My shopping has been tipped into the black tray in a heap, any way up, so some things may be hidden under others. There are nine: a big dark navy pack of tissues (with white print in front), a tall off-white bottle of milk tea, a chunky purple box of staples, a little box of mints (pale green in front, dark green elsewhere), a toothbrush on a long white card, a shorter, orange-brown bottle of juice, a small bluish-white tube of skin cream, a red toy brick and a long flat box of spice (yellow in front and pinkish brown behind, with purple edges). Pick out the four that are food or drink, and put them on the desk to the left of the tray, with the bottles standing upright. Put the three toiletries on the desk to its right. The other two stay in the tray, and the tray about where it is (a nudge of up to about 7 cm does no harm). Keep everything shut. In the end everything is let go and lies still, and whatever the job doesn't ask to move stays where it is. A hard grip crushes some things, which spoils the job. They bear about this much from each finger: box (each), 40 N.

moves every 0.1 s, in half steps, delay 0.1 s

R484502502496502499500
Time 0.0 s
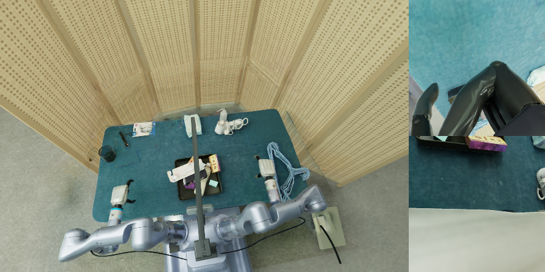C561 R575799361449581530497463593100e613726297 L394801325539583540488461591101e376718256

R467506506494506501500
R435512517487510506500
R416520527483512506500
R392518536480512511500
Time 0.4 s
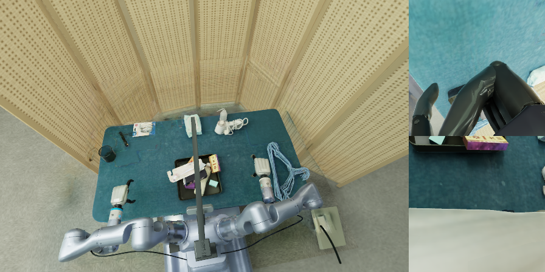C561 R565802365452584526503472596100e609732303 L394801325539583540488461591101e376718256

R388522539478516513500
R384516535479516509500
R387512529477516507500
R390504519479518505500
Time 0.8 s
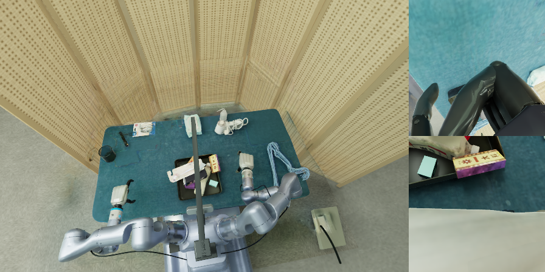C561 R543807372451586517515489598100e593744318 L394801325539583540488461591101e376718256

R397500516480520501500
R398500504480520499500
R401496499480520495500
R410496492481518493500
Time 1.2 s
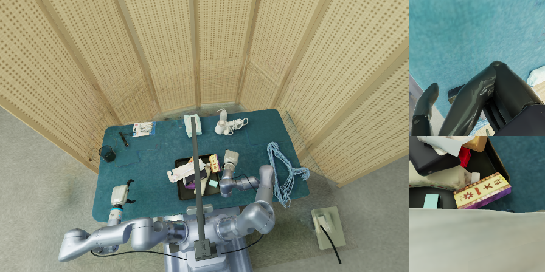C561 R523807373456589511529502596100e568751329 L394801325539583540488461591101e376718256

R415494488485518492500
R437496487489514492500
R451498487491510495500
R478500495497508496500e461482507
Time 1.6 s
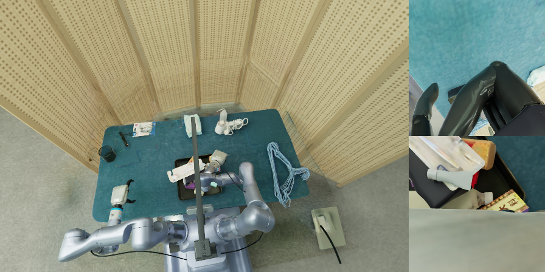C561 R509806371461592507538509592100e548751332 L394801325539583540488461591101e376718256

R492500497e487486506
R504498501
hold
hold
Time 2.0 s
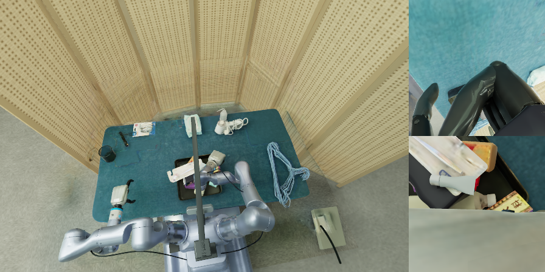C561 R508806371462592508540509591100e543749332 L394801325539583540488461591101e376718256

hold
R484500496496502497500
R467498491493506495500
R452500485493510493500
R446502481493512491500e409464484
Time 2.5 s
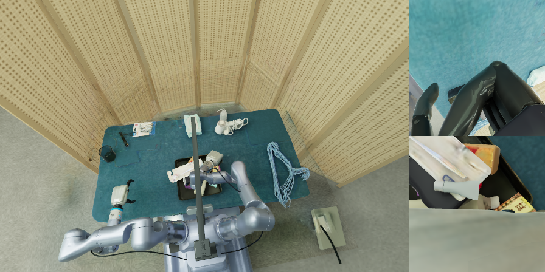C561 R504806370465593506543510590100e536747331 L394801325539583540488461591101e376718256

R444510478493512489500e404460475
R446514483496510487500
R463526489497506494500
R480536495
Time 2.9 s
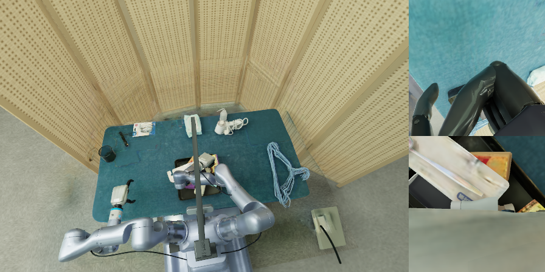C561 R493809366472596505550510586100e518742325 L394801325539583540488461591101e376718256

R492534499
R492528501e483492490
R494524501e483488492
R495520505
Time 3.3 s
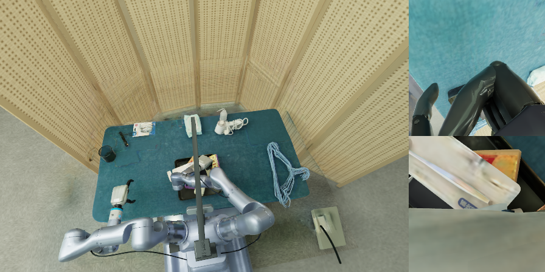C561 R491814366472596504551511585100e515742322 L394801325539583540488461591101e376718256

R497512504500500500460
R498506498500500500460
R502502498500502500460
R500502498500502500460
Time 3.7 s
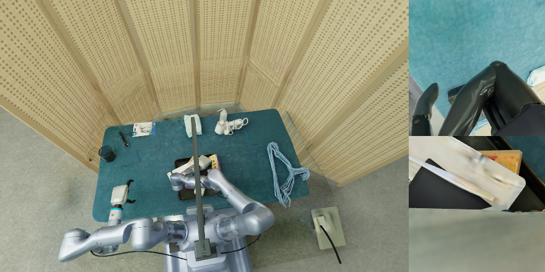C561 R491816366472596504551511585070e513742321 L394801325539583540488461591101e376718256

R500502500500500500460
R500502500500500500460
hold
hold
hold
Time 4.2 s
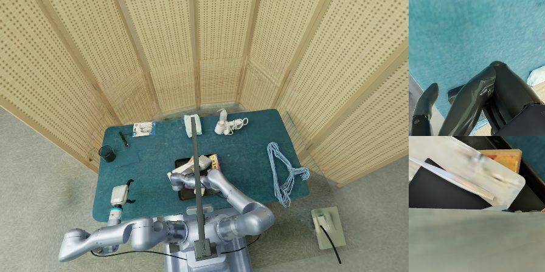C561 R491816366472596505551511585070e513742321 L394801325539583540488461591101e376718256

hold
R500488500
R498478498
R511466506
R525458511
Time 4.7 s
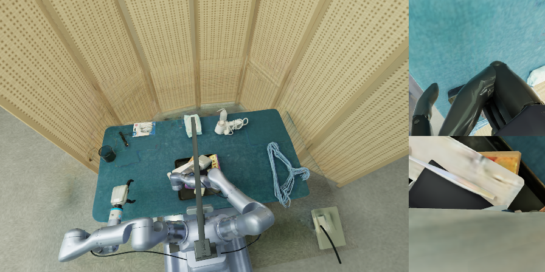C561 R491814366472596505551511585070e514741322 L394801325539583540488461591101e376718256

R540470519502500498490
R545484522e538476535
R528494514e521478521
R511496510
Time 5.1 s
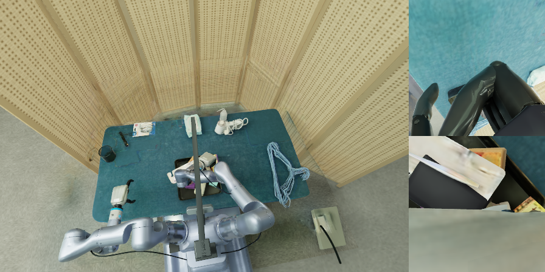C561 R498809370473596505551510585070e520737329 L394801325539583540488461591101e376718256

R500500502
hold
hold
R519498509
R538498517
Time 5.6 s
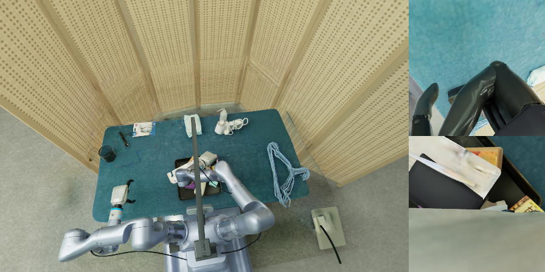C561 R498809370473596505551510586070e522736330 L394801325539583540488461591101e376718256

R568504535503500496490
R586512548
R600528554503500494490
R605540557505500495490e576508518
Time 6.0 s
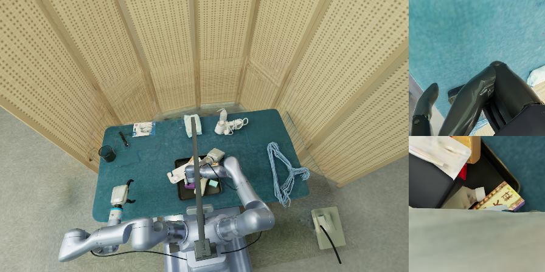C561 R515812379475597506551507586070e535738335 L394801325539583540488461591101e376718256

R598560554507500495490
R590574551507500493490
R568588537505500495490
R553594527504500497490
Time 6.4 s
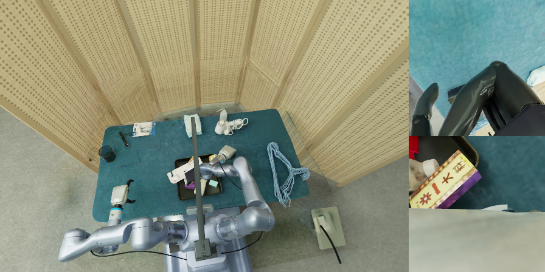C561 R532824388478597511551502586070e545742335 L394801325539583540488461591101e376718256

R528578514
R515560506
R503536504
R502524500
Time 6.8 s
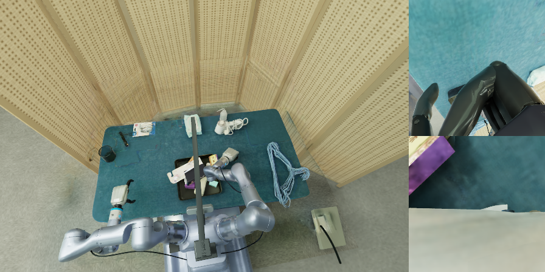C561 R537838391479597512551501586070e544751331 L394801325539583540488461591101e376718256

R502510500500500498525
R500502500500500498525
R500498502500500500516
R500500500500500500505
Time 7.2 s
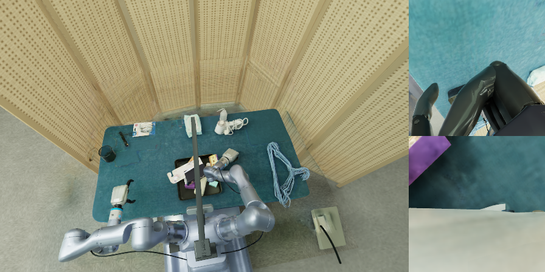C561 R537840391480597512551500586084e543753330 L394801325539583540488461591101e376718256

hold
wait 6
R500482498
R501466496
R489436492498490502500
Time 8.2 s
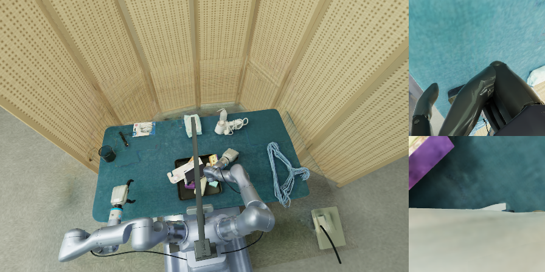C561 R537838391480597512551500586085e544751331 L394801325539583540488461591101e376718256

R476416483496482503500
R449406475495468505500
R424410466493458509500
R403424459492454511500
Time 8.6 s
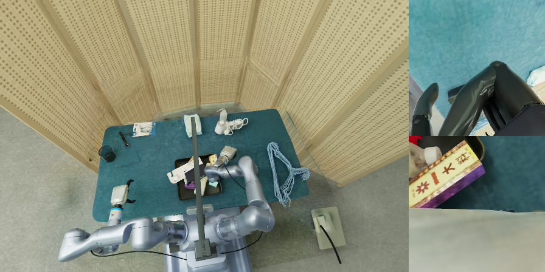C561 R529822386476597504535505593085e552740337 L394801325539583540488461591101e376718256

R395434458494452513500
R385452454496452514513
R381460458498454516513
R375472455498454516507
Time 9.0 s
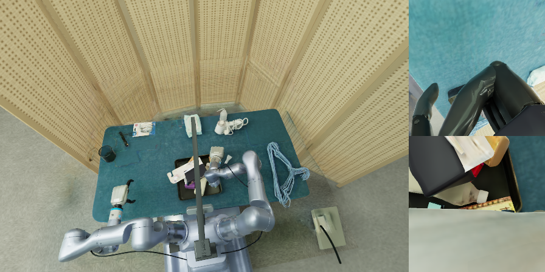C561 R507810377468594491502510599092e554730340 L394801325539583540488461591101e376718256

R377480455498456516500
R375494451500460518500
R373502451500462518500
R383518452500466514500
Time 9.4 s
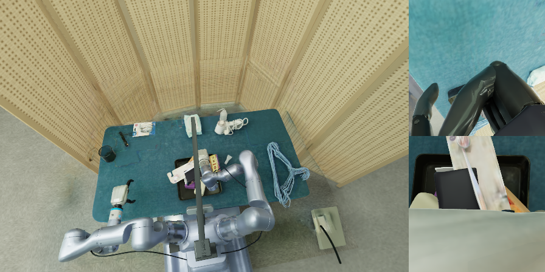C561 R479807367460589478467509594094e548730339 L394801325539583540488461591101e376718256

R391526457502470512500
R420536463501480508500
R445536472499490506500
R476522487
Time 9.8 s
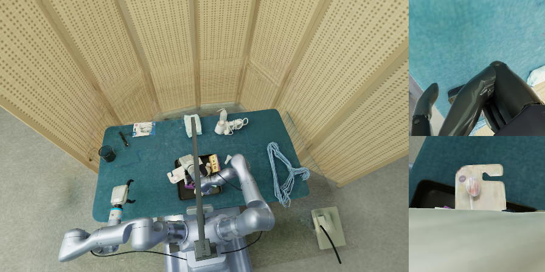C561 R462813360458586473454505589094e541735337 L394801325539583540488461591101e376718256

R491508495
hold
hold
hold
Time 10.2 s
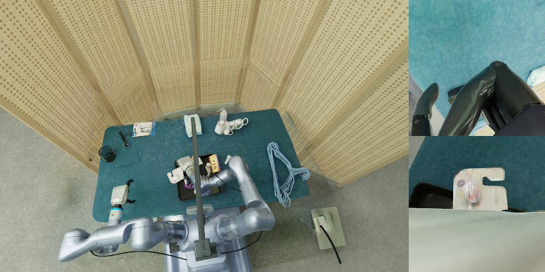C561 R461814359458586472453505588094e539738336 L394801325539583540488461591101e376718256

hold
R489514492
R482532487
R482536483
R485532488
R489522492
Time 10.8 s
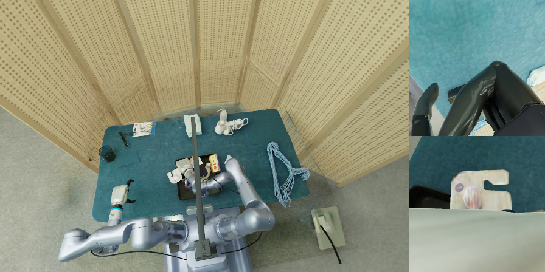C561 R458820357457586472453505588094e536741334 L394801325539583540488461591101e376718256

R493516495
R496508497500498500461
R498502498500498500461e492492501
R500500500500500500479e494490501
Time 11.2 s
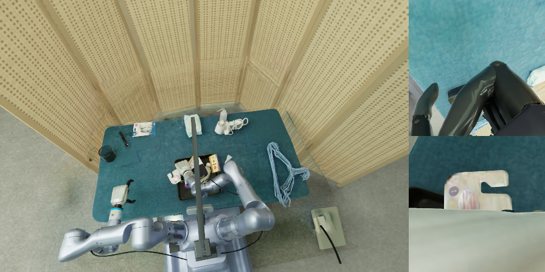C561 R456822356458586472453505588083e535743333 L394801325539583540488461591101e376718256

R502500500500500498479
R502500502500500500479
hold
hold
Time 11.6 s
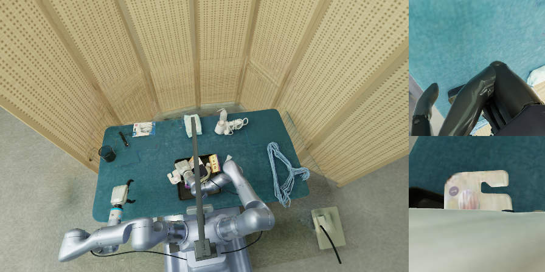C561 R456822356458586472453505588083e534742333 L394801325539583540488461591101e376718256

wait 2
R495498507
R490498517
R481496536
R475494547
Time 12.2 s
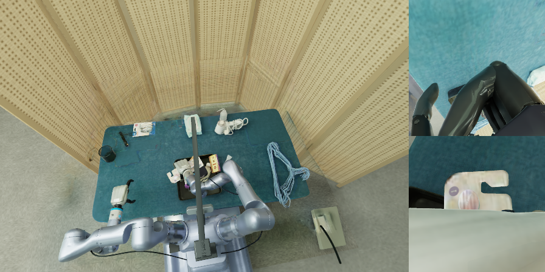C561 R455822359458586472452505588083e533741333 L394801325539583540488461591101e376718256

R475486547
R480482542
R489488525e488482502
R497494510e492488501
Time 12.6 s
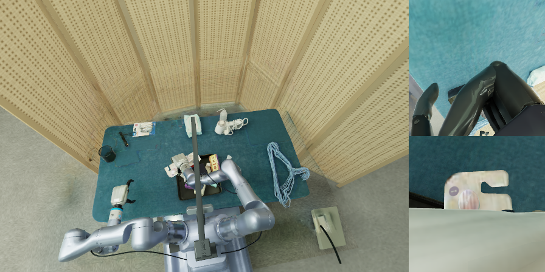C561 R451820367458586472453505588083e531739333 L394801325539583540488461591101e376718256

hold
hold
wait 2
R507486509
R517470521
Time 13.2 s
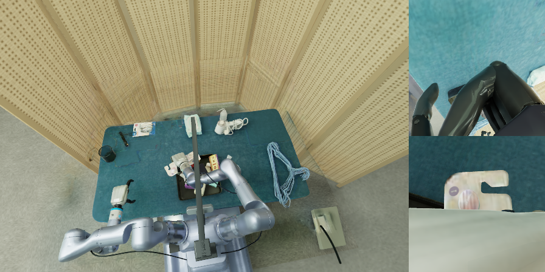C561 R451819368458586472452505588083e532737334 L394801325539583540488461591101e376718256

R557462530500506502490
R589460528497508504490
R618470526499506504490
R627476519499506506490
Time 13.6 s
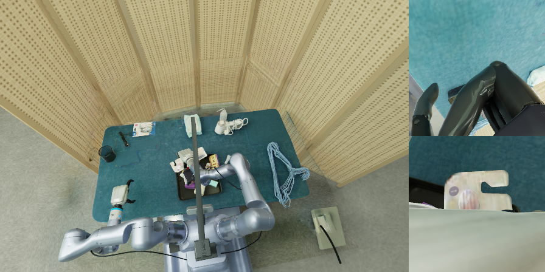C561 R463812373455585472455505589083e544731338 L394801325539583540488461591101e376718256

R636488510497504504490
R634490506499504504490
R635498502499504504490
R633502500
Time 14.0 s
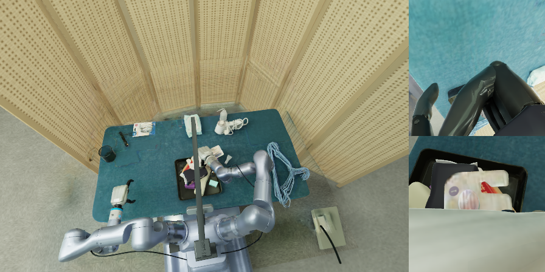C561 R494809375451583473457504590083e573727336 L394801325539583540488461591101e376718256

R634510496500500502490
R632514494499500504490
R635524490499498504490
R632530492
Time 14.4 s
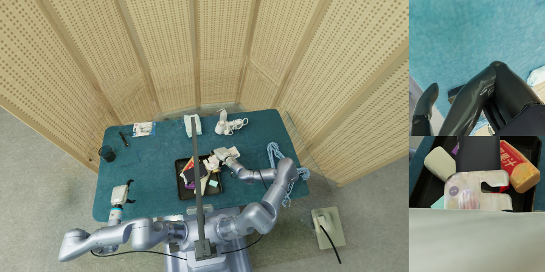C561 R520812373448581472456503590083e596727321 L394801325539583540488461591101e376718256

R629548489502498500490e578542387
R621558486504496501490
R599582483503496494490
R562562492501500496490
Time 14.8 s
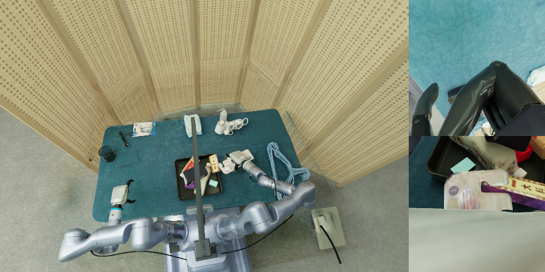C561 R543823371450582473453501588083e606742297 L394801325539583540488461591101e376718256

R548566490500500502490e420652388
R529564496501502510490
R513572492496506512490
R499546496497504508490
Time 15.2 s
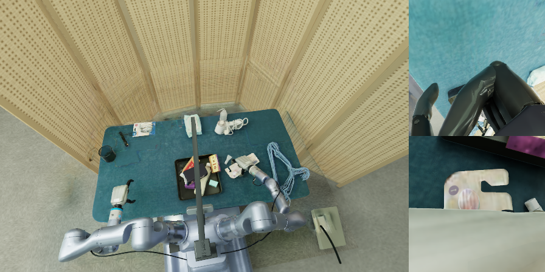C561 R551835370452583473451500587083e597764280 L394801325539583540488461591101e376718256

R498526498497504506490
R498510502500502502521
R500504500498502502521
R500500502500500500512
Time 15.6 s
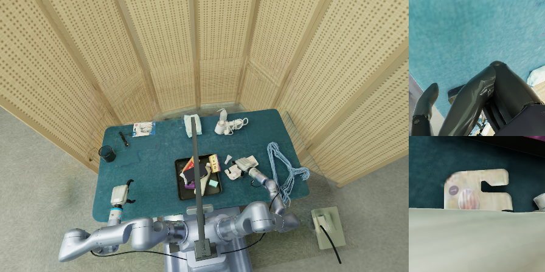C561 R550840369449582473453500588088e592769279 L394801325539583540488461591101e376718256

R502500500500500500505
hold
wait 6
R498486502
R496470503
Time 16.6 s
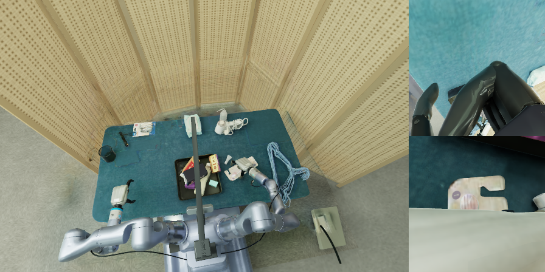C561 R550840370448581473453500588094e593768280 L394801325539583540488461591101e376718256

R476450501504500497500
R454438498505500495500
R422438497509492495500
R450460495509494491500
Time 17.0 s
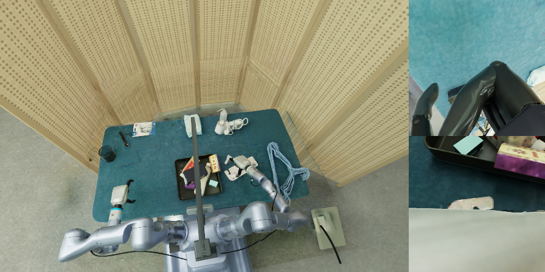C561 R542829370446580474456499590094e601759284 L394801325539583540488461591101e376718256

R443456486508498489500e531364643
R427450484503506490500
R388442479503502496500
R384450476502502498500
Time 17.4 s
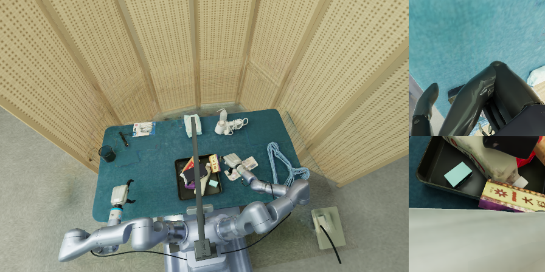C561 R524818367452585479455497589094e602740310 L394801325539583540488461591101e376718256

R380454478504502499500
R380468476504502501500
R382480476502502500500
R410498482e408540540
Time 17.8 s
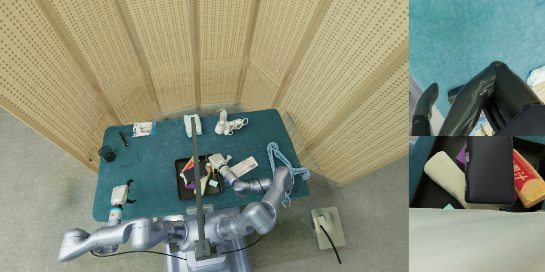C561 R501811364453586482457495590094e588744324 L394801325539583540488461591101e376718256

R433510485502502500500
R473512494
R489504494
hold
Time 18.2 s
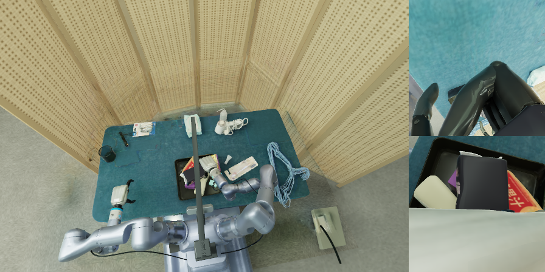C561 R493813362452586483458495590094e577750327 L394801325539583540488461591101e376718256

hold
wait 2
R488516498
R478532495
R477536489
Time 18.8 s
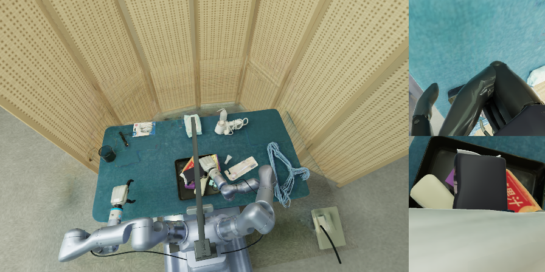C561 R491815362453587484458494590094e575751327 L394801325539583540488461591101e376718256

R481532491
R487524494
R491516495
R494506497500498500460
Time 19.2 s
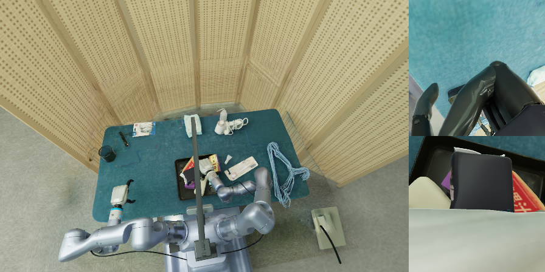C561 R488820360453587483458494590094e572755326 L394801325539583540488461591101e376718256

R498502500500498500460
R500500500500500502460
R500500500500500502460
R500500500500500500460
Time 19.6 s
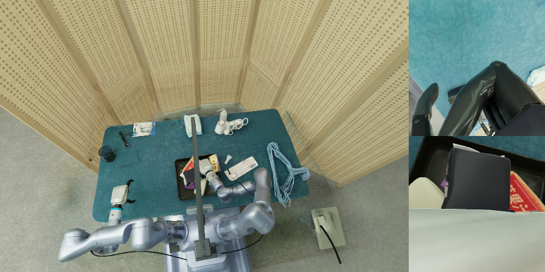C561 R488821360453586483457494590068e571755326 L394801325539583540488461591101e376718256

R500500500500500500460
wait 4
R500490500
R500478500
R512464500
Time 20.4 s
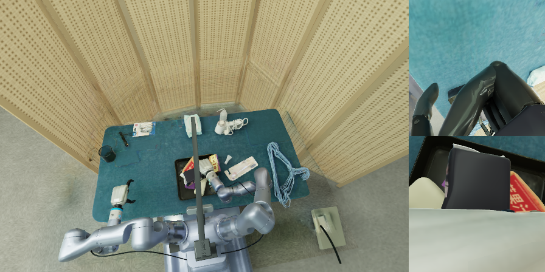C561 R488820360453586483457494590068e572755326 L394801325539583540488461591101e376718256

R522456499
R538468499
R547480496498500502490
R531492496
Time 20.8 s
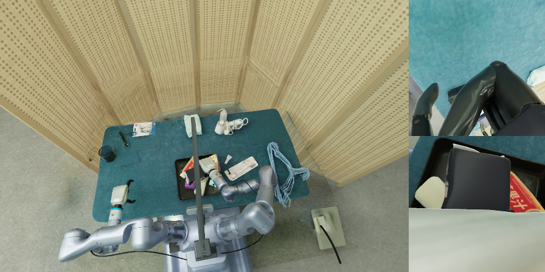C561 R493813359452586483457494590068e577751327 L394801325539583540488461591101e376718256

R508496499
R496498497
hold
hold
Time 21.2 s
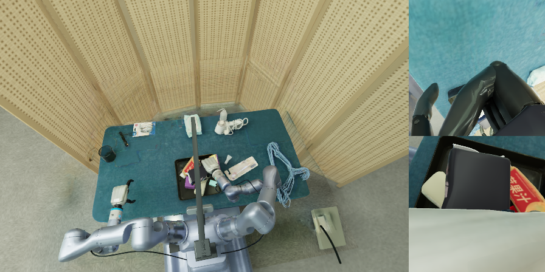C561 R496813359452586482457495590068e582748325 L394801325539583540488461591101e376718256

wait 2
R522498499
R543496496500502500490
R584500493498506498490
R607500486498506500490
R631508485498508500490
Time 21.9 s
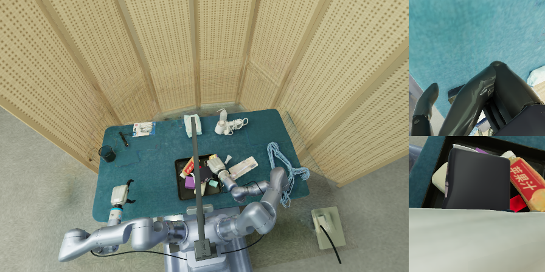C561 R507812358451585482459495591068e591744321 L394801325539583540488461591101e376718256

R635512484496506499490
R640518483496506497490
R642522483499508496490
R644528483497508496490
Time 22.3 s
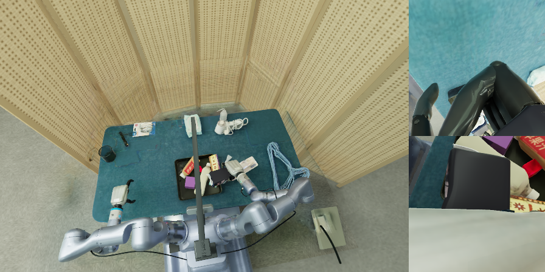C561 R533813355448584483464496593068e609732304 L394801325539583540488461591101e376718256

R642530483497508496490e532448430
R641536485499506494490e520464444
R639542485499506496490
R635550486499506494490
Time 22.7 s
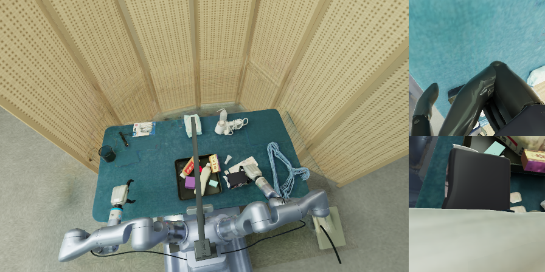C561 R563820351444582484470498595068e615724290 L394801325539583540488461591101e376718256

R627556487499506494490
R588552490
R559548494
R526534500
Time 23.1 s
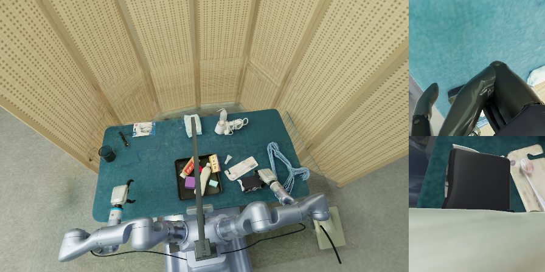C561 R582830348446583485473500596068e615727288 L394801325539583540488461591101e376718256

R512522504
R499508504502502500537
R499502504500502500537
R502500502500502502525
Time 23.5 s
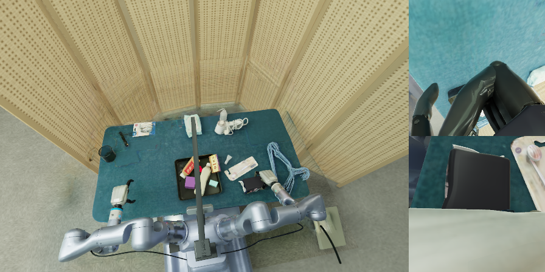C561 R584834348446583485473500596091e615731288 L394801325539583540488461591101e376718256

R502500502500500500506
hold
hold
hold
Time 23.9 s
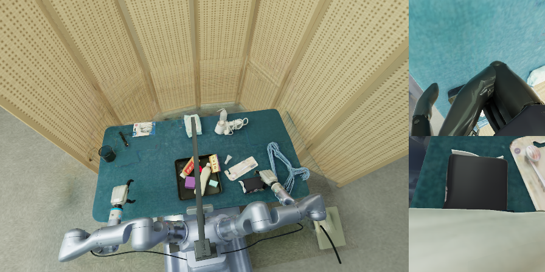C561 R584833348446583485473500596094e615731288 L394801325539583540488461591101e376718256

hold
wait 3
R504484499 L517504506505504507460
R508468497 L536508515508510515460
R504442499 L571508530513518522469
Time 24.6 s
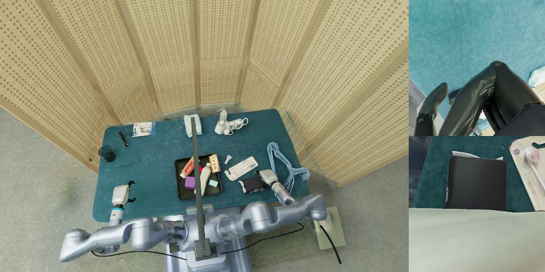C561 R585831348446583485473500596094e615726288 L397802326535584541493458591060e377723256

R498422500 L593508541518524529484
R496430501 L614508550520528531495
R498446502 L620508555518528533500
R498472500 L623506557514528528500
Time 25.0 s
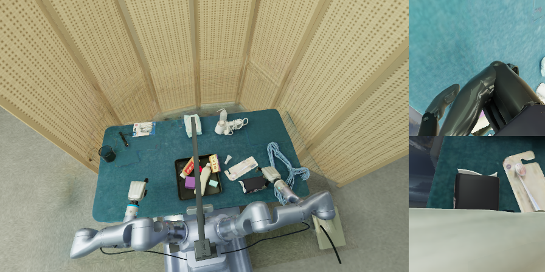C561 R584818349446583485473500596094e616717287 L414804334522586546519450584044e378734259

R500490500 L623504557512528528500
L621504557510528528500
L621506557508528527500
L621506557506528529500
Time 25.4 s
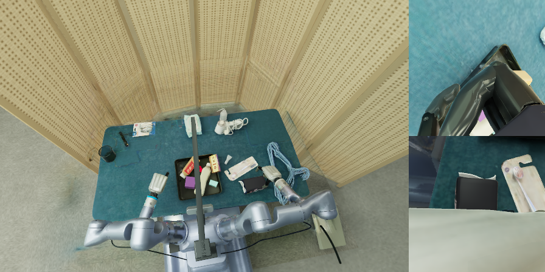C561 R584816349446583485473500596094e616713287 L439806346510586551548451573044e383746270

L621506557506530529500
L622508555504530529500
L620510555504528533500
L622512553503528535500
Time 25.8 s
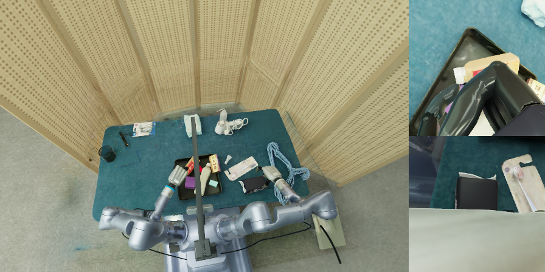C561 R584816349446583485473500596094e616713287 L466807360498584555575465556044e393754288

L622514553503528537500
L621518549501528540500
L621520545500530542500
L616524536500528546500
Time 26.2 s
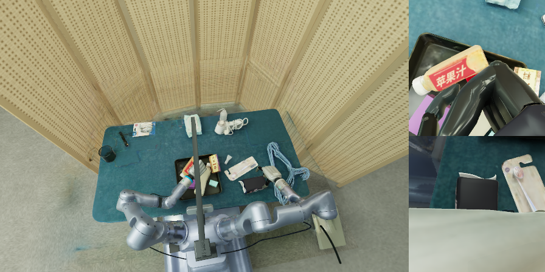C561 R584816349446583485473500596094e616713287 L491811371484579559593491537044e411752308

L607524531499526550500
L596530519497522550500
L585532515499518552500
L572536502499516554500
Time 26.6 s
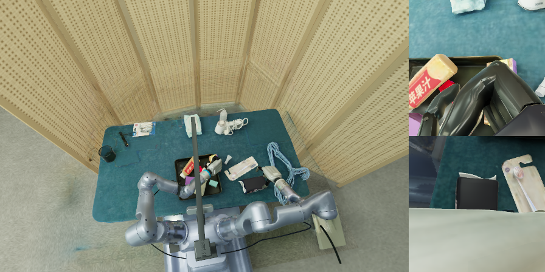C561 R584816349446583485473500596094e616713287 L508815376467569564594524523044e434743323

L565536495499514554500
L550540487497510554500
L539540481497508552500
L523536477499504538500
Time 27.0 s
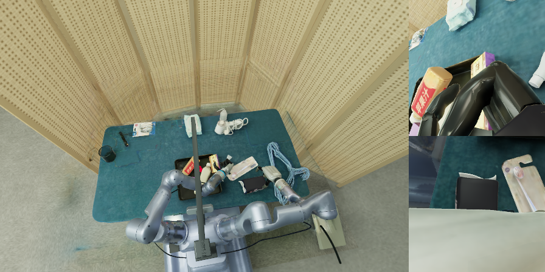C561 R584816349446583485473500596094e616713287 L520822377448551569578561515044e464734322

L513530476499500526500
L504516488500498514500e543504467
L501508494e518496486
L500500500
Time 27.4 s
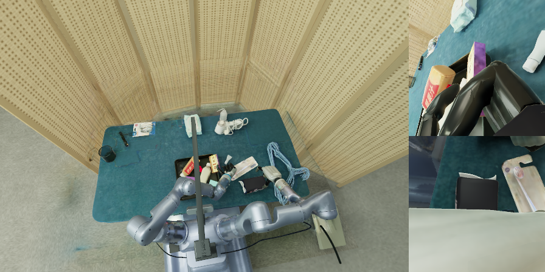C561 R584816349446583485473500596094e616713287 L523827374441541569567573514044e479735313

hold
hold
L494510503499500508500
L487520506500502516500
L480524511499498508500
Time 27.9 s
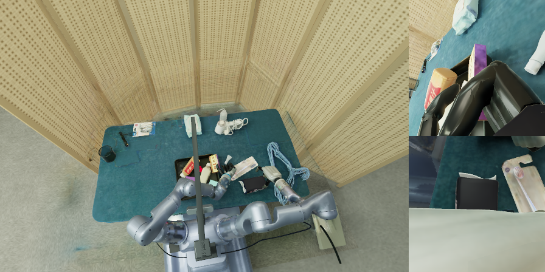C561 R584816349446583485473500596094e616713287 L522828375440538570564576514044e479736312

L477522519
L481512522
L488508515
L495504505500502500460
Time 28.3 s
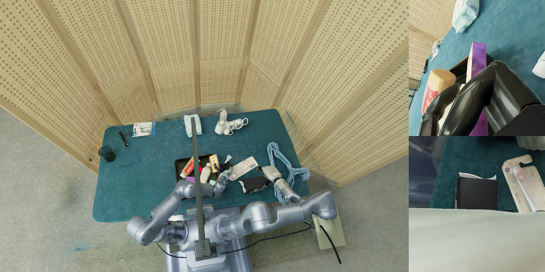C561 R584816349446583485473500596094e616713287 L518832378438537569562577514044e479740311

L498500502500502500460
L502500500500500500488
L502500502500500500488
L502500500500500500488
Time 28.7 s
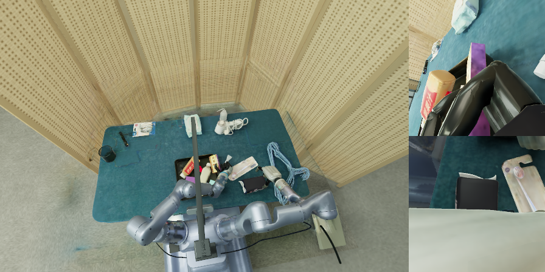C561 R584816349446583485473500596094e616713287 L517832379438537569562577514016e478740311

hold
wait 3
L500490498
L500478498
L496456503
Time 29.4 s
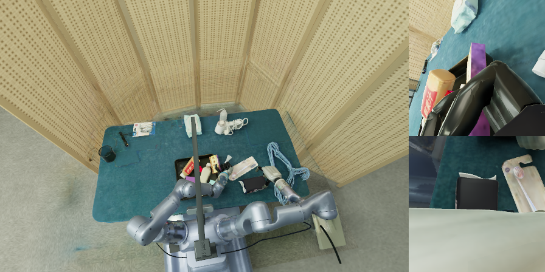C561 R584816349446583485473500596094e616713287 L518830377439538569562577513016e478737313

L493442507
L487440508504498497490
L481446507505498493490
L483468508
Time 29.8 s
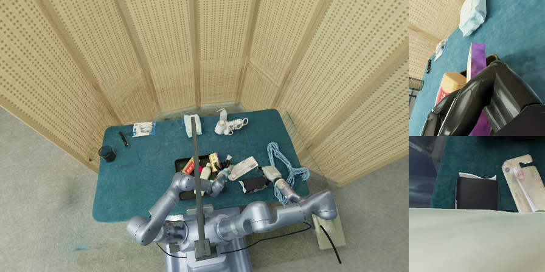C561 R584816349446583485473500596094e616713287 L516821377439539569564575514016e476729317

L491486509
L496498503e506496497
L496498503
L497496504
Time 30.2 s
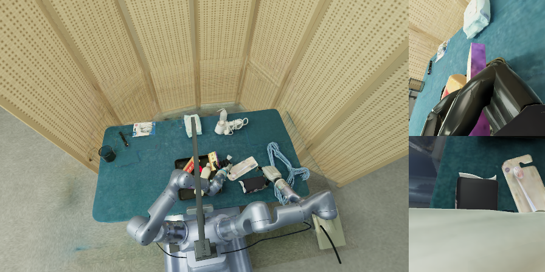C561 R584816349446583485473500596094e616713287 L515819378439539569565575515015e474726319

L497496504
hold
hold
hold
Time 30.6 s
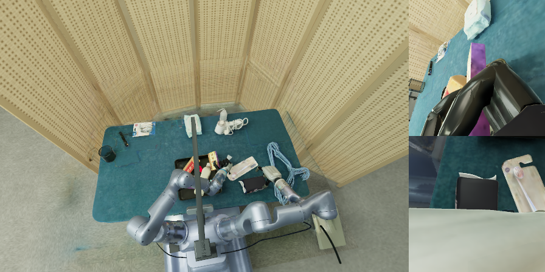C561 R584816349446583485473500596094e616713287 L515818378439539570565575515015e474725319

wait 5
L486488500
L474474500502498498490
L441464506509498491490
L418462507512500485490
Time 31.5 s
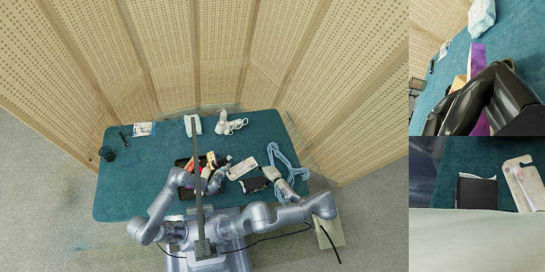C561 R584816349446583485473500596094e616713287 L510815378439540569567573517015e470722321

L398466510515500482490
L393472512515498476490
L388486509515498476490
L390492505513498476490
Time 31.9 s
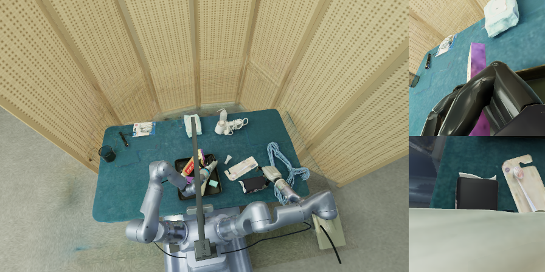C561 R584816349446583485473500596094e616713287 L490810379444543571577559524015e447721328

L389502503512498473490
L391506503512498471490
L389514501510498473490e382530462
L391518501508498473490e397526454
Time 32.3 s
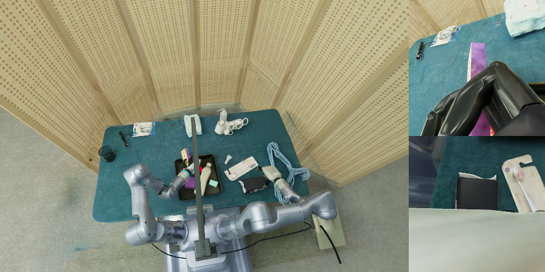C561 R584816349446583485473500596095e616713287 L466811379452549573587540530015e420728325

L389522503508496473490
L389530499506496473490
L391540497505498475490
L391546497505498475490
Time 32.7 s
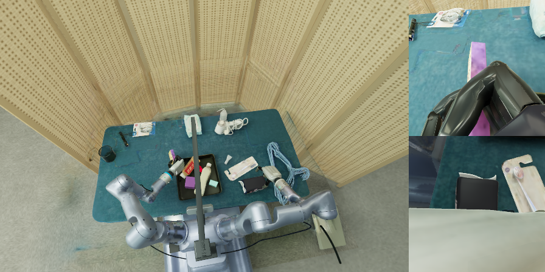C561 R584816349446583485473500596095e616713287 L440818380463558572592515536015e402737313

L412554496503498478490
L428556494502498482490
L460546495502500488490
L478536495501502496490
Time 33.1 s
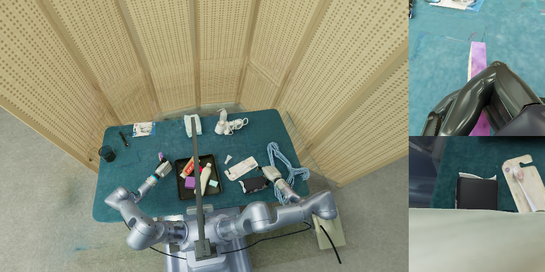C561 R584816349446583485473500596095e616713287 L425828380469562572592502538015e399748304

L494526497
L496520497
L502510498500500498529
L502504498500500498529
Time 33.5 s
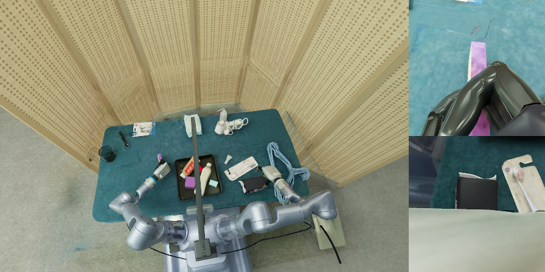C561 R584816349446583485473500596095e616713287 L423833379471563572593500537016e402755301

L502500500500500500518
L500502498500500500505
hold
hold
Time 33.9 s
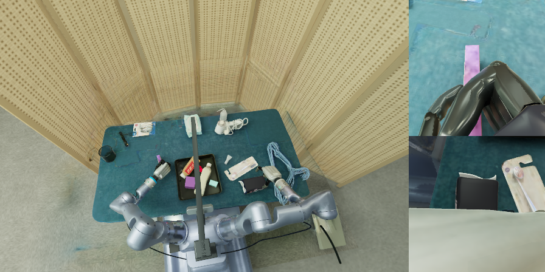C561 R584816349446583485473500596095e616713287 L423833379471563572593500538033e402755301

hold
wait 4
L505484493
L508470483
L518442472498500500500
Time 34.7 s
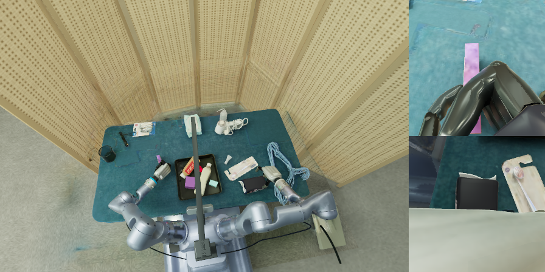C561 R584816349446583485473500596095e616713287 L424830377471563572593500537034e399750302

L525424461498502502500
L546412456494506501500
L559410451490510503500
L581424456485516504500
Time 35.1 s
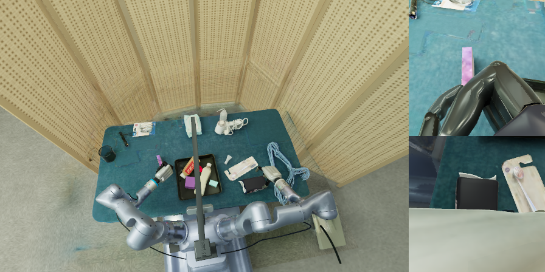C561 R584816349446583485473500596095e616713287 L434813367474565571595503532034e394733307

L592438462483520506500
L609458472481524507526
L615474483481528509526
L622492490481530507513
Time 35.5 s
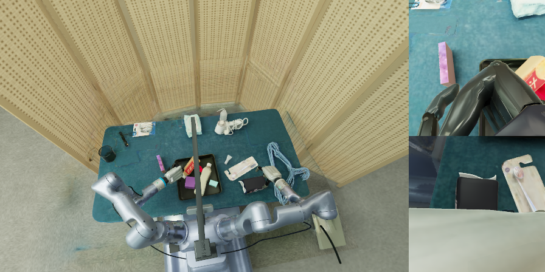C561 R584816349446583485473500596095e616713287 L453804361481572566598510518051e398717313

L624506497481532507505
L623522504483532508500
L619532512487532508500
L613548517487532506500
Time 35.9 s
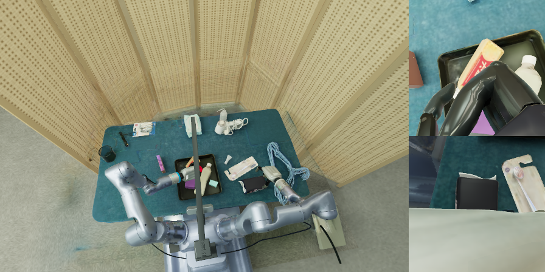C561 R584816349446583485473500596095e616713287 L482807362492581558598515492057e416712324

L608558523489532507500
L587572532495528507500
L572578538497524504500
L540570532499516504500
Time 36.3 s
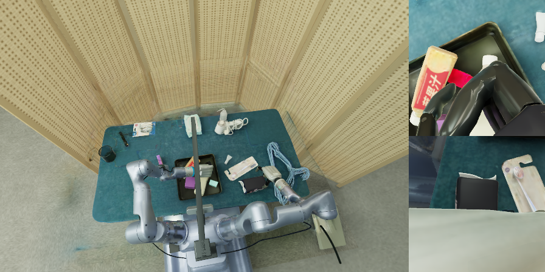C561 R584816349446583485473500596095e616713287 L499820368500585552596516475057e430719328

L523552523504512503500
L509528511
L502508502
hold
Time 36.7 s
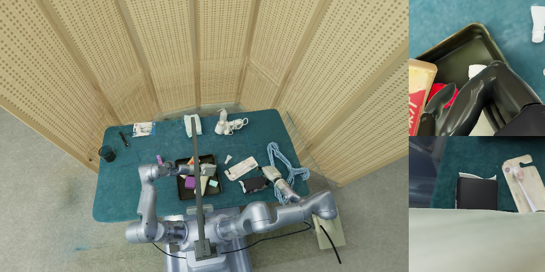C561 R584816349446583485473500596095e616713287 L503828372502585553593517469057e438730328

hold
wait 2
L499518510
L500536518
L500538518
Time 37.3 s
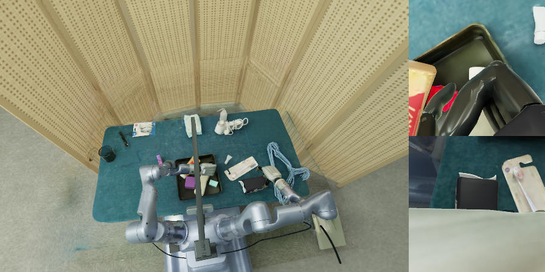C561 R584816349446583485473500596095e616713287 L503831374502585552594517469057e439732327

L502532514
L502520512
L501514506
L499506504500500500460
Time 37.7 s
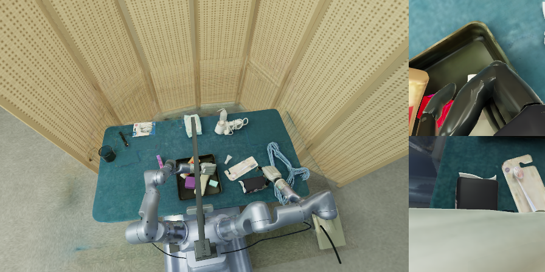C561 R584816349446583485473500596095e616713287 L503836377502585552594517469057e442741325

L500504500500500500460
L500500500500500500466
L500500500500500500476
L500500500500500500476
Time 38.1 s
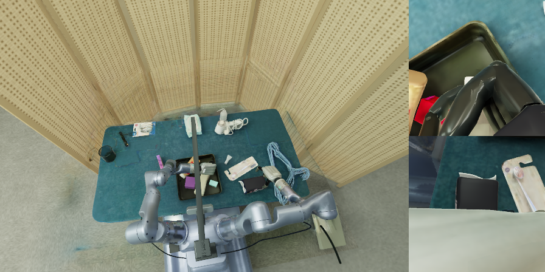C561 R584816349446583485473500596095e616713287 L503837377502585552594517469028e442742325

L500500500500500500476
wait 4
L500488502
L501476504
L503452506
L503434506
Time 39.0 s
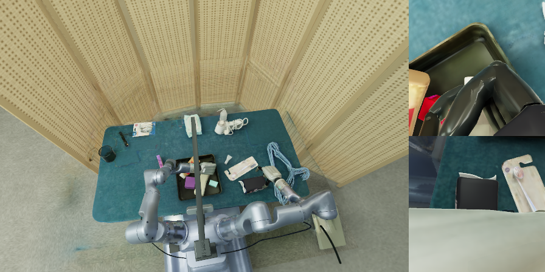C561 R584816349446583485473500596095e616713287 L503833376502586552593517468028e442735326

L501416504494498499490
L500408500490498499490
L497404490488500496490
L493410477484498496490
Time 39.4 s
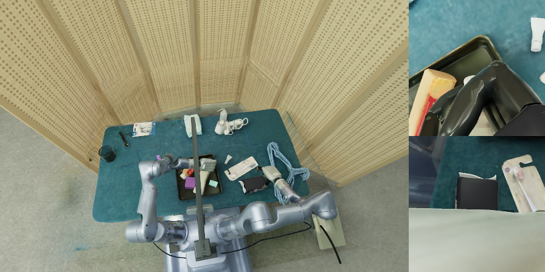C561 R584816349446583485473500596095e616713287 L502816375502589545594514468028e440718329

L490416466482498498490
L488422458480500497490
L485430448480500495490
L482438441480500497490
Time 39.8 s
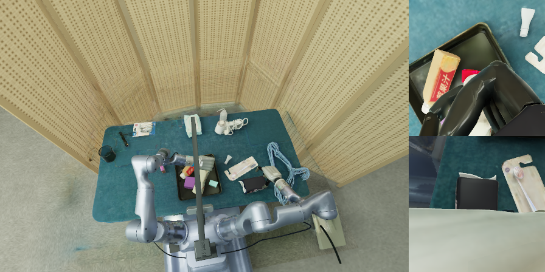C561 R584816349446583485473500596095e616713287 L499801365502595530595508468028e438701327

L481444435480500497490
L483444435482500496490e473444476
L482440437484498496490
L486434440488500496490
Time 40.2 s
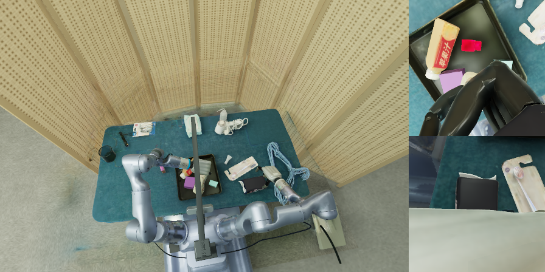C561 R584816349446583485473500596095e616713287 L494792353503598517595503469028e435691323

L492438455492500497490
L496444469
L500466486
L504484499
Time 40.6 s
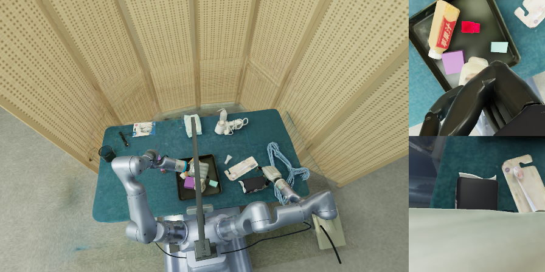C561 R584816349446583485473500596095e616713287 L491782344503599512595501469028e432681317

L506494501
L506494501
L506494501
L506494501
L506494501
L504496501
hold
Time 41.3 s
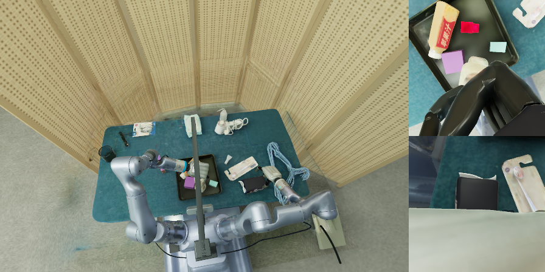C561 R584816349446583485473500596095e616713287 L492781344504599513595500469028e431680316

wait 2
L494486503498494498490
L487474504499490494490
L466464510499482492490
L448458513497476492490
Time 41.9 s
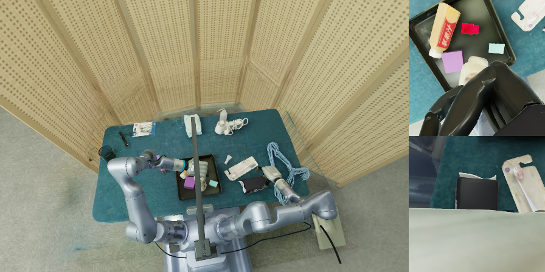C561 R584816349446583485473500596095e616713287 L489776345507599513597496475028e427677313

L424460522499472494490
L410464524499470496490
L400476527498472500490
L398484527500476500490
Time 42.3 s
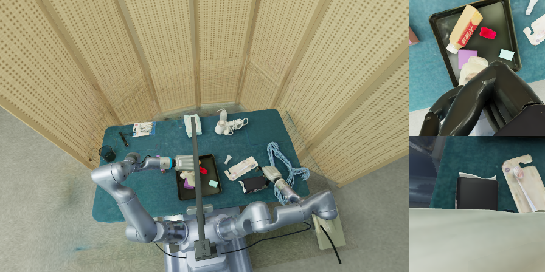C561 R584816349446583485473500596095e616713287 L474769350508599513600493493028e420673306

L395492528502478502490
L393496528501478504490
L396502526501480504490
L396506526502482502490
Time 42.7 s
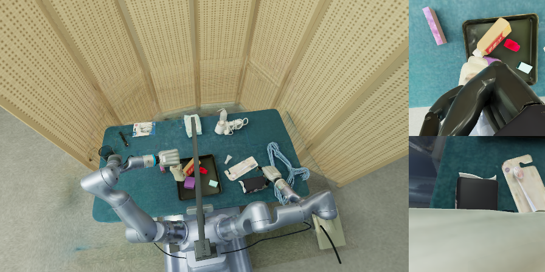C561 R584816349446583485473500596095e616713287 L453767356504599516599494509028e413673302

L396512526501482504490
L398518527501484504490
L400522527501484504490
L399524529503484504490
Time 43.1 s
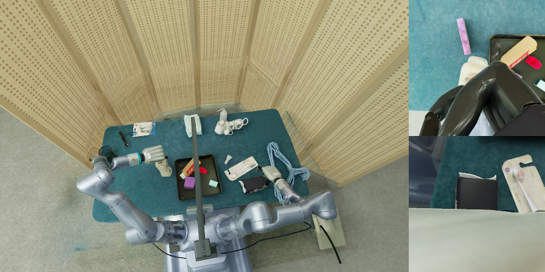C561 R584816349446583485473500596095e616713287 L431769362499598518598497521028e407678303

L401532527503484504490
L403538527503484504490
L412548524502486502490
L420556525504488503490
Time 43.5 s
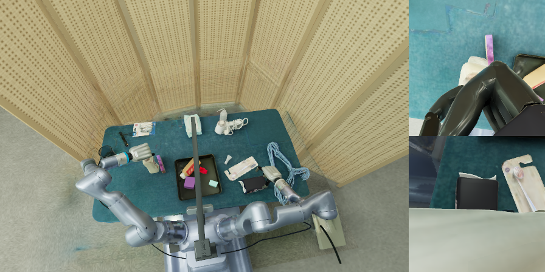C561 R584816349446583485473500596095e616713287 L408777369493597521595500533028e400689306

L443560517502492502490
L460558511502494500490
L481546507
L489534505
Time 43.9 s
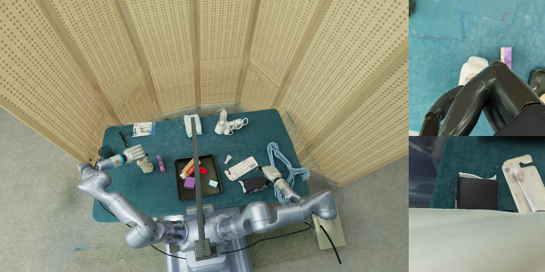C561 R584816349446583485473500596095e616713287 L399788372491597522593500537028e395701307

L498524502
L500518502
L498510502
L498504502
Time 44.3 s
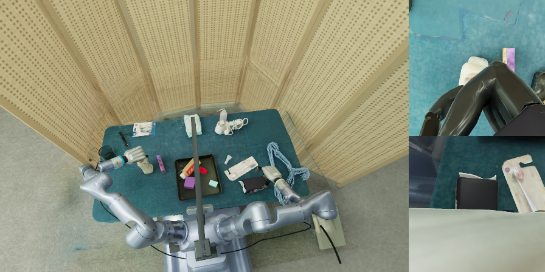C561 R584816349446583485473500596095e616713287 L399791372491597523593500536028e394705308

hold
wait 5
L500500500500500500540
L500500500500500500540
L500500500500500500528
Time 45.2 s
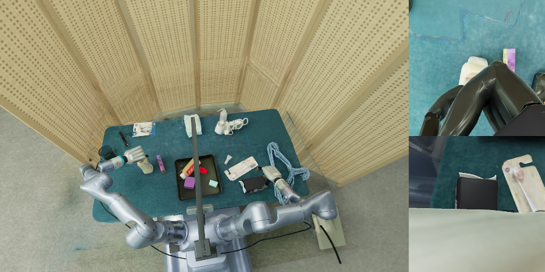C561 R584816349446583485473500596095e616713287 L399791373492597523593499537054e394705308

L497504496498500502507
L497504496
L497504496
L498502498
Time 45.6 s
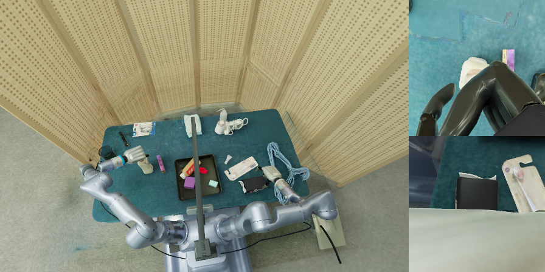C561 R584816349446583485473500596095e616713287 L399791372491597523593499537058e394705308

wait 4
L503484496
L505466495
L517438490499498496500
L530420484497498492500
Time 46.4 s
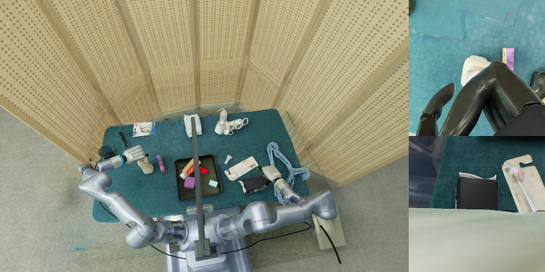C561 R584816349446583485473500596095e616713287 L399786371492597522593500538058e395700307

L567440483492494483500
L600470479487488474500
L612510481485486474500
L611536489485484474500
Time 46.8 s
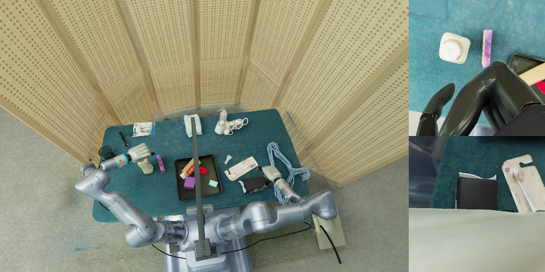C561 R584816349446583485473500596095e616713287 L418778367506599514588488545058e400689306

L609556486485482476500
L607562488485482478500
L605566486485480480494
L605566488486480482494
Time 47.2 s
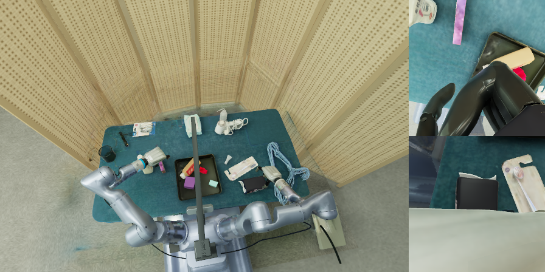C561 R584816349446583485473500596095e616713287 L440790364520598506579480557058e402694311

L605568484484478482500
L605568484484478484500
L606568480482478485500
L606568480482476485500e532586535
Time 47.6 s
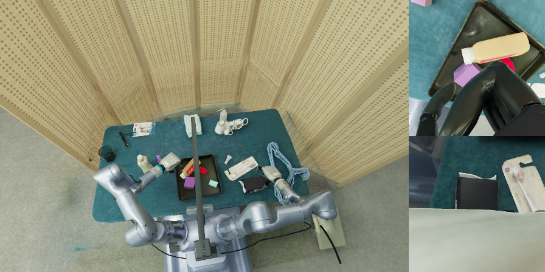C561 R584816349446583485473500596095e616713287 L458803361528596500569479569057e406705318

L604566478484476488500e544592532
L604566478483474490500
L606564476483474492500
L604562474485472494500
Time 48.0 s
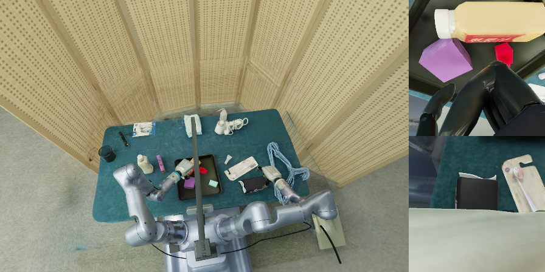C561 R584816349446583485473500596096e616713287 L480817357535593495555483582057e417723324

L596558475486472496500
L592554474486474498500
L569542479490480501500
L551532481492486501500
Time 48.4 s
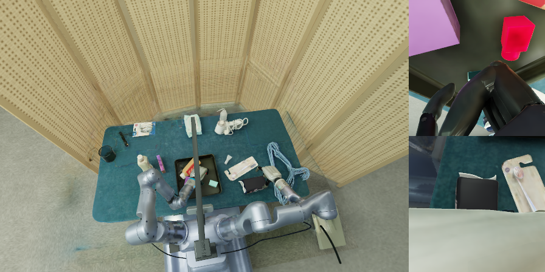C561 R584816349446583485473500596096e616713287 L499829352538592493540491591057e435739325

L523516493498492500500
L506504497
hold
hold
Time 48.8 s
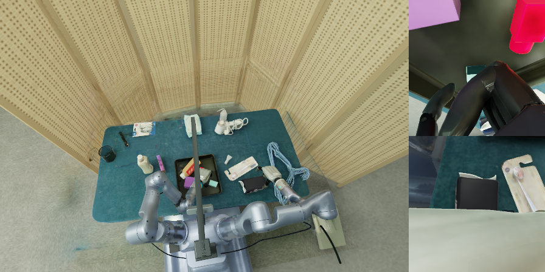C561 R584816349446583485473500596096e616713287 L504832350538592493536492593057e441744324

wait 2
L508516499498498500500
L519532496
L521536491
L519534493
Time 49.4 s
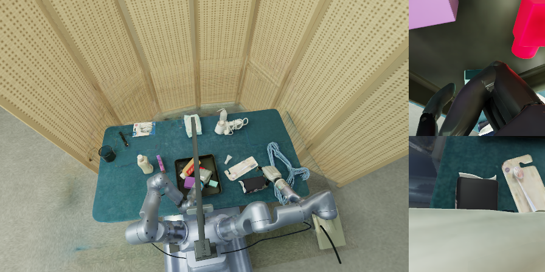C561 R584816349446583485473500596096e616713287 L506837350538592493534493594057e443747322

L512524498
L509516495
L504508499500500502460
L502502498500500502460e512496500
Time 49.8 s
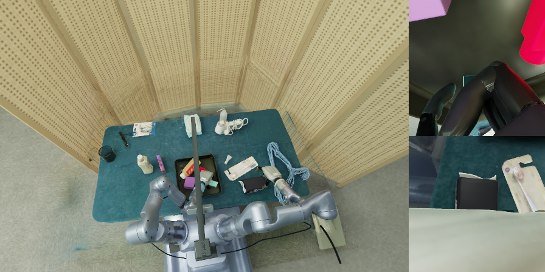C561 R584816349446583485473500596096e616713287 L508840349538592493534493594029e446750320

L502500498500500500475
L500500500500500500476
L500500500500500500476
L500500500500500500476
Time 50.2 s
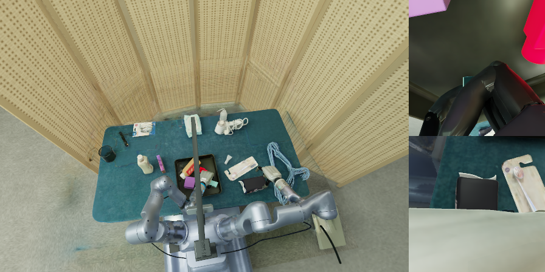C561 R584816349446583485473500596096e616713287 L508840349538592493534493594028e446749321

L500488500
L500476500
L487464506501502496490
L473458508499506494490
L460464509499508494490
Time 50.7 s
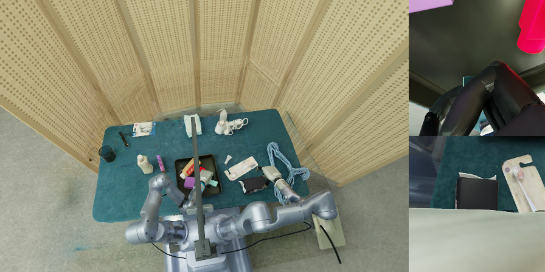C561 R584816349446583485473500596096e616713287 L505834350540591491536493593028e442745323

L461472505497508492490
L476486501499504496490
L492496501
hold
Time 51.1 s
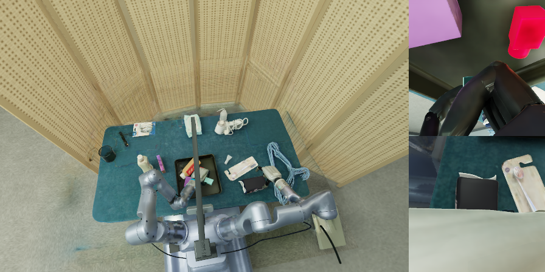C561 R584816349446583485473500596096e616713287 L500830351543590489538492592028e435740325

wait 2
L482490500
L462478499498502498490
L425466500498504498490
L400460495496506497490
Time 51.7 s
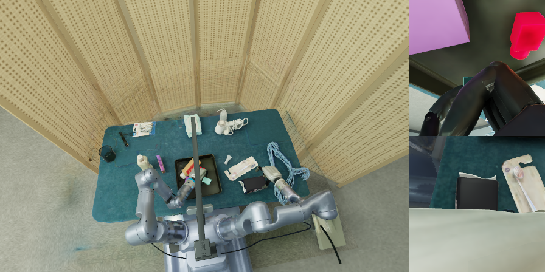C561 R584816349446583485473500596096e616713287 L493826350544589488540493591028e427735325

L379466488
L371472483498504500490
L368484478496504501490
L366490478497504506490
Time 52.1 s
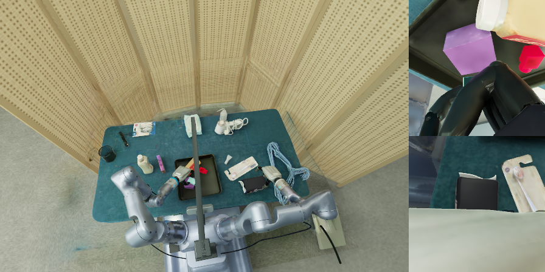C561 R584816349446583485473500596096e616713287 L467820347545588485542494591028e407723319

L367500472497502506490
L366506474499500506490e430470438
L367518472499500508490
L369524472499500508490
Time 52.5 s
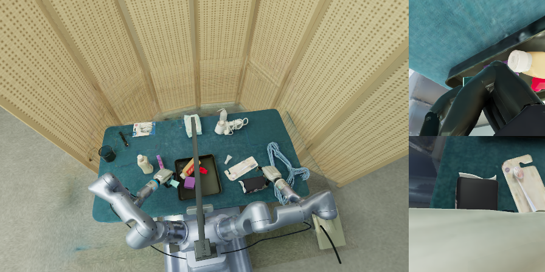C561 R584816349446583485473500596096e616713287 L444820343543589483542496591028e394716310

L371534470501498510490
L373540471501498510490
L385550470501498508490
L395560474501498508490
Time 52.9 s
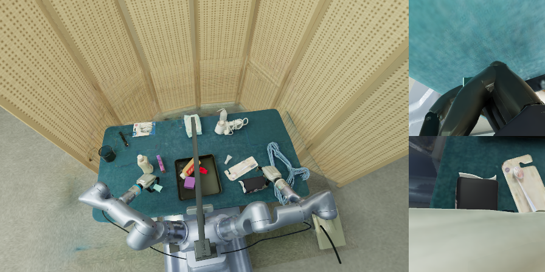C561 R584816349446583485473500596096e616713287 L417827337538591484540499592028e387719301

L430558478499498506490
L457550488
L485534494
L492524497
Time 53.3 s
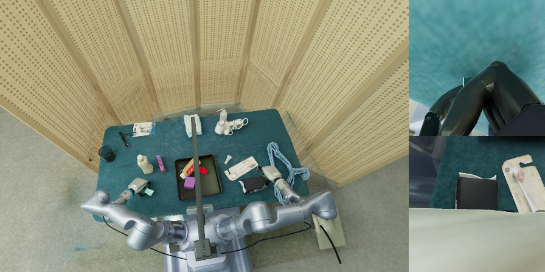C561 R584816349446583485473500596096e616713287 L403838334535592485539500592028e385729296

L500510500500500500529
L500502500500500500529
L498500500500498500519
L498500500500498500506
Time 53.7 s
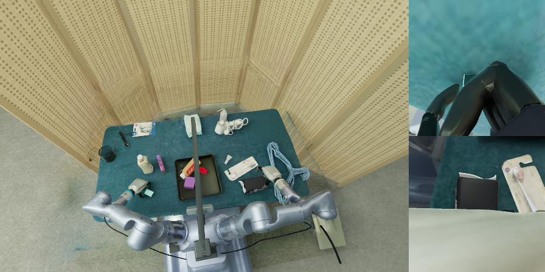C561 R584816349446583485473500596096e616713287 L403840333535592485540500592045e385732295

hold
hold
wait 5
R479502505503498496479 L498484500
R460502509505494491479 L496468501
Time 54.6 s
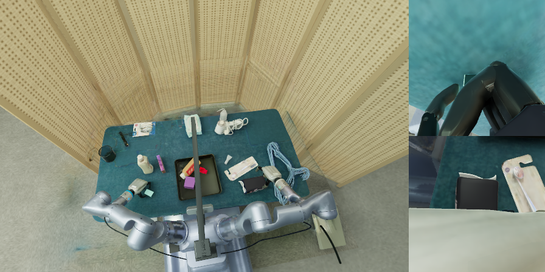C561 R583816349449585486472500596088e616714287 L403839333535592485538501592047e385729295

R421498516510490489492 L498442502
R398496521512486484500 L502424498
R374490523510482485500 L502430502
R363488526510480485500 L502446502
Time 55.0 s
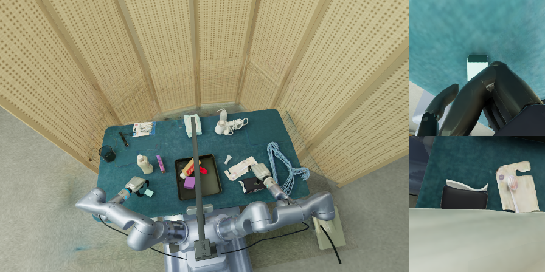C561 R569816353463592488462497593079e615719289 L403828333535592485538500592047e384720296

R359486527508480483500 L502474500
R359486525508482483500 L502492500
R362488522507480481500
R364492520505478478500
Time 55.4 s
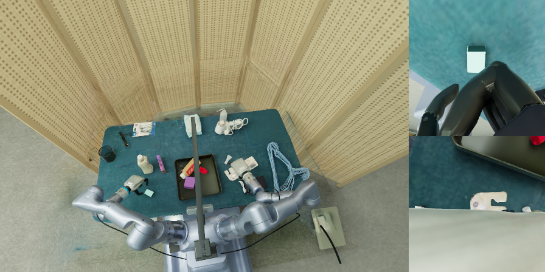C561 R540814360485599492446498584079e605731308 L403823334535592485538500592047e384714297

R364494522505478476500
R364496522505480476500
R364500522503480474500
R366502524504480470500e332494578
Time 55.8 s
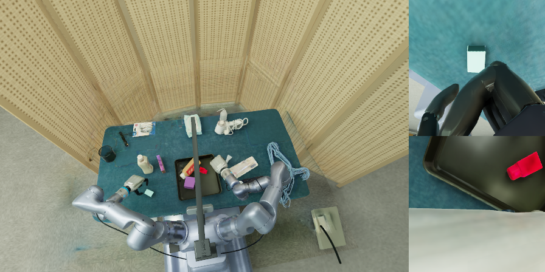C561 R513814365506600495434508575079e579737330 L403823334535592485539500592047e384714297

R368504522504480470500
R372508523502480468500
R376518520500482468500
R379522518500484468500
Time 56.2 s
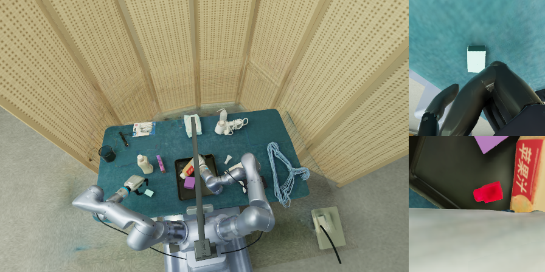C561 R488816370531595500428524565079e547735337 L403823333535592485539500592047e384714297

R391532514500486468500
R399540513500488470500
R434548509499492478500
R461550505500496486500
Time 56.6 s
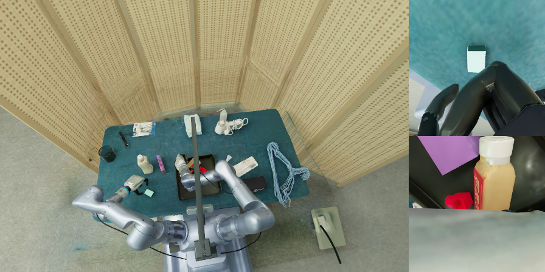C561 R470822373550586504429539558079e523736330 L403823333535592485539500592047e384714297

R488530502499500492500
R492510497e485498490
hold
hold
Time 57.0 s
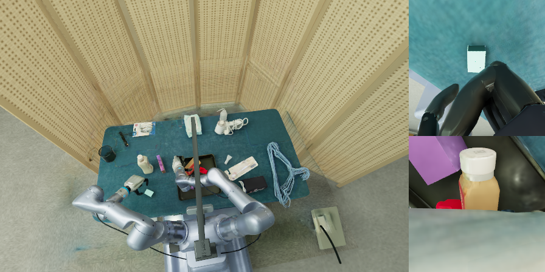C561 R467827373554584504430543557079e515739324 L403823333535592485539500592047e384714297

hold
hold
R510516501
R518532502
R524538501
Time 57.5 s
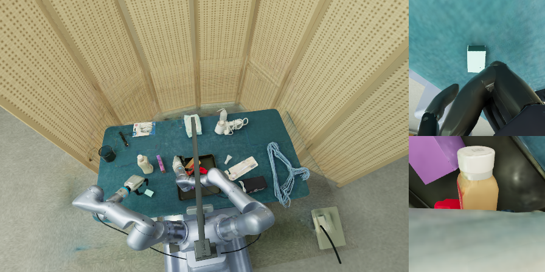C561 R469830374554584504430542558079e516740324 L403823333535592485539500592047e384714297

R520534499
R516524500
R510518499
R506508501500500500460e494494499
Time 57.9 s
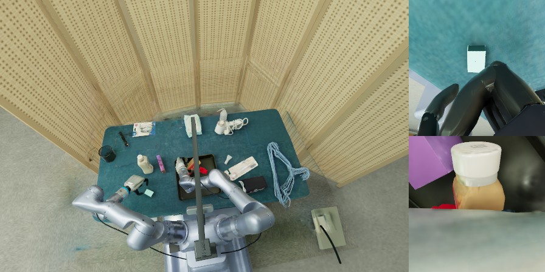C561 R471835374554584504430542558079e518743324 L403823333535592485539500592047e384714297

R502504498500500500460e492492499
R500498502502498498460
R498498502500498500460
R500498502500498500460
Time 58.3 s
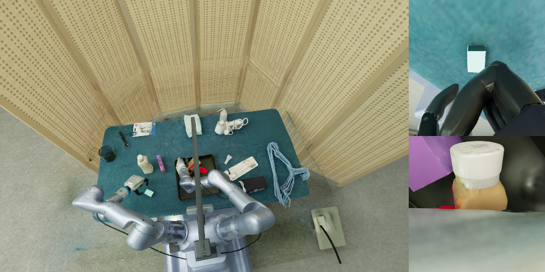C561 R472836374554584504430542558048e517742324 L403823333535592485539500592047e384714297

R500498502502500500460
hold
hold
hold
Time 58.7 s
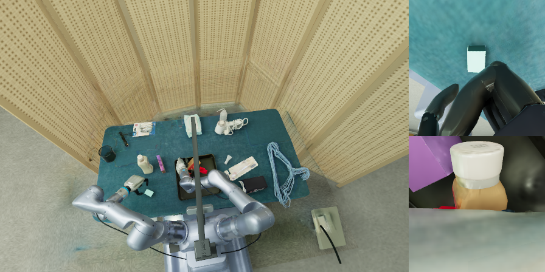C561 R472836374554584504430542558048e517742324 L403823333535592485539500592047e384714297

hold
R502488502
R502478502
R498460502498502502490
R496448499496502503490
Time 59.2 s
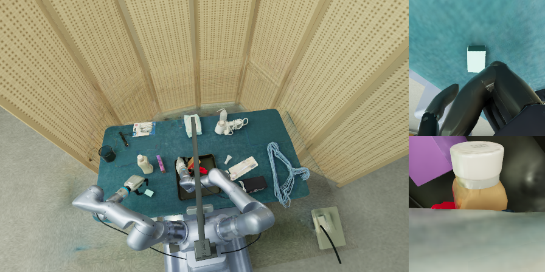C561 R472831374554584504430542558048e518739326 L403823333535592485539500592047e384714297

R488444502493504509490
R486450500490506515490
R490472499494504511490
R498492498e499486504
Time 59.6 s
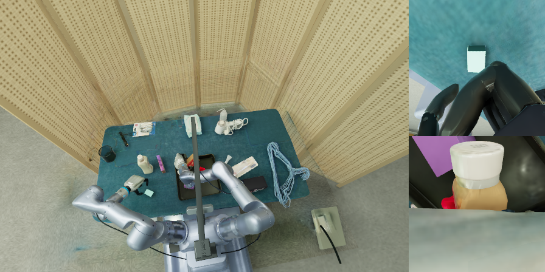C561 R470822375548588499429539558048e521732330 L403823333535592485539500592047e384714297

R501504496e494492499
hold
hold
hold
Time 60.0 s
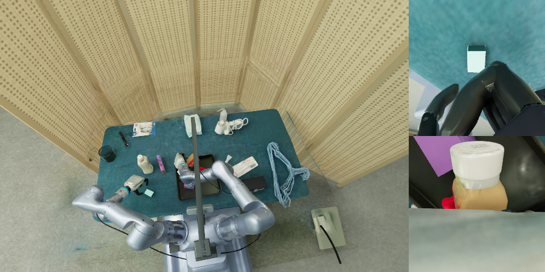C561 R470822374548588499429540558048e521730331 L403823333535592485539500592047e384714297

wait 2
R493498491494500503490
R488496486491500509490
R479488477483502518490
R476482469479502521490
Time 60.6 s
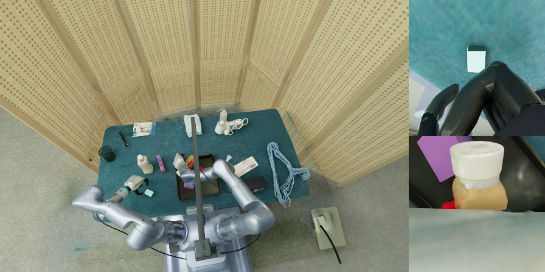C561 R468821371542590492426539555048e524729333 L403823333535592485539500592047e384714297

R467472461474502527490
R464470455469502532490
R462468452469502534490
R462470451469504534490
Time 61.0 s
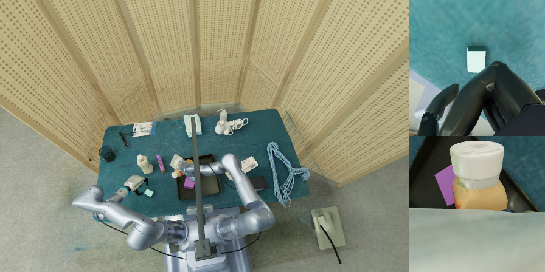C561 R462816364525594475421534550048e532726336 L403823333535592485539500592047e384714297

R461474448467504534490
R461478448467502534490
R463482449467502534490
R463486445467504534490
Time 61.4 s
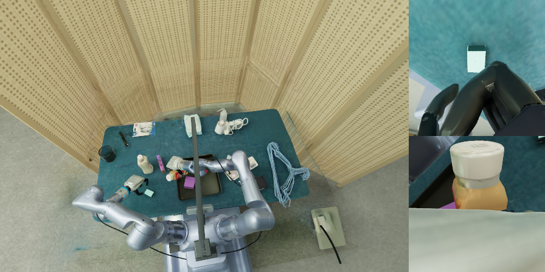C561 R454811354502589454415525546048e542728339 L403823333535592485539500592047e384714297

R463492445467504536490
R462498440467502536490
R464504441467504534490
R464508441465504534490
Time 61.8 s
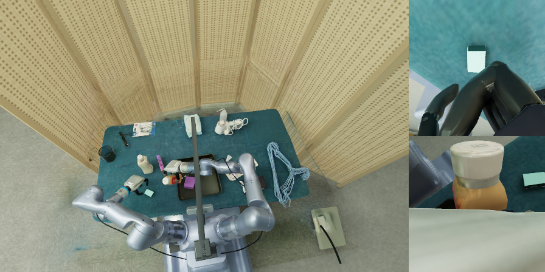C561 R447811342478572434411513544048e550739337 L403823333535592485539500592047e384714297

R464518441465504534490
R466526441465504534490
R471536448470504530490
R476542456476504525490
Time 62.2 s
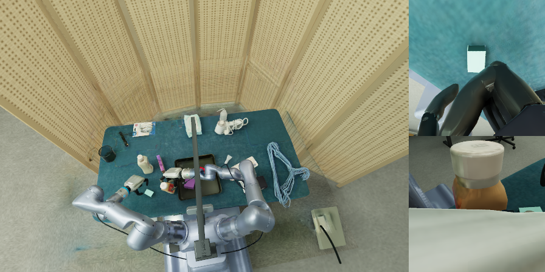C561 R441816333464551422411505545048e551748333 L403823333535592485539500592047e384714297

R484540470484502516490
R489534478490500511490
R492522487495500505490
R495514489
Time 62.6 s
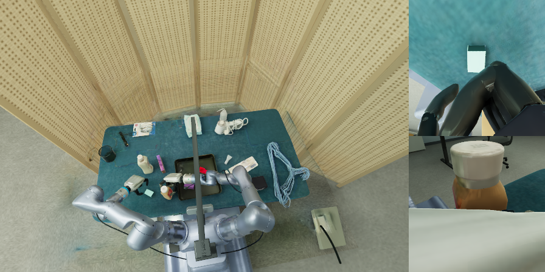C561 R438825329457539418411501546048e546755329 L403823333535592485539500592047e384714297

R497506492
R499504492
R499504492
R499504492
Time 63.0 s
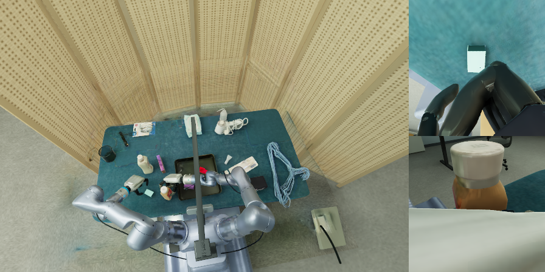C561 R438825328457538418411500547048e545756328 L403823333535592485539500592047e384714297

R499504492
R499504492
R501504494
R501504494
R501504494
R501504496
R501504496
R503504496
R503504496
R503504496
R503504496
R503504496
R502504498
R502504498
R502504498500498500538
R502504498500498500538
R500502498502500500528
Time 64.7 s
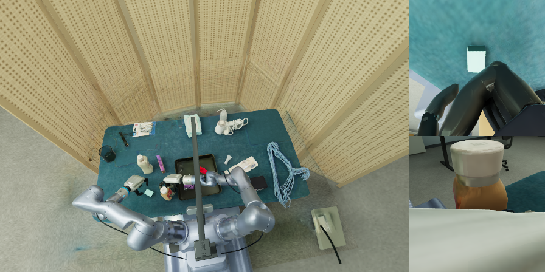C561 R438826328458538418411500546061e544756328 L403823333535592485539500592047e384714297

R496490503499502504507
R496492501
R497496504
hold
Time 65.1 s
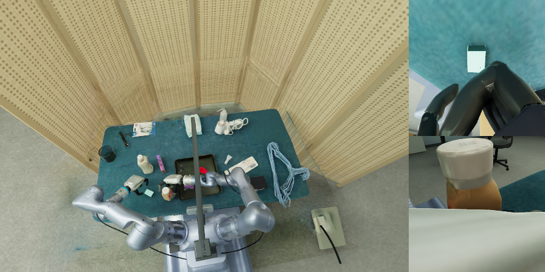C561 R438826328457538418411500546075e544756328 L403823333535592485539500592047e384714297

hold
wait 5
R507488511
R513478522502500498500
R534468545506500497500
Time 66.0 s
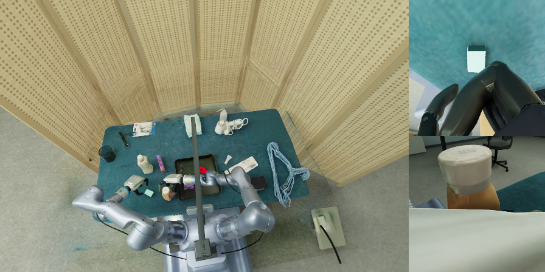C561 R439823329457538418411500546075e547753330 L403823333535592485539500592047e384714297

R549460559509500495500
R573462574513500492500
R591464577517500490500
R603468574520502489500
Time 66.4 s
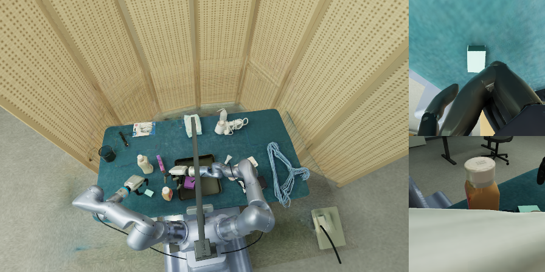C561 R450816341459545421411499546075e554744335 L403823333535592485539500592048e384714297

R608470567520502489500
R613474560520500489500
R615476558520500489500
R618478552520500489500
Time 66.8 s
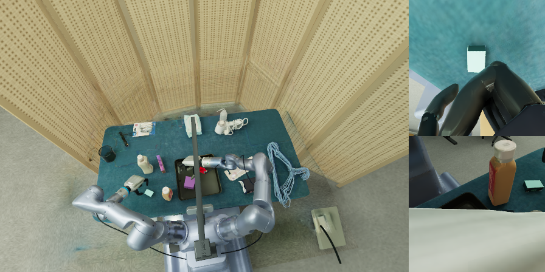C561 R471809354462558428411499547075e569731337 L403823333535592485539500592048e384714297

R618480550520500489500e574454478
R619480546518502488500e570458473
R621478547520502489500
R619476544520500489500
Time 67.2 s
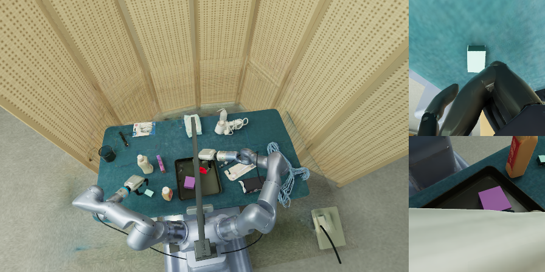C561 R495805364466570437412500547075e583721333 L403823333535592485539500592048e384714297

R621478545518500488500
R611476543518500488500
R603478542515502490500
R574482532511500493500e525488479
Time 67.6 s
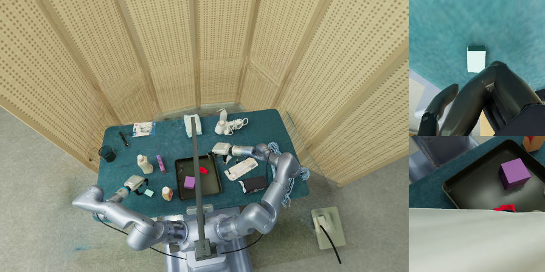C561 R518800373472580447412500547075e591713328 L403823333535592485539500592048e384714297

R555488526509500493500
R524492513506500497500
R509498505
hold
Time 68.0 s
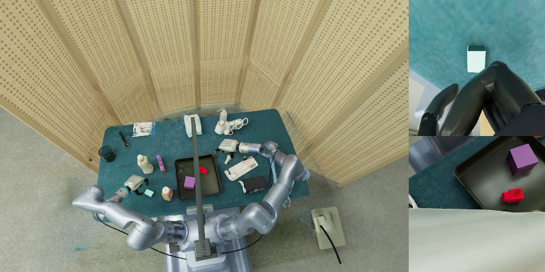C561 R527798377474583451412500547075e594712326 L403823333535592485539500592048e384714297

hold
hold
hold
hold
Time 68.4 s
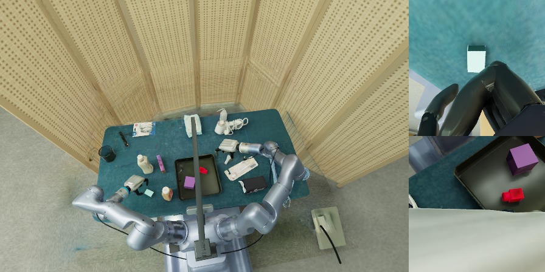C561 R527798377474583451412500547075e594712325 L403823333535592485539500592048e384714297

hold
hold
hold
hold
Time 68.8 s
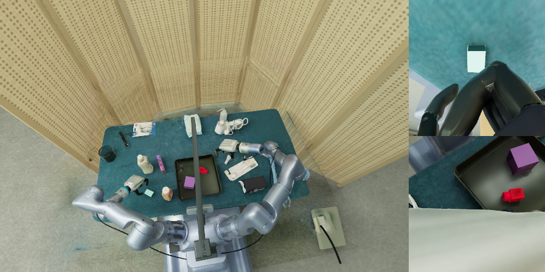C561 R527798377474583451412501547075e594712325 L403823333535592485539500592048e384714297

hold
hold
hold
hold
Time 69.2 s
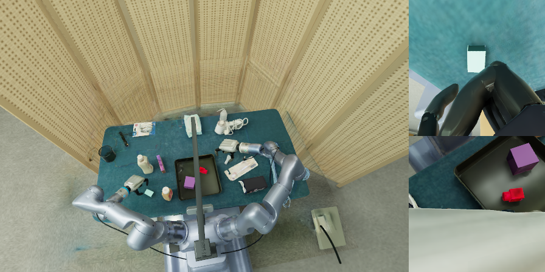C561 R527798377474583451412501547075e594712325 L403823333535592485539500592048e384714297

done
